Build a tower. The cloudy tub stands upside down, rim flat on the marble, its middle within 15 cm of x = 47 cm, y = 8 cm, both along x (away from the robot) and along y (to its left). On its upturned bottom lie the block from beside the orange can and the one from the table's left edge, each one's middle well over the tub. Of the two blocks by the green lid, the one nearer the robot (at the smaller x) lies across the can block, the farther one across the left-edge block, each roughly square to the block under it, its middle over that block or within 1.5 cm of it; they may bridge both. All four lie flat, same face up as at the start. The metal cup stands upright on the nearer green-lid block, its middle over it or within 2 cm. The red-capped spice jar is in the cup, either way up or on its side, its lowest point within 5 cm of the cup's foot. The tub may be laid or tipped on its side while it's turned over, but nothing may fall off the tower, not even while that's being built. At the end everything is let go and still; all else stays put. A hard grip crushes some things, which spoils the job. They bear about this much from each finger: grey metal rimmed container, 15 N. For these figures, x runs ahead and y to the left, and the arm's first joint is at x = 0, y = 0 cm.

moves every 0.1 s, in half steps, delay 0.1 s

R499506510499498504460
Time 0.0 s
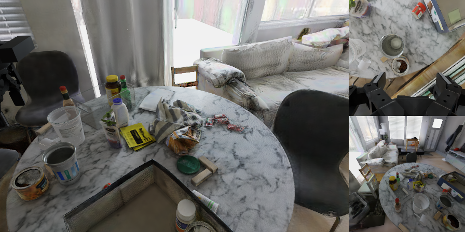C536 R410567344498600498521498402085

R498512520498498506460
R496532551498494516460
R493550577495492524490
R490572611494488536460
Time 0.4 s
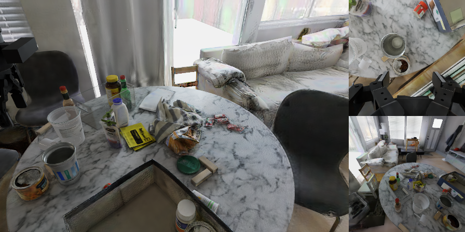C536 R409569348495600497523499403059

R486590639492484543471
R482602659490482551484
R481610671487480554485
R480614677486478556495
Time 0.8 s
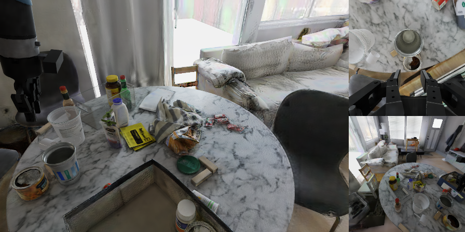C536 R408579365477597493529500404031

R479616679484478556500
R480608667484480551500
R482602653485480548500
R485582620487484538500
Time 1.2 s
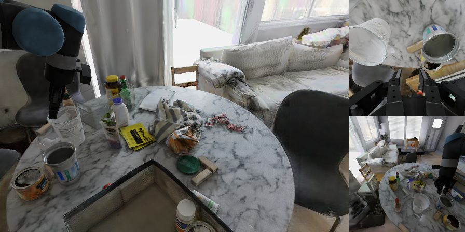C536 R407592385457589485537502407030

R487564592490488528500
R490542559493492519500
R492526535495496511500
R495514519498498508500
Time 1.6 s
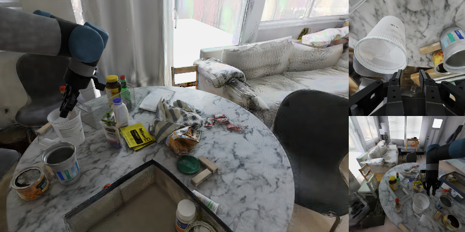C536 R406599396448583479541503409030

R495508509
R497506503
R496504501
R496504499
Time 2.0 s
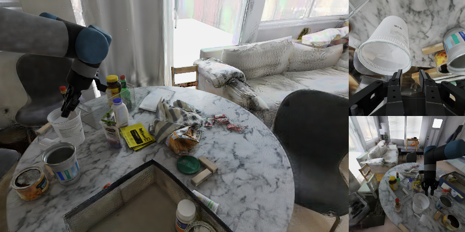C536 R405600397447582479541503409030

R498502499
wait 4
R490508497
R483518495
R479536492
R477550492
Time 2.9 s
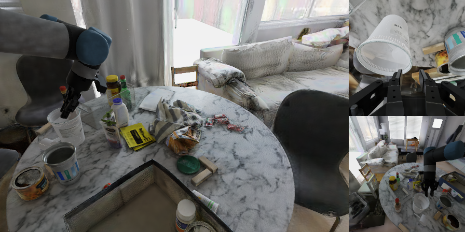C536 R404602397447582478542503409030

R483558493
R488564497
R494558498
R498550501
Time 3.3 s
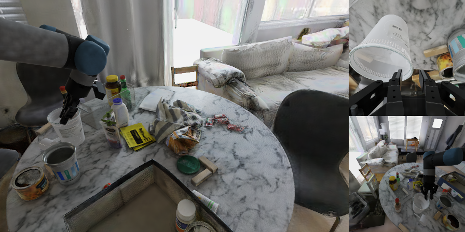C536 R402609396447582479542503409030

R500534500
R500522500
R500512500
R500508500
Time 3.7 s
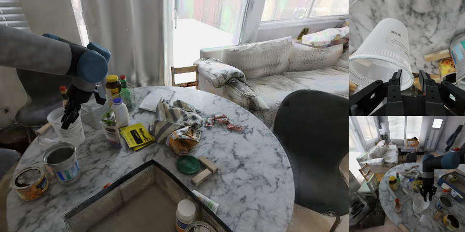C536 R402612396447582479542503409030

R500504500
hold
hold
hold
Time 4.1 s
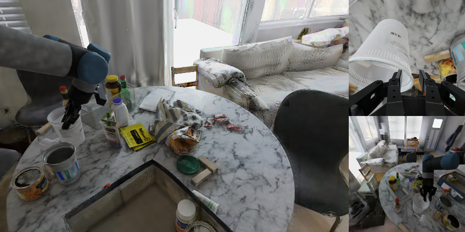C536 R402613396447582479542503409030

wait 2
R500500500498500499470
R500500500498500499470
R500500500498498499470
hold
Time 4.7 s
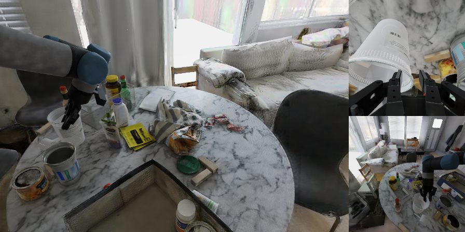C536 R402613396447582478541503409018

R502498501501498498482
R502498501501500498494
R502498501500500500494
R502498501502500501494
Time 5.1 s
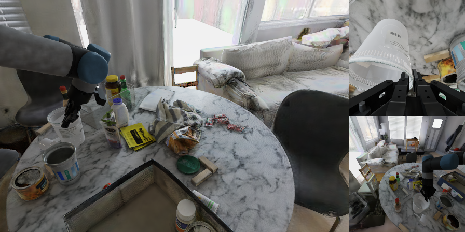C536 R402613396447582478542502409006

hold
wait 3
R500484500
R500470500
R503442497501500498494
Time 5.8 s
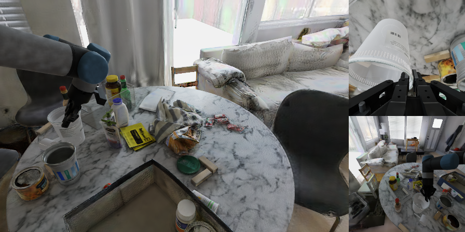C536 R402612396447582478542503409006

R507416496501500496494
R520388489503500490494
R530368483506500485494
R544340475508500477494
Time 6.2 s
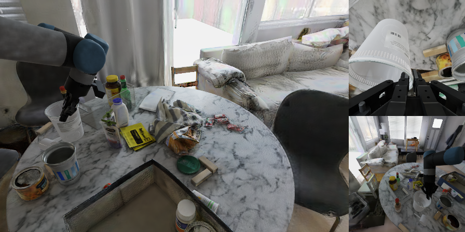C536 R404600395450584479542503409006

R554318469512500472494
R571316460517500461494
R586318453522500452494
R613354438530500430494
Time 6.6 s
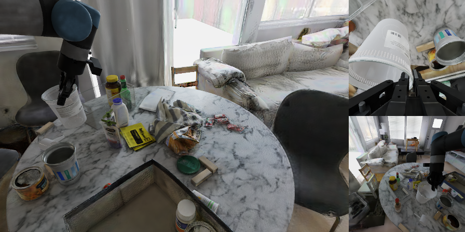C536 R411581392460590484543503410006

R637386426539500411494
R661426414549498391494
R678454404555498376494
R681486401558498373494
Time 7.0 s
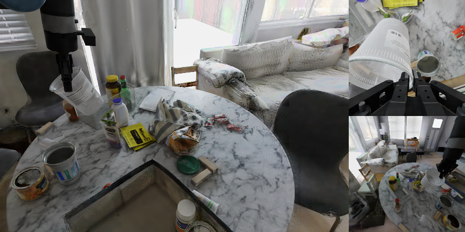C536 R428569383496600501544503410006

R677508402558500375494
R651554412549500391494
R630594420542500408494
R607644430533500426494
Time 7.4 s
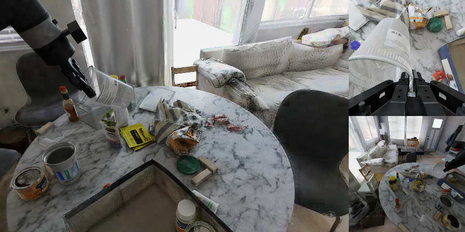C536 R449572373544587524546501411006

R585682441526500443494
R568712449521500456494
R554728455516500465494
R544726460512500472495
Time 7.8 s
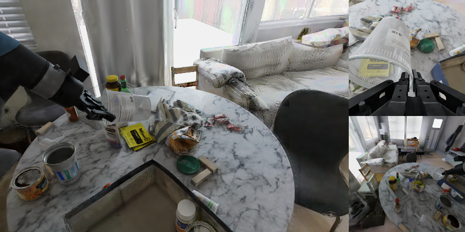C536 R459591368559574531546501411006

R537716463511500476495
R529688471507500481495
R521662477506500485495
R511630482505500491495
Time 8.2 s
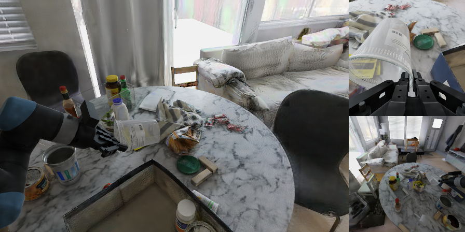C536 R464616364566566534546500411005

R505606489
R502578492
R499558496
R499538498
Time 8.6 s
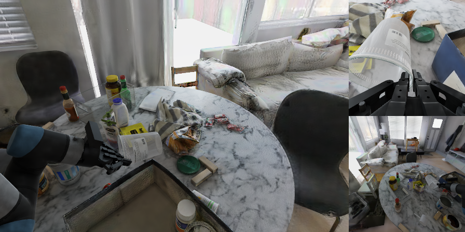C536 R465627363568564535546500411005

R498524499
R498514499
R500510500
R500506500
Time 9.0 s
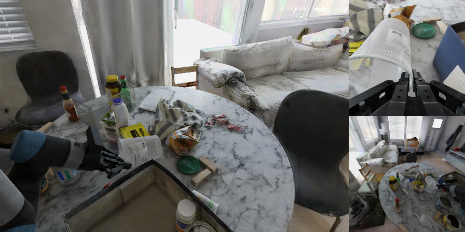C536 R464630363568564535546500411006

R500506500
R500504500
hold
hold
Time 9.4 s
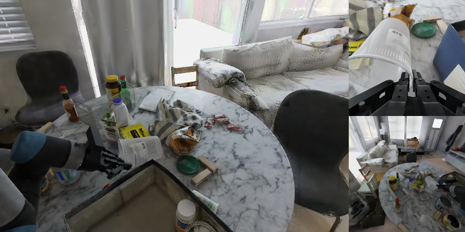C536 R464630363568564535546500411006

hold
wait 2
R500498500500500500527
R498498499500500500527
R498498499500500500527
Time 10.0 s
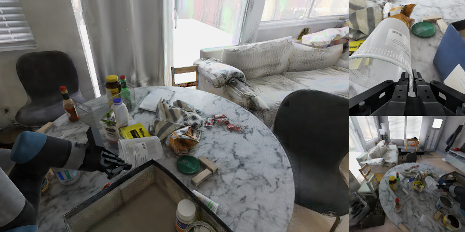C536 R464631363568565535546500411010

R496498499500500500527
R489492495500500500517
R482488491
R467478485
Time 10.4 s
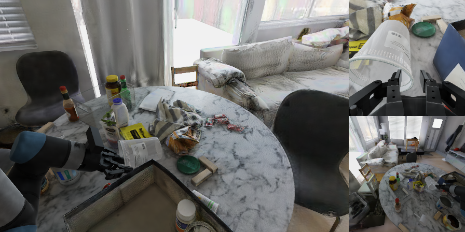C536 R463630362568565535546500411032

R455470477
R456460479
R464452482
R475424487
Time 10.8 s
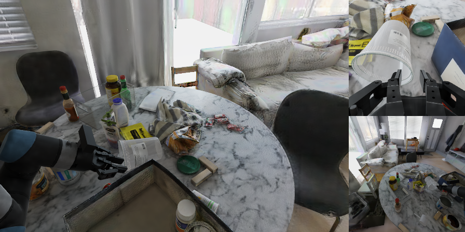C536 R459625360568565535546500411032

R486398492
R496370501496498505500
R504350507495500509500
R526374526484500529500
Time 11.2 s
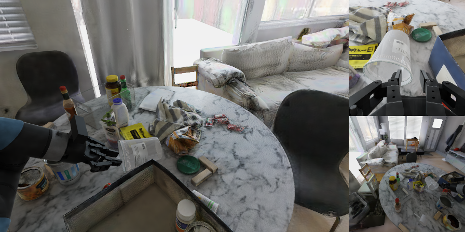C536 R458612360566566535546500411032

R543402545474500547500
R571462572461502574500
R592508594450502596500
R608548611440502616500
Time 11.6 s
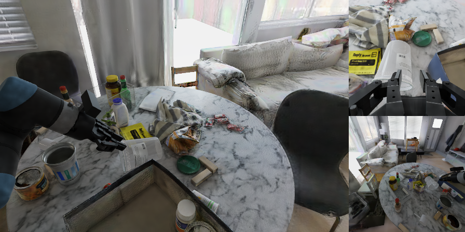C536 R464605365553581527546500411032

R622574628432502631500
R624586630431502634500
R622590630431502634500
R604582612439502620500
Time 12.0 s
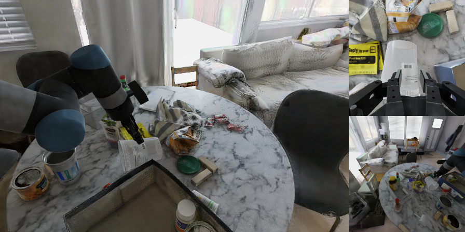C536 R478612378512599506545500411032

R585570597446502603500
R561554573459502580500
R536538550472502555500
R517524528483502533500
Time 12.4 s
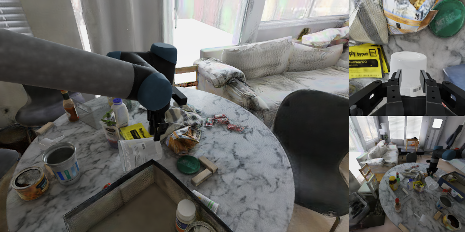C536 R486618387479597490544500410032

R506514514491500516500
R502508509495500509500
R500506506
R499504504
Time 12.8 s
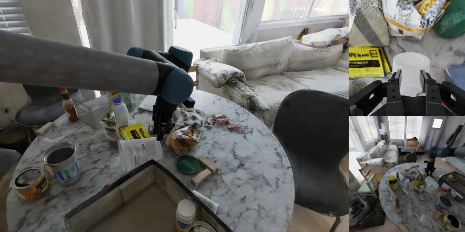C536 R487619388473595486544499410032

R499504504
hold
hold
hold
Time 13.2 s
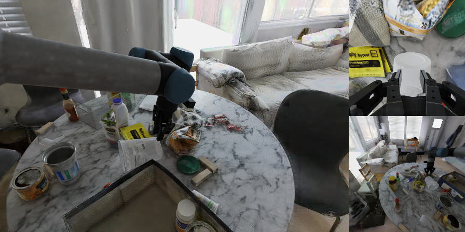C536 R487620389472595486544499410032

hold
hold
R499502498501500498540
R499504498501500498540
R497506497501500498540
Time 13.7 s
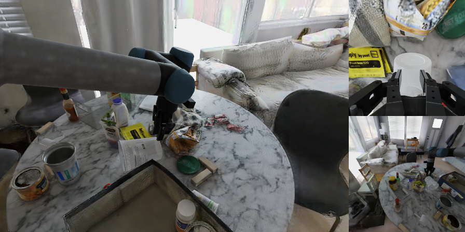C536 R487620389472595486544500410032

R497506497500500500540
R500510492500506500540
R503514488500512500527
R498526485500512500514
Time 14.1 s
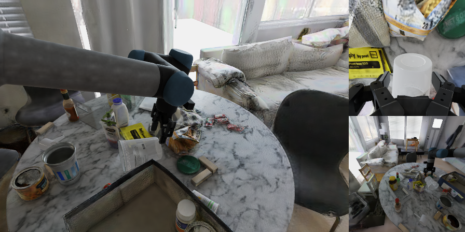C536 R487622389472595486543500410072

R492538483500510500513
R490544485500506500500
R489544487
R491542489
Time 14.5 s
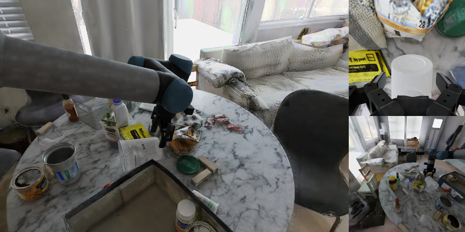C536 R486626388472595487540500408085

R493540490
R494534492
R496528493
R498520493
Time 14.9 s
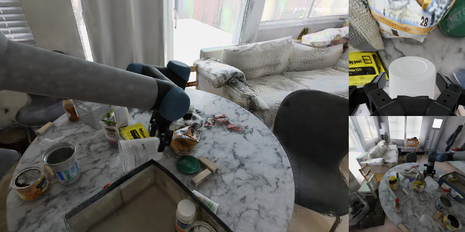C536 R485631387472595487540500408085

R500512494
R500508494
R499506496
R501504496
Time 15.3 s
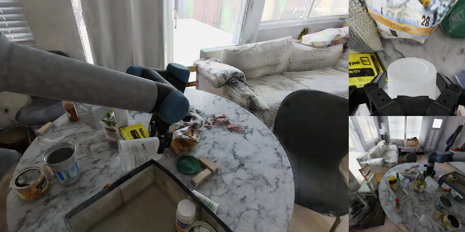C536 R485632387472595487540500408085

R501502496
hold
hold
hold
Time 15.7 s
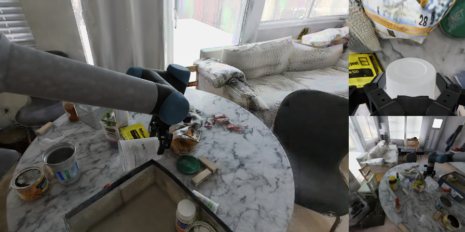C536 R485632386472595487539500408085

hold
hold
R499496502500500500470
R499494502501500498470
R499488502502500499470
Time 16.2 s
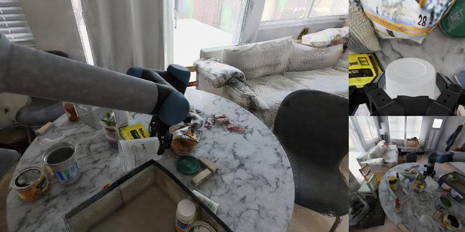C536 R485632386471595487539500408085

R501484502
R499472502500500500474
R501458502500500500474
R501430502500500500474
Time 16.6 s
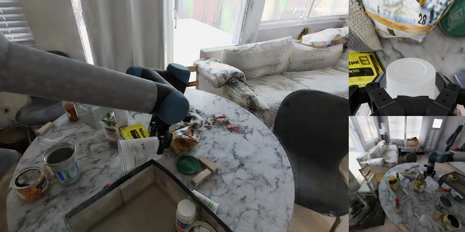C536 R485631386471595488539500408081

R501406502
R501380502
R501360502
R501330502
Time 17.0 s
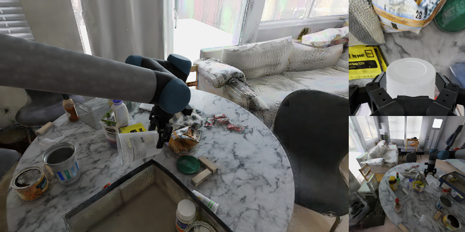C536 R485620386471595487539500408081

R501306502
R501286502
R499274502
R484284504506506487490
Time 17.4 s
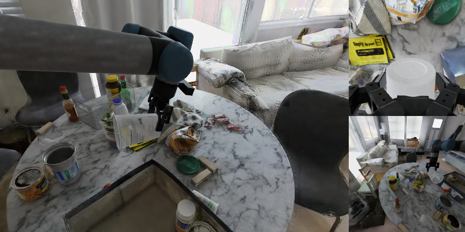C536 R485598386471595487539500408081

R470298504508512479490
R433340508514526456490
R401378514520538437490
R366420519522552415490
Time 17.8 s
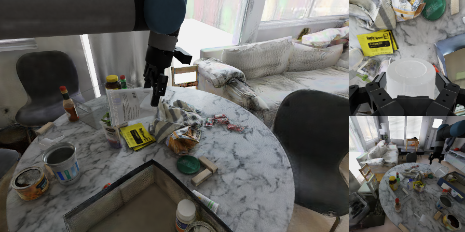C536 R481576387480598492533499405081

R339452519522560398490
R322472519518566385490
R313482516513570379490
R307484515504570374490
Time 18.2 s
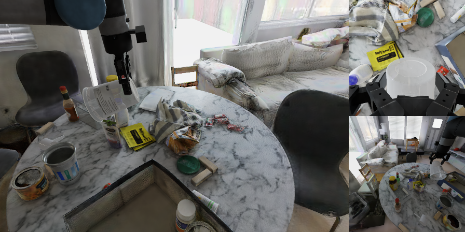C536 R459572390528596497503496400081

R304484512498572373490
R302482511487570374490
R309480509480568378490
R347480511481552403490
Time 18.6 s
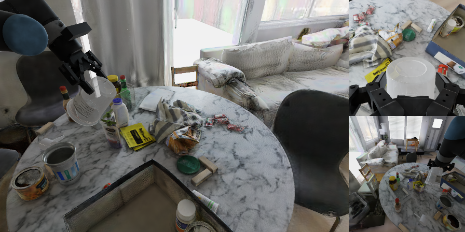C536 R439572390563575480474496404081

R361488513476546414490
R392490515480532432490
R398500515476532437490
R411498513478526446490
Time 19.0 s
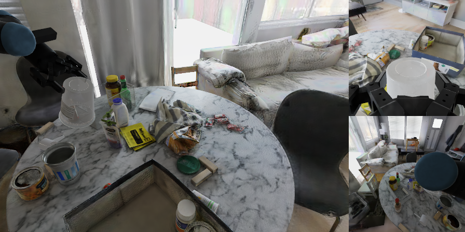C536 R424571391577548459454498411080

R418532512477524450490
R420562511476524454490
R439612510481518465490
R457654507488512476490
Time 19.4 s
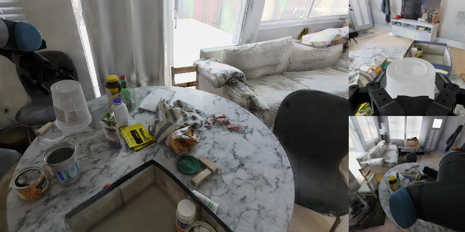C536 R414576392580528446444499417080

R474670505494506486490
R486676504498502493490
R491648502
R496618501
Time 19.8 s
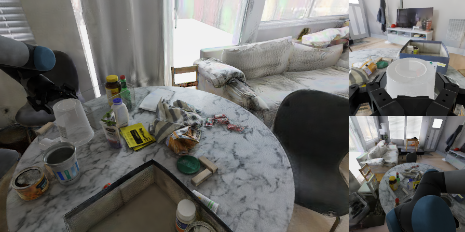C536 R412596393580522443442500418080

R496578501
R496548501
R496526501
R496512501
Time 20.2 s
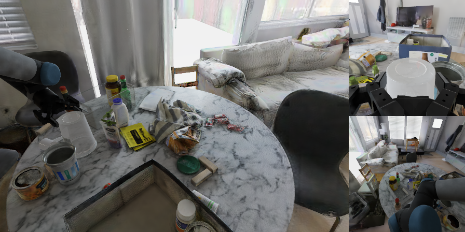C536 R412605393580522443442500418080

R496506501
R498502501
hold
hold
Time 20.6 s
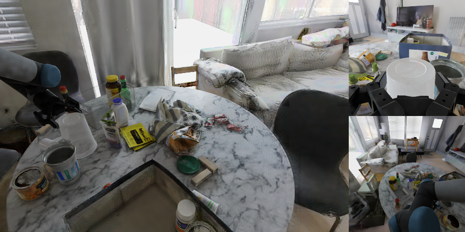C536 R411606393580522444442500418080

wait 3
R500504500
R500510500
R502520501
R502532501
R502534501
R502534501
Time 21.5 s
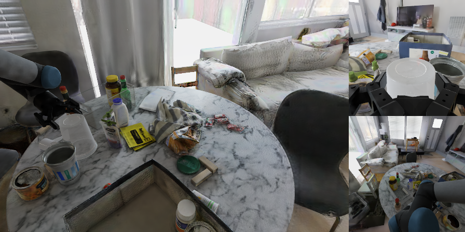C536 R411609393580522444442500418080

R501528498
R501522498
R501514498
R502510499
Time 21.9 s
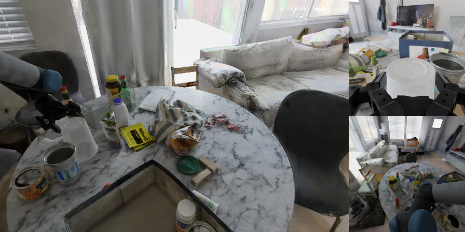C536 R411612393580522444442500418080

R502506501
hold
hold
hold
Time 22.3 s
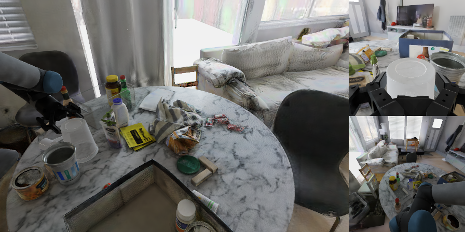C536 R411613393580522444442500418080

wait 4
R500498500500500500514
R500498500500500500505
R498498501500500500505
R497498503500500500505
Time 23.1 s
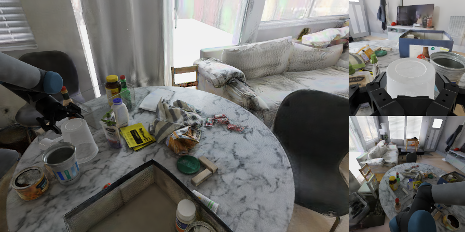C536 R411613393580522444442500418080

R490490506500500500505
R485484510
R477468516
R469452521
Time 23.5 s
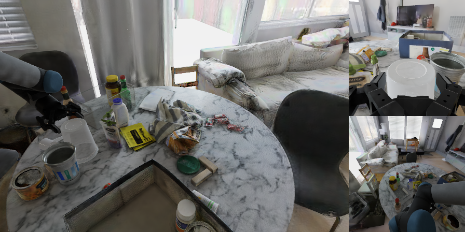C536 R410611393580522444442500418085

R469436514501500502500
R471422508505500505500
R462434487517502521500
R452448470529504537500
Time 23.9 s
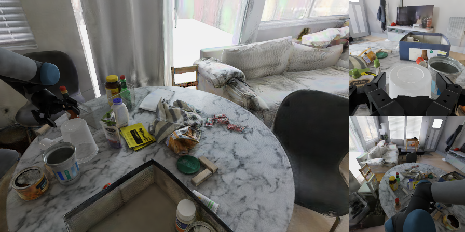C536 R407604395579523444442499418085

R429470443549508563500
R410486421564510584500
R398504411574510598500
R392516410580508601500
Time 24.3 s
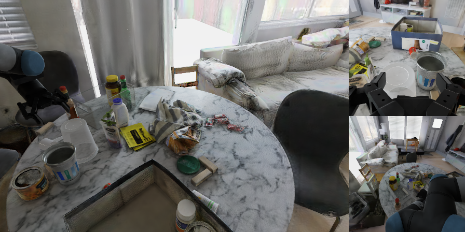C536 R399601387566554447438499422085

R406550426571506586500
R423580441559504571500
R446612462541502547500
R467636476525500530500
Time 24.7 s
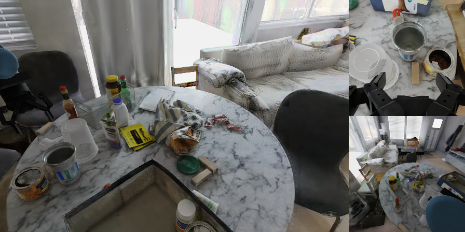C536 R389608378540585466436499423085

R481624486514500516500
R490606491506500508500
R493572494
R495544495
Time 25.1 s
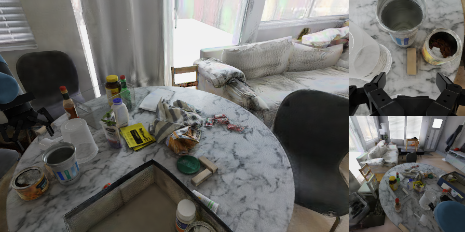C536 R387622377534589471436499423085

R497524497
R497514497
R499508498
R499504498
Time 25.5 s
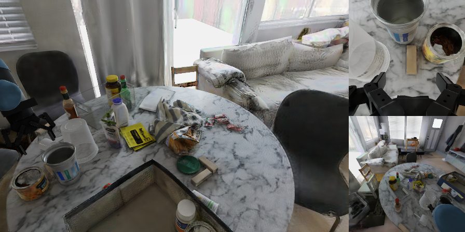C536 R386625377534589471436499423085

R499504498
hold
hold
hold
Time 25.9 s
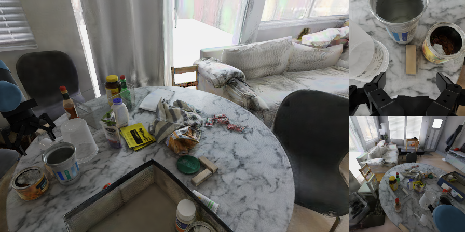C536 R386625376534589470436499423085

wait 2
R503508497502500501460
R505518491502500501460
R511542482502502501460
R518564474
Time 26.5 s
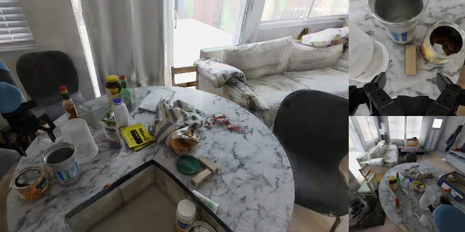C536 R387627376533590471436499423073

R521572470500502500469
R523572471500502500483
R521564477
R520554481
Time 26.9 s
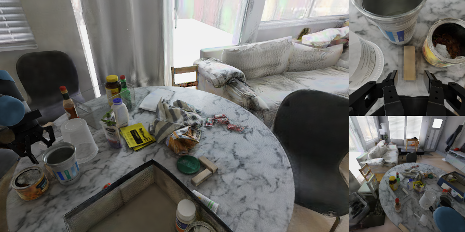C536 R389635373533590471435499424042

R516542486
R513532491
R508520494
R505512497
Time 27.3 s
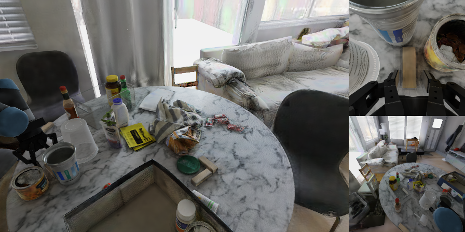C536 R391640371533590471435499424042

R502506499
hold
hold
hold
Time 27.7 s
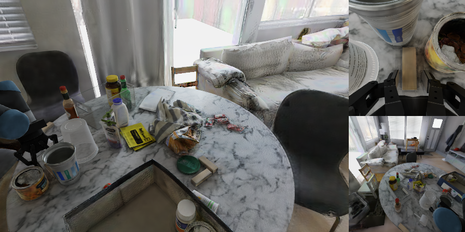C536 R391641371533590471435499424042

hold
R502498501500500500464
R504498501500500500464
R504498501500500500464
R503496503
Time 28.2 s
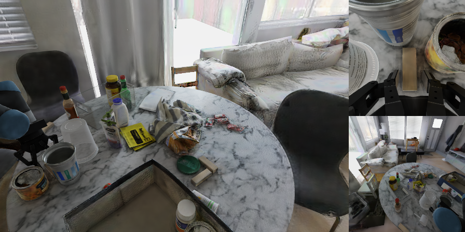C536 R391641371533590471435499424030

R501486504500500500476
R500474506500500500482
R497440512500500500482
R493410517500500500482
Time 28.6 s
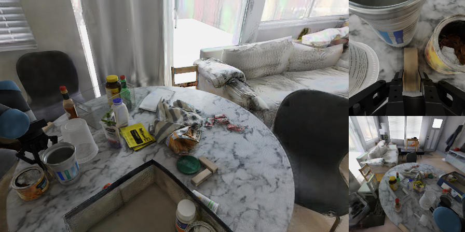C536 R391638371533590470435499424023

R485378525
R474356532
R467340543
R459332551502504499490
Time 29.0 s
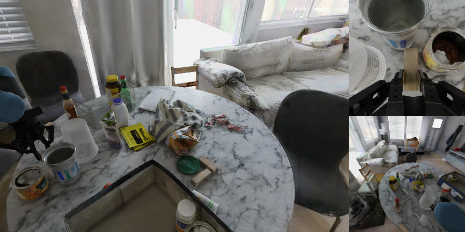C536 R389623374533589470435498424023

R485340560502516499490
R510350567502530499490
R559372577502550499490
R601392584502568501490
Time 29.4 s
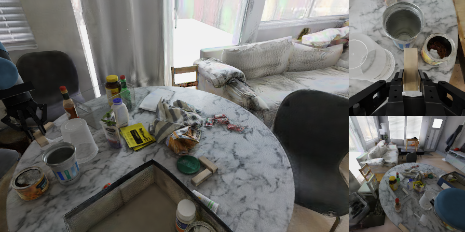C536 R389607381531589468429499430023

R617414580502572501490
R618434575500570500490
R593464555500554500490
R566492537500538500490
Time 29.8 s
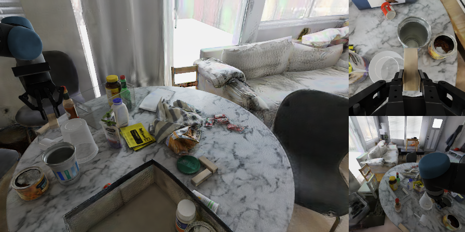C536 R402598390520590460412499453023

R538520521500522500490
R520540512500512500490
R509546507500506500490
R505548505
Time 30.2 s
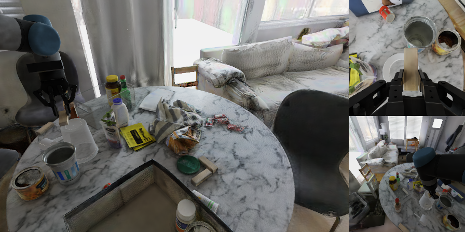C536 R407600393517589458408499461023

R503540503
R501530502
R499520502
R499512502
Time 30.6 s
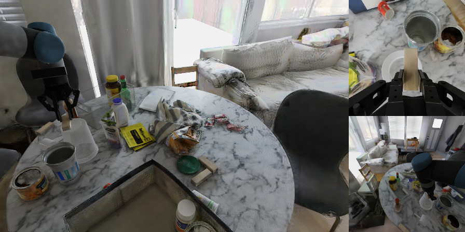C536 R407605393517589458408499461023

R500506500
hold
hold
hold
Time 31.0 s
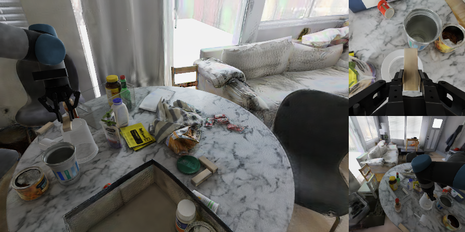C536 R407605393516589458408499461024

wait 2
R500500500500500500540
R499498502500500500540
R499496502500500500540
R501494502500500500540
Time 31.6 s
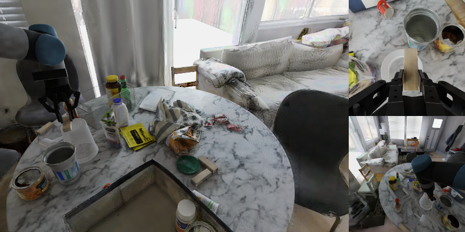C536 R407605393516589458408499461031

R501484502500500500540
R503474505502500501540
R503454505502500501526
R503436505502500499522
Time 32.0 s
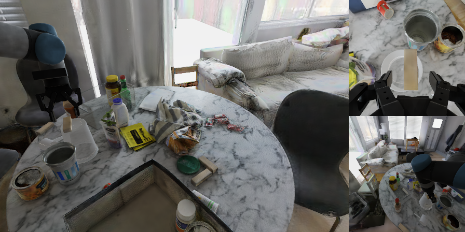C536 R407604393516589458408499462070

R490440512504494499515
R478448521508488502500
R449484540515472506500
R421516559520460510500
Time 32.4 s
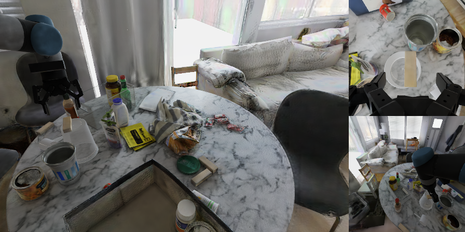C536 R406598394517590460409499459085

R391550579527444514500
R368574594530434519500
R351588602533426524500
R341596607532422526500
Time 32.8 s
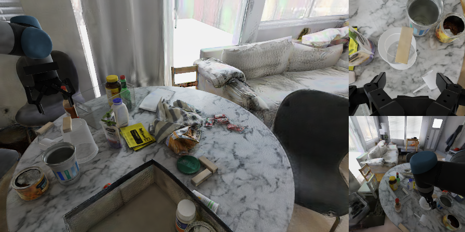C536 R391606406518596477423499436085

R337602608531420529500
R334604609528418533500
R345598600524424532500
R356592593521428531500
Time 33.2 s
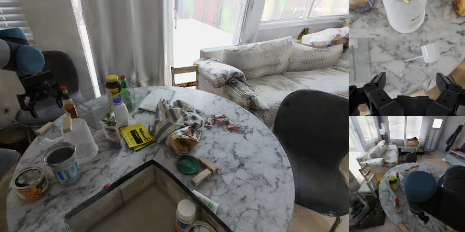C536 R375617417511599492444499417085

R384574573516442525500
R408556555511456520500
R438536537506470514500
R462520523504482507500
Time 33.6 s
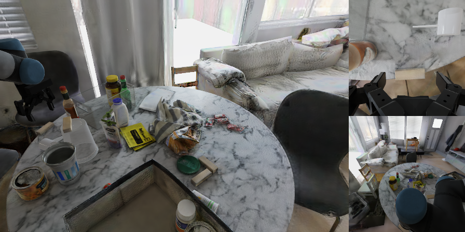C536 R362626425502600499464500407085

R478510512501490504500
R487504509
R492500506
R495498505
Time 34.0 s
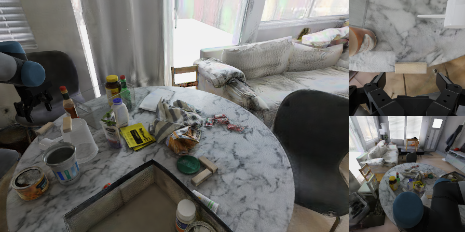C536 R359627427500600500468500405085

R497498503
hold
hold
hold
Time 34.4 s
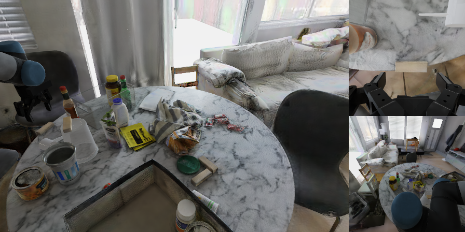C536 R359627427500600500469500405085

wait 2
R501512498
R499522498
R495550495
R491574493500498500500
R491584493
R493584494
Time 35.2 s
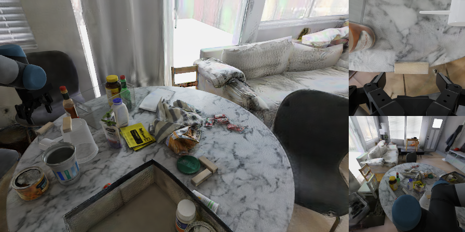C536 R358633427500600500469500405085

R495576495
R497566497
R499550498
R499538498
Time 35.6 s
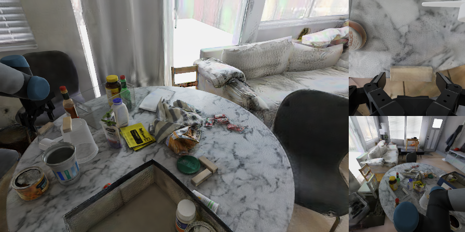C536 R358641427500600500469500405085

R499526498
R499516498
R499510498
R501506498
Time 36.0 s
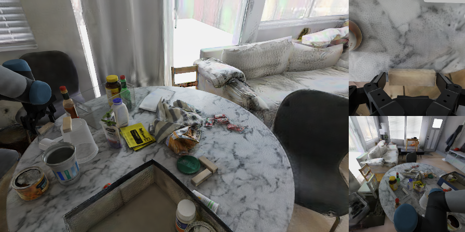C536 R358644427500600500469500405085

R501504498
R501504498
R501504498
hold
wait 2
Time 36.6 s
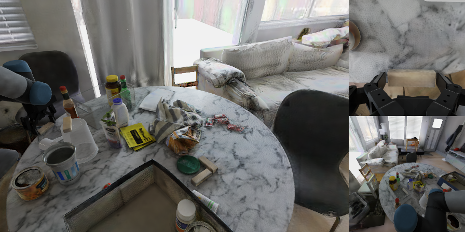C536 R358644427500600500469500405085

hold
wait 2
R500498500500500500472
R500498500502500501472
R500496500500500500472
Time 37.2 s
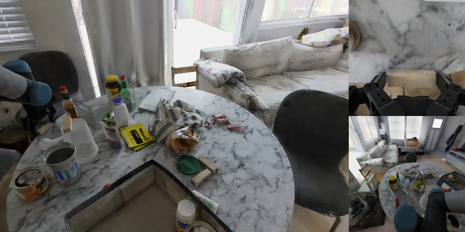C536 R358644427500600500469500405085

R500494500
R500482500500500500483
R500472500500500500483
R507448498502498501483
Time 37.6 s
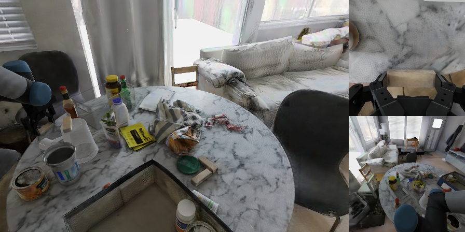C536 R358644426500600499469499405073

R514428496502494501490
R535412485502482499490
R555400474502472499490
R585384457502458499490
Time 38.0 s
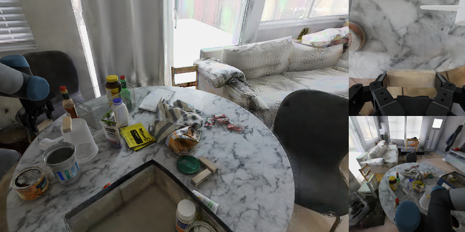C536 R360636425500600500474500404073

R608370441500446500490
R626358429500438500490
R634352423500432500490
R641352419500430500490
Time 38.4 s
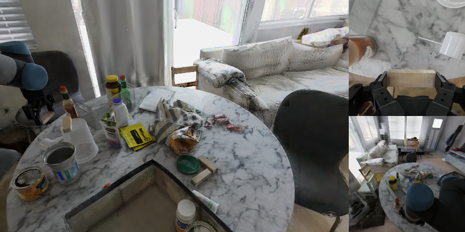C536 R373621418500600500496500400073

R644354416500430500490
R650374411500438500490
R657394407500446500490
R664424405502458499490
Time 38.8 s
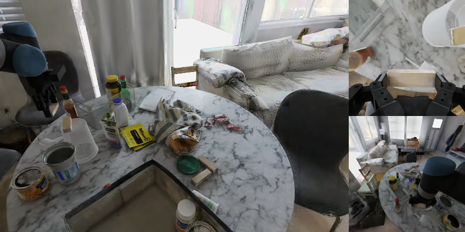C536 R390605408500600499524500403073

R668448404502468499490
R649470413502478499490
R629486424500484500490
R590506444500490500490
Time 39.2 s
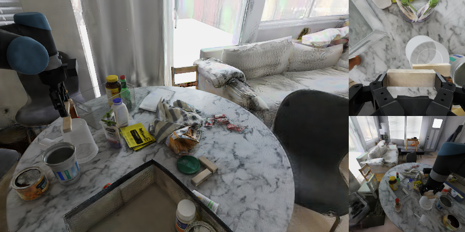C536 R409600397500600500536500407073

R559522460500494500490
R534536476
R516548486
R508550494
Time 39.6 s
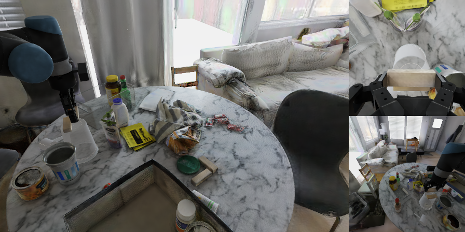C536 R416602393500600500539500408073

R505548497
R504538499
R504528501
R504518501
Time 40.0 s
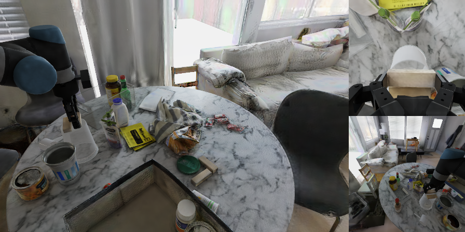C536 R417608393500600500539500408073

R502510501
R502506501
hold
hold
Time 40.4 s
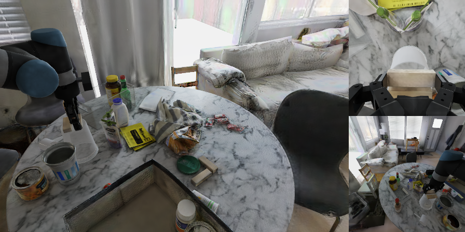C536 R417609393500600500539500408073

hold
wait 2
R500498500500500500514
R500498500500500500512
R500496500500500500512
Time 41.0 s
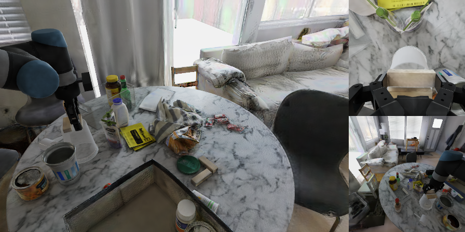C536 R417609393500600500539500408073

R502494501500500500512
R501482502500500500509
R503472503
R503452505
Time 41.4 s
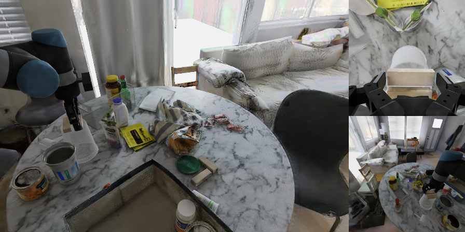C536 R417608393500600500539500408085

R505434505
R522434502502492499500
R538440498502484499500
R579464491505466497500
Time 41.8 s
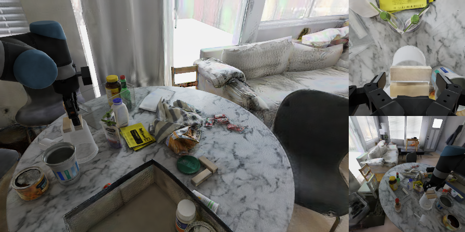C536 R418602393500600500540500408085

R614488486507450498500
R653510480509432498500
R681526476511420499500
R701536473511412499500
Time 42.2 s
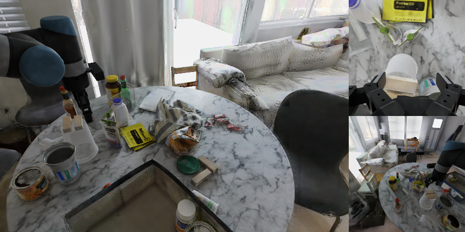C536 R435602391500600503563503422085

R711540472513406499500
R716542469512404501500
R718544470512404501500
R719544468512404503500
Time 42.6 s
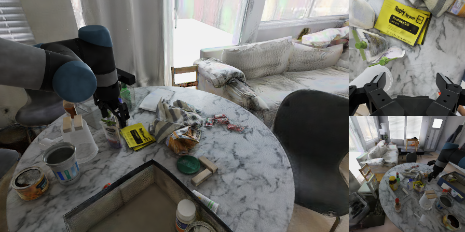C536 R457607388497600507585506448085

R719544468512404503500
R719546468511404505500
R719546466510404507500
R719546466509404507500
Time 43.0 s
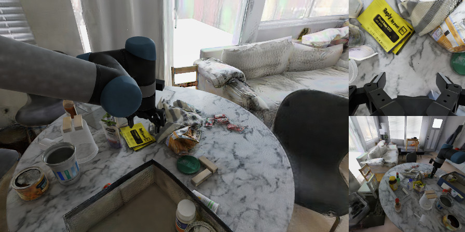C536 R483612384492599509599509486085

R719546466508404508500
R719546466508404508500
R717548465507404510500
R702544467506410510500
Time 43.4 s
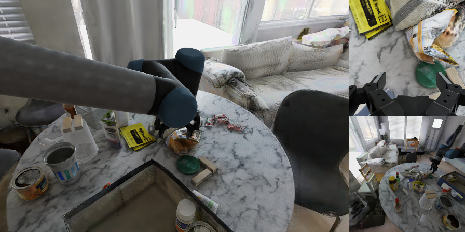C536 R509618380485599508596513525085

R687542469504416509500
R648534475502432507500
R614526480501448504500
R574518487501466504500
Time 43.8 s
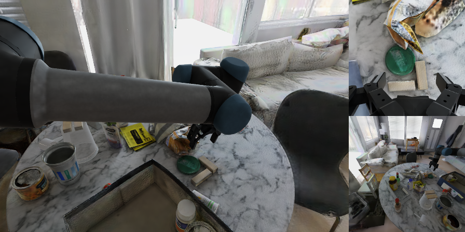C536 R531622377480598503582515555085

R543510493501480502500
R524506496499490502500
R511502499
R506502500
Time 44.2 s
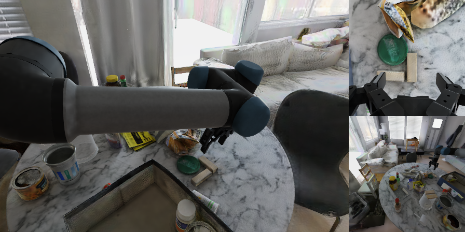C536 R536624376478598502577516562085

hold
hold
hold
hold
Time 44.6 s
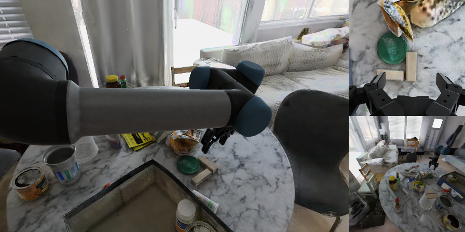C536 R536624376478598502577516562085

hold
hold
R498508506499498502460
R497518510498494501460
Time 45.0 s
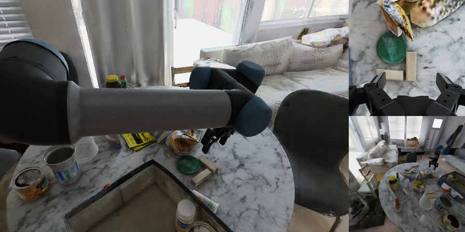C536 R536624376478598501577516562085

R493532510497494503460
R490546512497494503490
R485558508498496501469
R482568505498496501483
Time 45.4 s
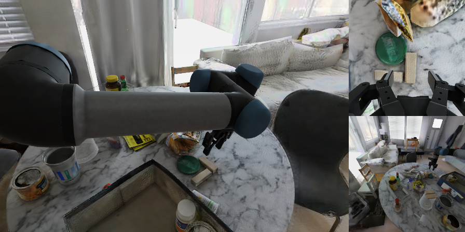C536 R536628377477597500575518563046

R481566503
R482562503
R484556504
R487550503
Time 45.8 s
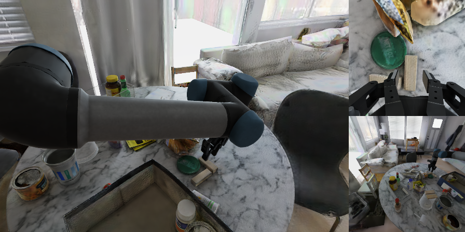C536 R534635377477597499575518564042

R489540503
R491532504
R493522504
R495514503
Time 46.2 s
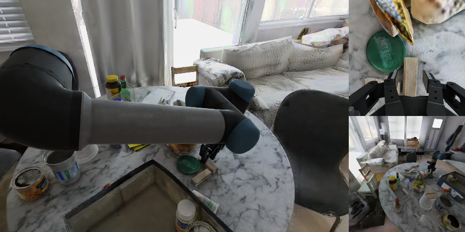C536 R533639377477597499575518564042

R495510503
R495506503
R495506503
R497504503
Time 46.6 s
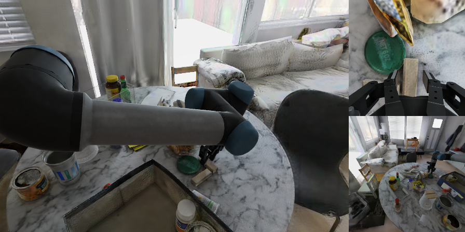C536 R533640377477597499574519564042

R498502501
hold
hold
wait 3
R502496499500502500464
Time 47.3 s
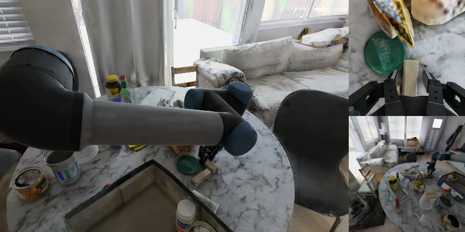C536 R532641377476597499574519564042

R504496501502502501464
R504494501502502501464
R504494501
R504484499500500500476
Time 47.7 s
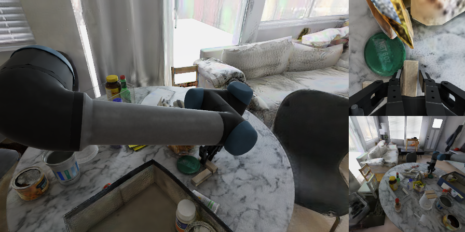C536 R532640378476597499575519564024

R503474497500500500481
R503442497500500500481
R501412496501500498481
R484388489501498498490
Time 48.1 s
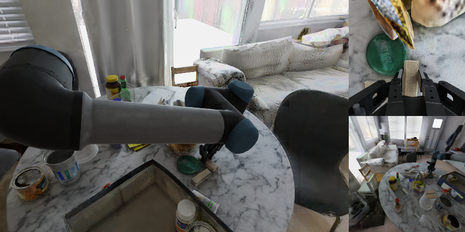C536 R532637378476597499574519564024

R467372485501494498490
R430370470501490498490
R395374458501484498490
R361380455501478498490
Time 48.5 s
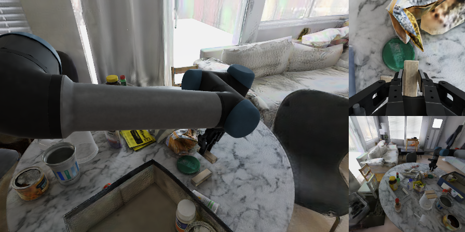C536 R525621375476597498572519567024

R338386455501472498490
R319400472501462498490
R306412489501452498490
R295428513500442500490
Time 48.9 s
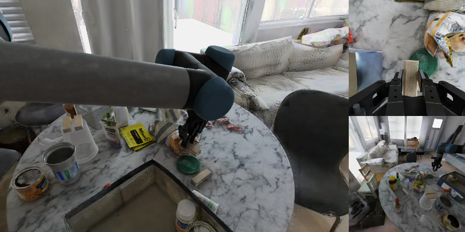C536 R508611371477597496564519574024

R290440531500434500490
R286450544500430500490
R284454552501426498490
R285456556501426498490
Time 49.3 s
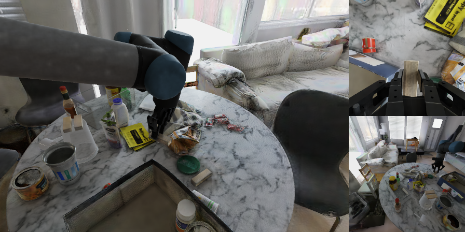C536 R479603376479597489538519590024

R284458558501424498490
R284458560501424498490
R284458560501424498490
R284458560500424500490
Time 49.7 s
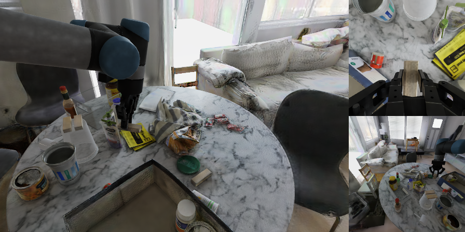C536 R457599383483597484513519597024

R282458559500424500490
R287460557500426500490
R291460556500426500490
R316466548500436500490
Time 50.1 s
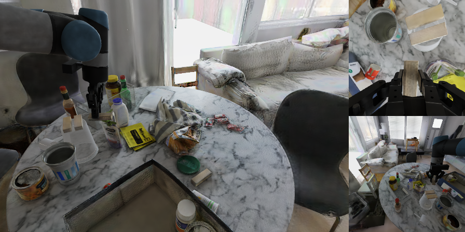C536 R428594391489597479479519596024

R343472541500444500490
R386492528501460498490
R422510518501472498490
R454530508501484498490
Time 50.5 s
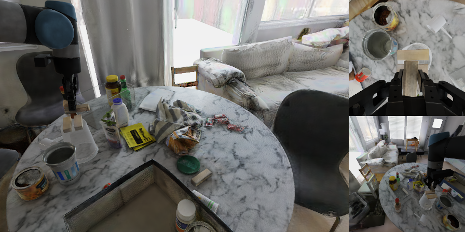C536 R413593395493597477462519591024

R474544503502492501490
R487546501
R496546501
R498538501
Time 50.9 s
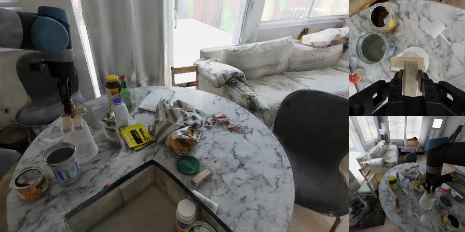C536 R411597395494597477459518589024

R499530502
R499520502
R500512500
R500508500
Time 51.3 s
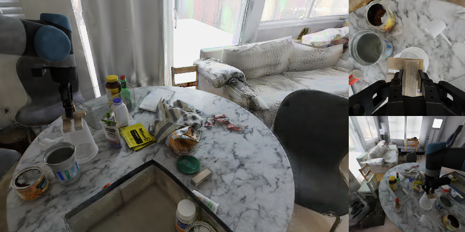C536 R411601395494597478459518589024

R500504500
hold
hold
hold
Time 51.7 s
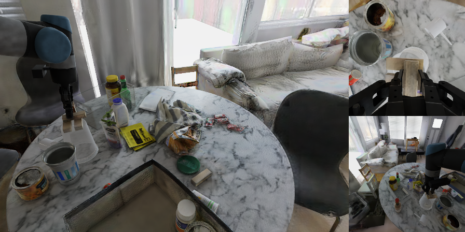C536 R410601395494597478459518589024

hold
R502498501500500500540
R502498501498500499540
R502496501498500499540
R501492502500500500540
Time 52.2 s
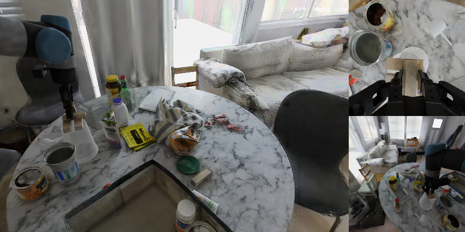C536 R410601395494597477459518589031

R503482503501500498540
R503472505501500498539
R503452505501500498525
R503432503501500498521
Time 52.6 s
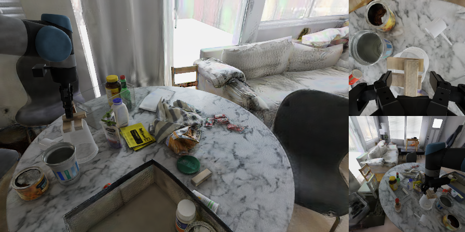C536 R411600396494597477459519589070

R522436502502504499515
R542444499502508499500
R584474497504516499500
R622502493505522497500
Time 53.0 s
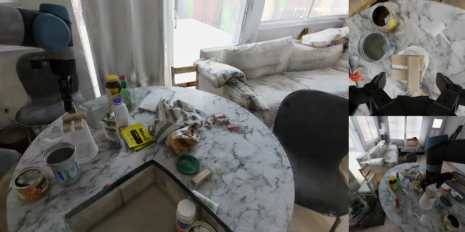C536 R414593396494597477460518590085

R661526489507530498500
R689544486507534498500
R708554485507538498500
R716560484507540496500
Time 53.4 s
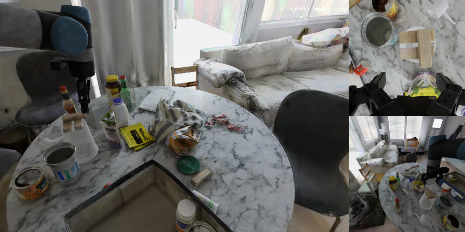C536 R433597394492598481472516594085

R721562481507542496500
R722564477507544496500
R719564466508552494500
R717564453508558492500
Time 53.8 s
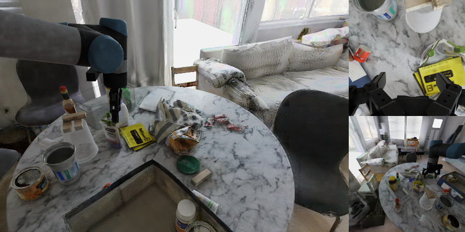C536 R462605392490598485492514599085

R711564435509570490500
R708564419511578489500
R704564408510586488500
R701564398510592486500
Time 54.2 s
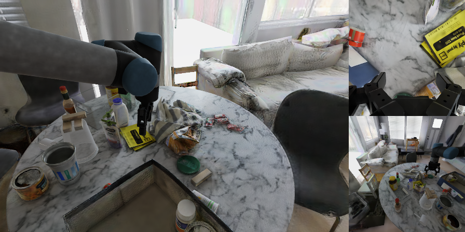C536 R483612385491599491518510598085

R700564394508594486500
R699564391509596484500
R687560396507592483500
R674556403504586485500
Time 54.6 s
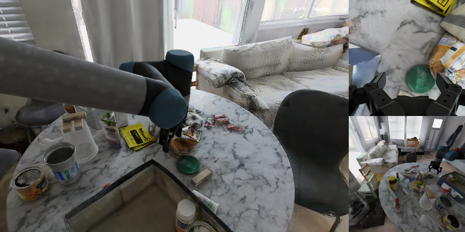C536 R507620372494600498554505584085

R640544421504568487500
R611534438503554490500
R572522458502534494500
R544512475501522496500
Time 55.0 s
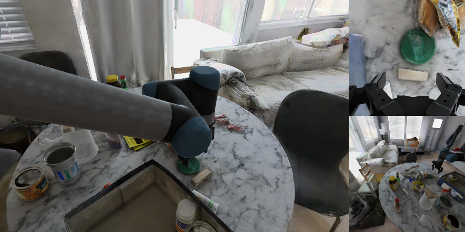C536 R523626364499600500575501566085

R525506486501512498500
R514502494501506498500
R509500496
R507498498
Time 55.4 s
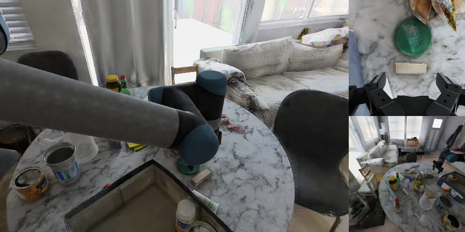C536 R525627362500600500578500563085

R505498497
R502498499
hold
hold
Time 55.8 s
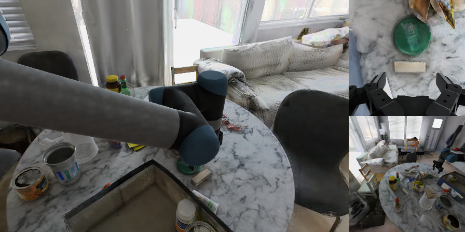C536 R526627362500600500578500562085

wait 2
R500510500
R501522498
R499548496500498500500
R498574493
R498584493499496502500
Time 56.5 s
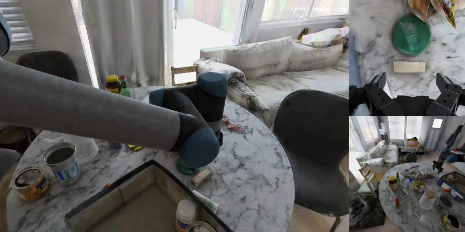C536 R526630362501600500578499562085

R498586493
R499578496
R499568496
R499552498
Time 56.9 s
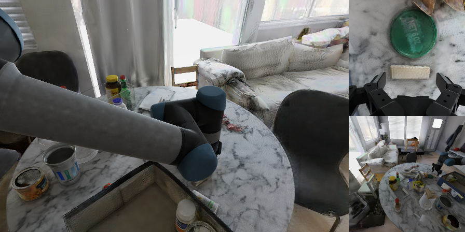C536 R526640361500600500577500563085

R499540498
R498528499
R498520499
R496514499
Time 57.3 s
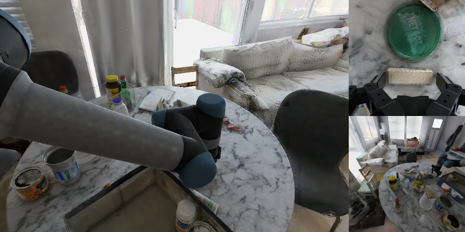C536 R527643361500600500577500563085

R496510499
R496506499
R496504499
R498504499
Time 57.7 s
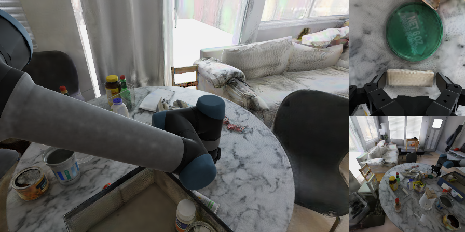C536 R526644361500600500577500563085

hold
hold
hold
hold
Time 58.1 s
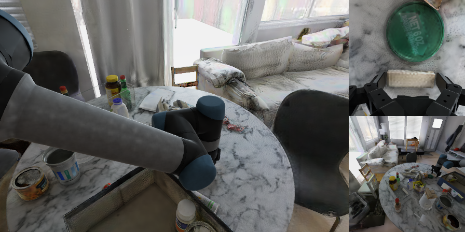C536 R526644361500600500577500564085

hold
R500498500500500500472
R502496501500500500472
R502494501500500500472
R502492501
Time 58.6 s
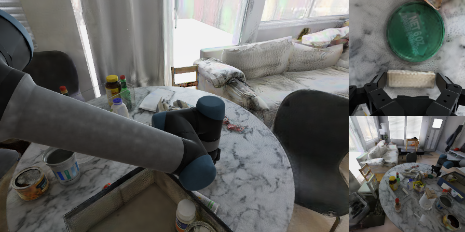C536 R526644361499600500577500564074

R502482501501500498483
R502470501501500498483
R499436502501500498483
R498406501
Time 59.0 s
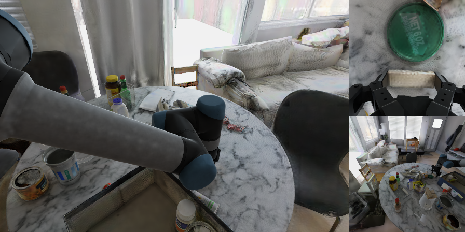C536 R526643361499600500577501564074

R482378505
R466360509501502498490
R433350519501504498490
R404346525501508498490
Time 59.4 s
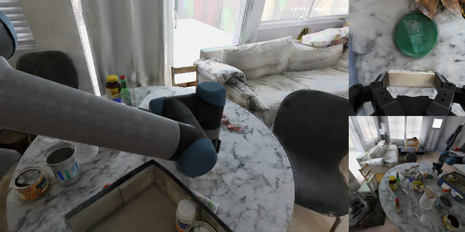C536 R523629361499600500578501563074

R370360534501510498490
R346374538501512498490
R320398543501512498490
R302420546500514500490
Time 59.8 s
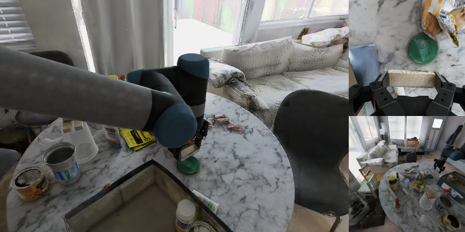C536 R508613365500600500580500560074

R289438549500514500490
R278448550500516500490
R274456551501516498490
R271458552501516498490
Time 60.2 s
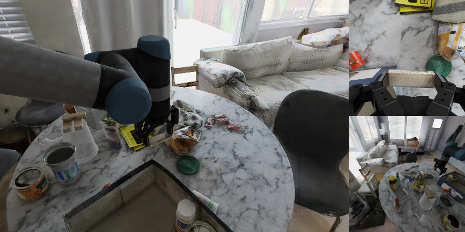C536 R483606370499600500584501555074

R271460552501516498490
R270460550501516498490
R270462550501516498490
R270462550501516498490
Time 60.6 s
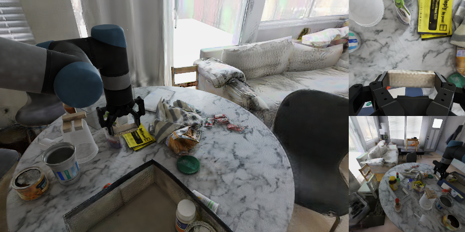C536 R453601378500600500588500548074

R273462549500516500490
R274462549500516500490
R299468542500514500490
R321472537500512500490
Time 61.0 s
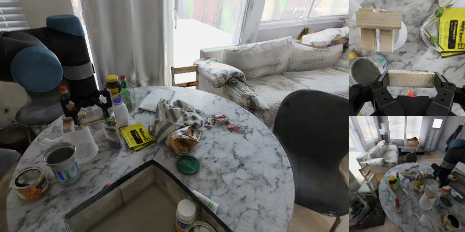C536 R429598383500600500590500543074

R368490525501510498490
R406506517501506498490
R442528509
R466544503
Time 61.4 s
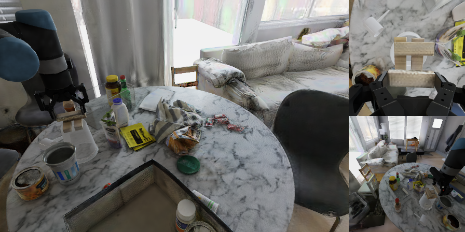C536 R414597386500600500592500539074

R483548501
R491548502
R495540503
R497530503
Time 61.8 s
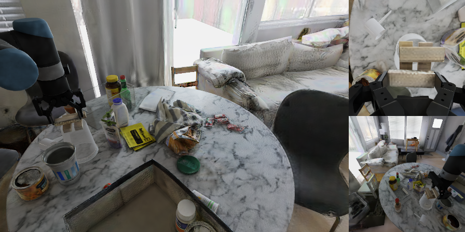C536 R413603386500600500592500539074

R497520503
R498512501
R498506501
R498504501
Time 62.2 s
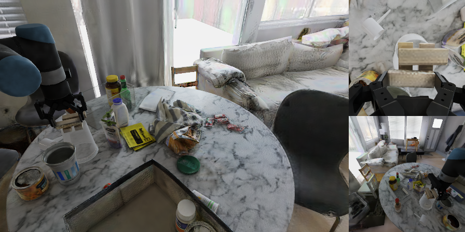C536 R413605386500600500592500539074

hold
hold
hold
hold
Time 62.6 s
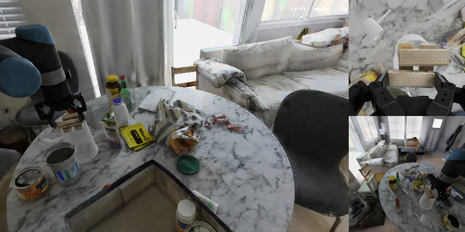C536 R412605386500600500592500539074

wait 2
R502498501500500500514
R502498501500500500512
R502496501500500500512
R502492501500500500512
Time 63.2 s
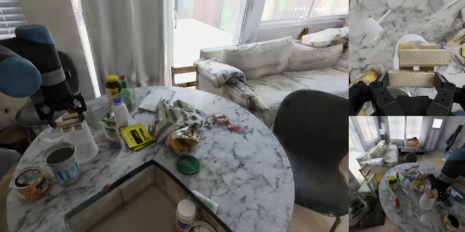C536 R412605386500600500592500539081

R503482503500500500509
R505474504
R505454504
R505438504
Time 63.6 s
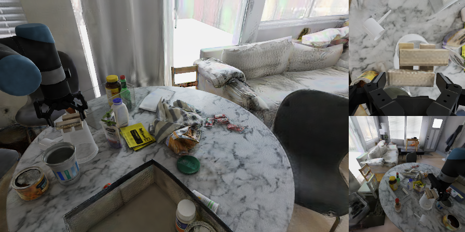C536 R412604386500600499592500539085

R509436496507492504500
R513440489515484506500
R525466470533462517500
R534490453548444528500
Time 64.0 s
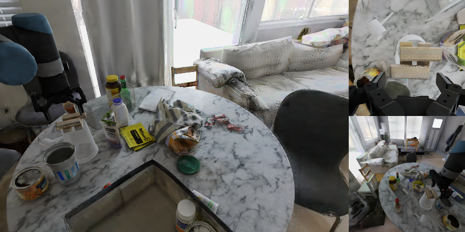C536 R414597385496600505589501545085

R544516433562422544500
R552532419573406558500
R557540408573396572500
R562544399574390585500
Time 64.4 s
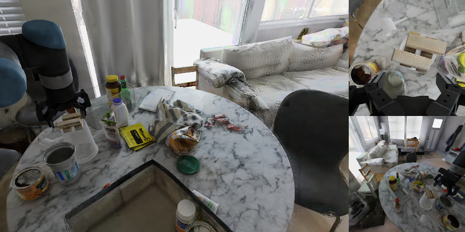C536 R418599378475595520572504569085

R563548395565388593500
R566548392561388602500
R561564401550398597500
R554578411540412588500
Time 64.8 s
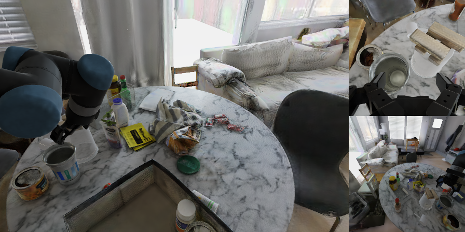C536 R424605368439577520538506592085

R542600433531436569500
R529616456521460545500
R518606474511478526500
R510592486507490512500
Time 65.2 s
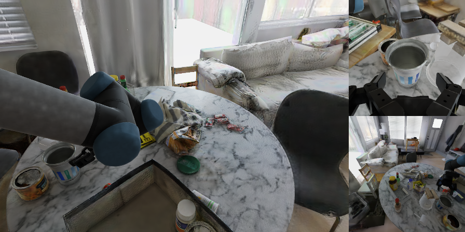C536 R428619360416554508511501599085

R506564493503496505500
R505540495
R503522497
R502512499
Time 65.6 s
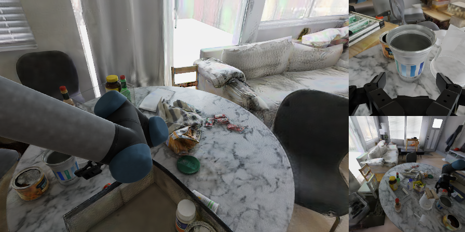C536 R429625360416553508509500600085

R502506499
R502504499
hold
hold
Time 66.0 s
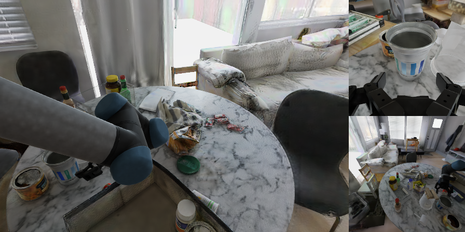C536 R429625360416553508509500600085

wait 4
R487500501
R477502502
R453504505
R433506508
R425504510
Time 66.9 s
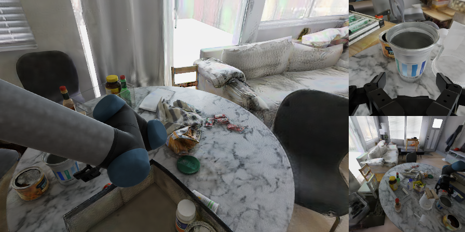C536 R426626359415553508510500600085

R420502511
R426500511
R433498510
R450492509
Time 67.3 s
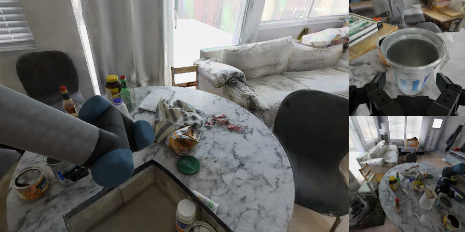C536 R417627360415553508510500600085

R465486507
R478470504
R489458503
R493440502
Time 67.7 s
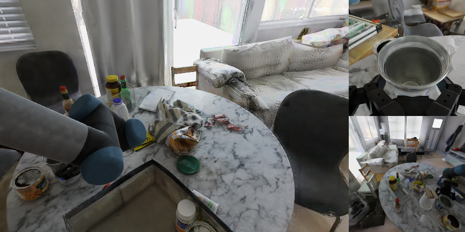C536 R413625361415553508510500600085

R495426503
R499410504
R499398504
R499386504
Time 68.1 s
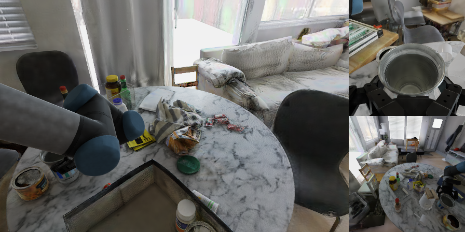C536 R412616361415553508510500600085

R499378504
R499358504
R499340504
R499332510
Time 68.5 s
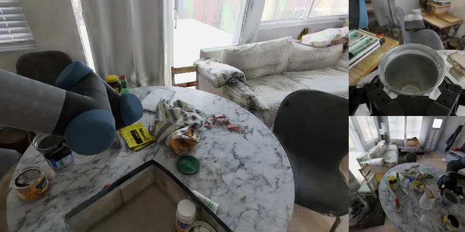C536 R412602361415553508510500600085

R500328516
R498346543
R498366566
R499402601
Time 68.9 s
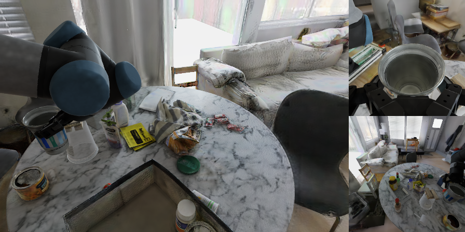C536 R413583364415553508510500600085

R499432631
R499458639
R497476638
R497488613
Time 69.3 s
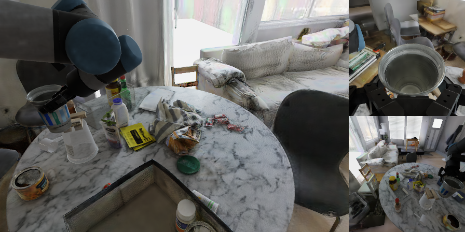C536 R413575380416553508510500600085

R496492588
R498496560
R498496537
R498498522
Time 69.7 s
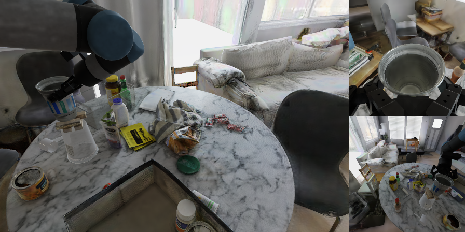C536 R413575388416553508510500600085

R499498512
R498498508
R499498504
hold
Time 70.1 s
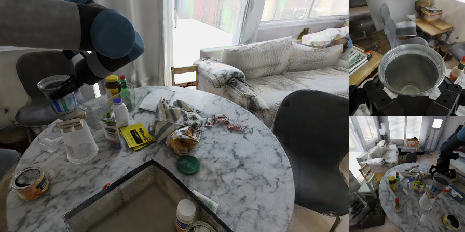C536 R413575389416553508510500600085

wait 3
R501508498
R501516498
R501528498
R501538498
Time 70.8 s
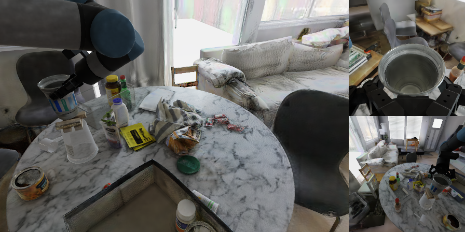C536 R413575389416553508509500600085

R501542498
R501542498
R499536498
R499530498
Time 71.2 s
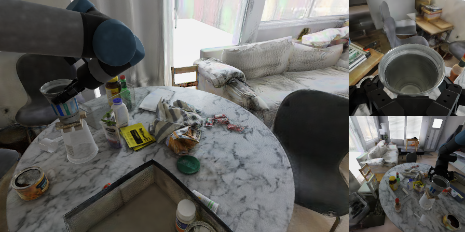C536 R413580390416553508509500600085

R499520498
R499514498
R499508498
R499506498
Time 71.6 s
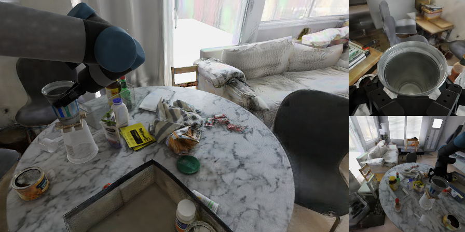C536 R413582390416553508509500600085

R499504498
R499504498
hold
hold
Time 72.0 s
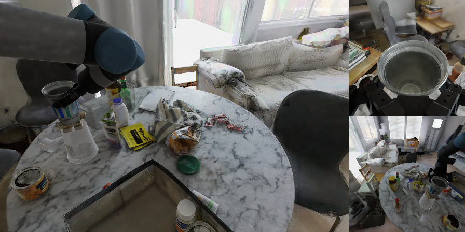C536 R412582389416553508509500600085

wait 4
R504502499
R508504500
R519510499
R530514498
R555512497
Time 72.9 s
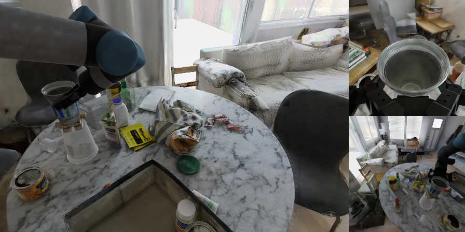C536 R413583389415553508509500600085

R576508494
R587520485
R591532478501500496500
R578566459501500490500
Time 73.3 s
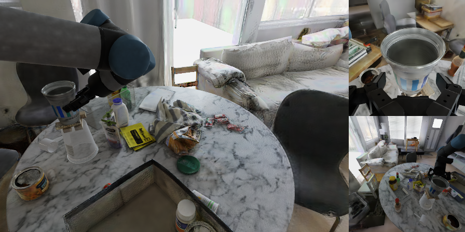C536 R422585388416553508509500600085

R563596445500502485500
R549628429498504477500
R540652416497506472500
R536650408494510455500
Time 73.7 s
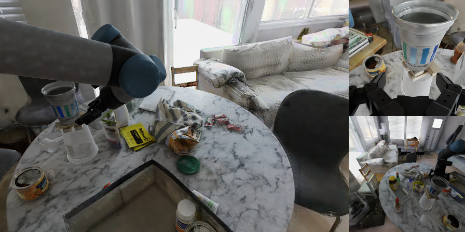C536 R430598381419559508510500599085

R533640405492512440500
R533612405486518415500
R535586406482522395500
R536562408476526379500
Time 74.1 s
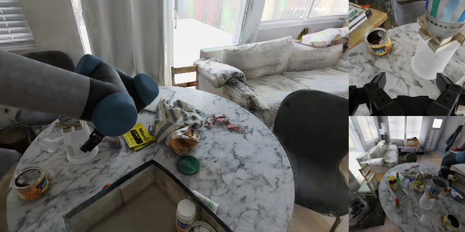C536 R434616368443582509516501599085

R538546409473528368500
R538534409466528362500
R538526409463530359500
R534518414462528367500
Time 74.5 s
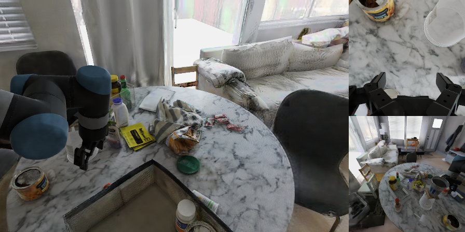C536 R438622358489599501526502597085

R530512421464526376500
R524504438471520403500
R515500452477516425500
R508496471486510453500
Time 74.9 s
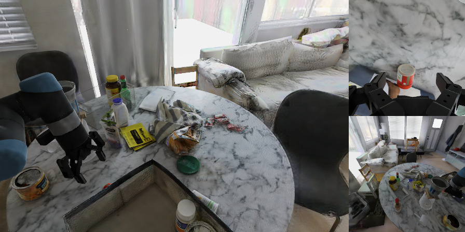C536 R442624349535592485537502593085

R502496484492506471500
R500498492496502484500
R499498498498502493500
hold
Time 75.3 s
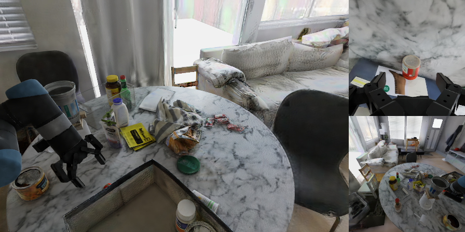C536 R443624347545587480539500592085

hold
hold
hold
hold
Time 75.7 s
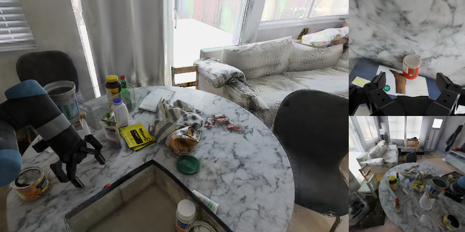C536 R442624347546587480539501592085

hold
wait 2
R507510504502506499477
R510520507502512499477
R518536503501514498477
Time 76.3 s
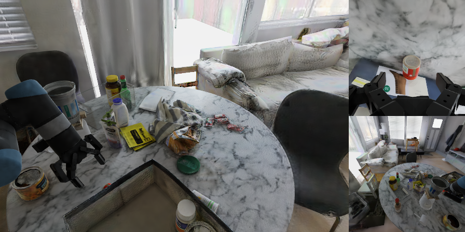C536 R443624347545587480540500591085

R524550496500514500490
R527558491500510500489
R529562485500506500500
R529558485
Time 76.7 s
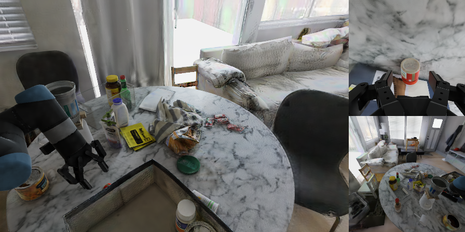C536 R445630347544587478545500589062

R529554485
R524544488
R520534489
R513522491
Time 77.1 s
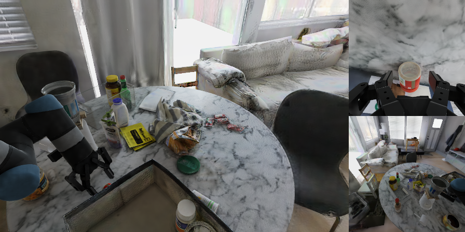C536 R449636346545587477545500589062

R507514491
R504508495
R502506494
R501504496
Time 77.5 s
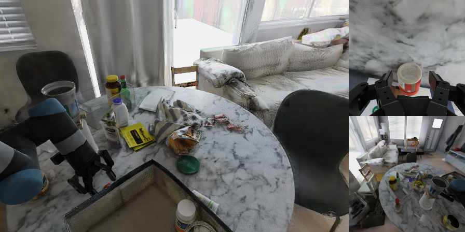C536 R449637346545587477545500589062

R499502496
R499502496
hold
hold
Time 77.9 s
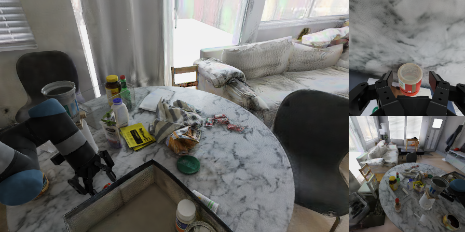C536 R449638345544587477546500589062

hold
hold
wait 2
R502500501500500500460
R502500501500500500460
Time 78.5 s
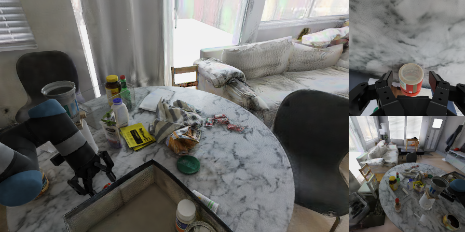C536 R449638345544587477546500589062

R502498501500500500460
R502496501
R500484500500500500473
R498470501500500500481
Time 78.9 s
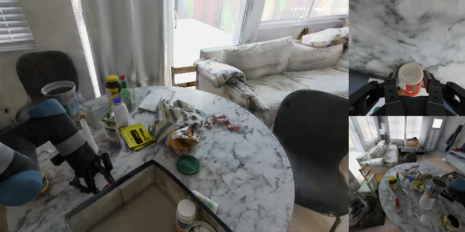C536 R449638345544587477546500589041

R495444505500500500481
R492422506501500498481
R489416511502498499490
R486416513506494500490
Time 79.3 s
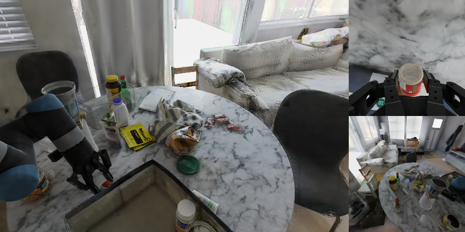C536 R448630345544587477546500589041

R480406526516480500490
R473396536526468503490
R463366552539448509490
R451342563548432513490
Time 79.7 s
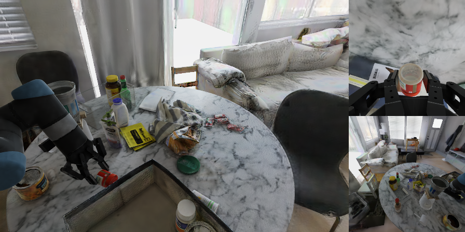C536 R446618349544589491535492593041

R443320571551426518490
R435306577552426523490
R429298576536458527490
R426292573521490531490
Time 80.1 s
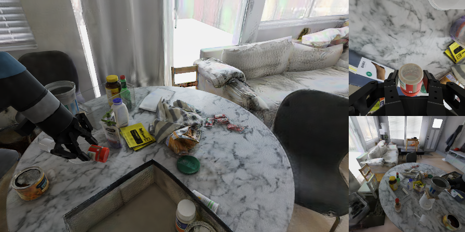C536 R440599357535592518511477597041

R422290565500542537490
R417290560481584545490
R414298557473608553490
R412306556469620558490
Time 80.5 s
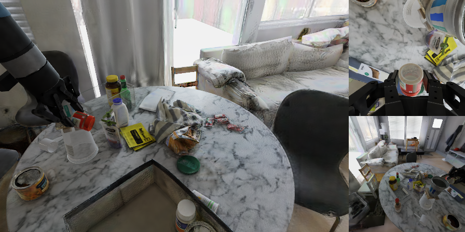C536 R431575365521597513533481592041

R411340573479590559490
R411370589492558558490
R413416611510508555490
R415452626525470553490
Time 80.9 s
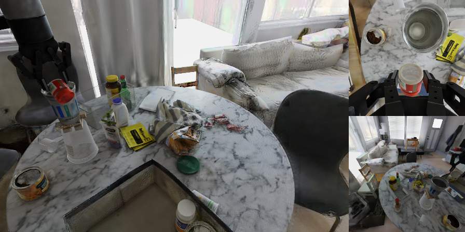C536 R421557374499600501565500576041

R430476615527454543490
R443490598526452534490
R463496566519464522490
R476498541513476514490
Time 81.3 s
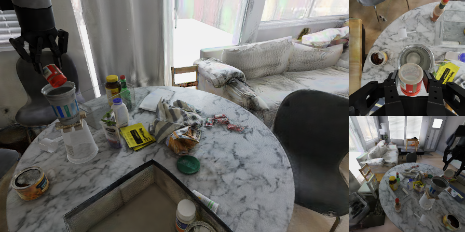C536 R413554387481598510551501586041

R485498523506486508490
R492498512503494503490
R496498507
R497498503
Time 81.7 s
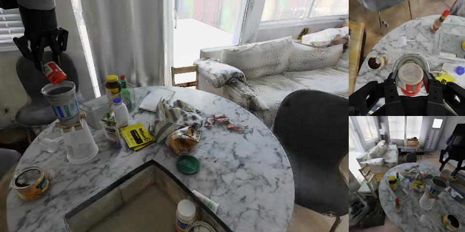C536 R412554390477597512546500589041

hold
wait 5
R500510500
R498520501
R498536501
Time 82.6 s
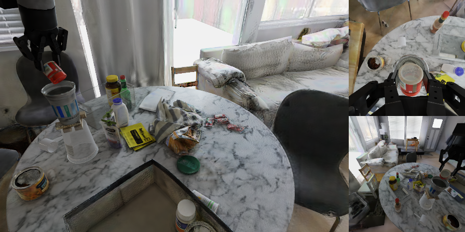C536 R411555390477597512546500589041

R495552503
R496568501
R496580499
R496582499
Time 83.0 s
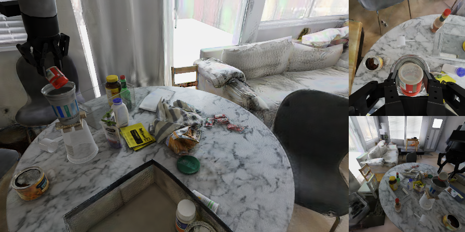C536 R411562391478597512546499589041

R497582497
R498574499
R498566499
R500552500
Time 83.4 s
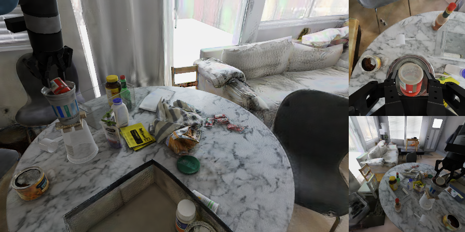C536 R411570391478597512546499589041

R500540500
R498528499
R499520498
R499514498
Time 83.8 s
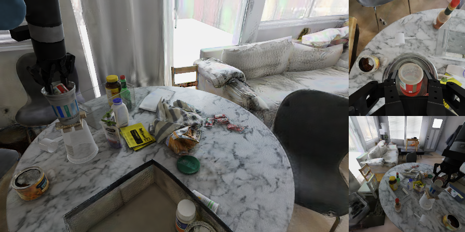C536 R411573391478597512546499589041

R499510498
R499508498
R499506498
R499506498
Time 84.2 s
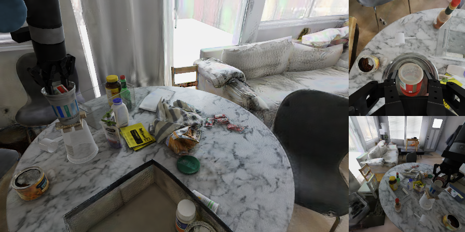C536 R411574391478597512546499589041

R499504498
hold
hold
hold
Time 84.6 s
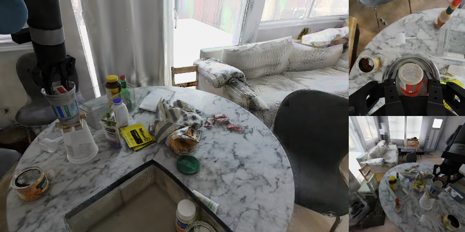C536 R411574391477597512546500589041

hold
R502498501500500500514
R502498501500500500506
R501496502500500500506
R503492503500500500506
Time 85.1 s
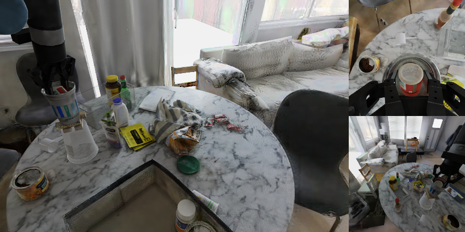C536 R411575390477597512546500589046

R503482503
R503472503
R503444503
R503418503
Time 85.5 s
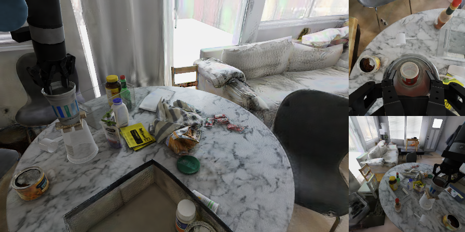C536 R411572391477597511546501589047

R503396503
R503380503
R501394502
R501410502
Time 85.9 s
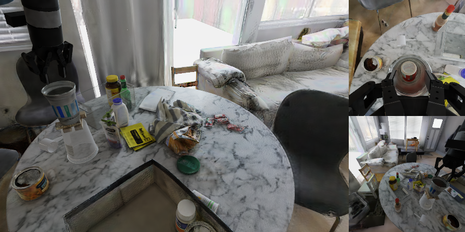C536 R411560391477597511546501589047

R499438502
R500460500
R500476500
R500486500
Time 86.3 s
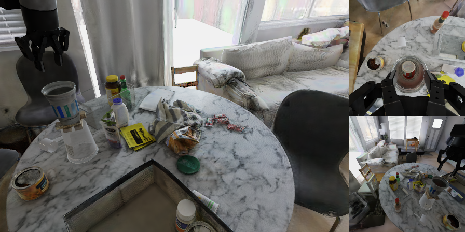C536 R412554391477597511546501589047

R500490500
R500492500
R500494500
R500494500
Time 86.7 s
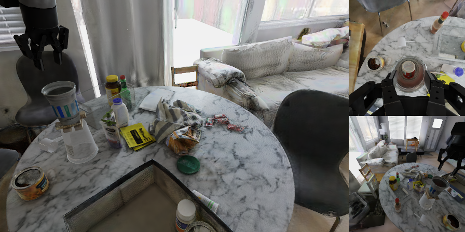C536 R411554391477597511546501589047

hold
hold
hold
hold
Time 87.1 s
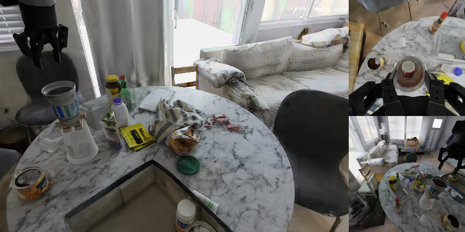C536 R411553391477597512546500589047

hold
hold
hold
hold
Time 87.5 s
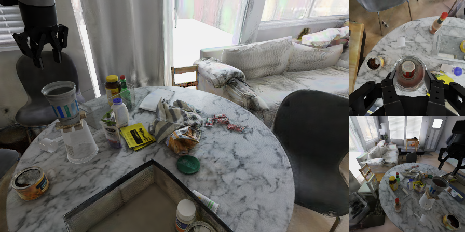C536 R411553391477597512546500589047

hold
hold
hold
hold
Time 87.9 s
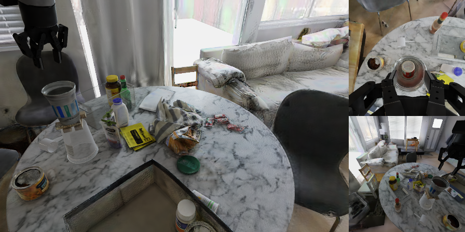C536 R411553391477597512546500589047

hold
hold
hold
hold
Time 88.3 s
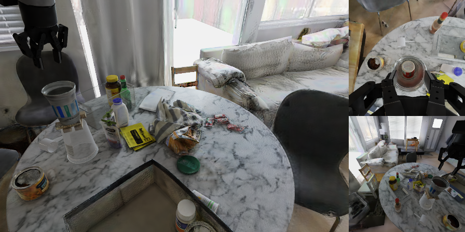C536 R411553391477597512546500589047

done
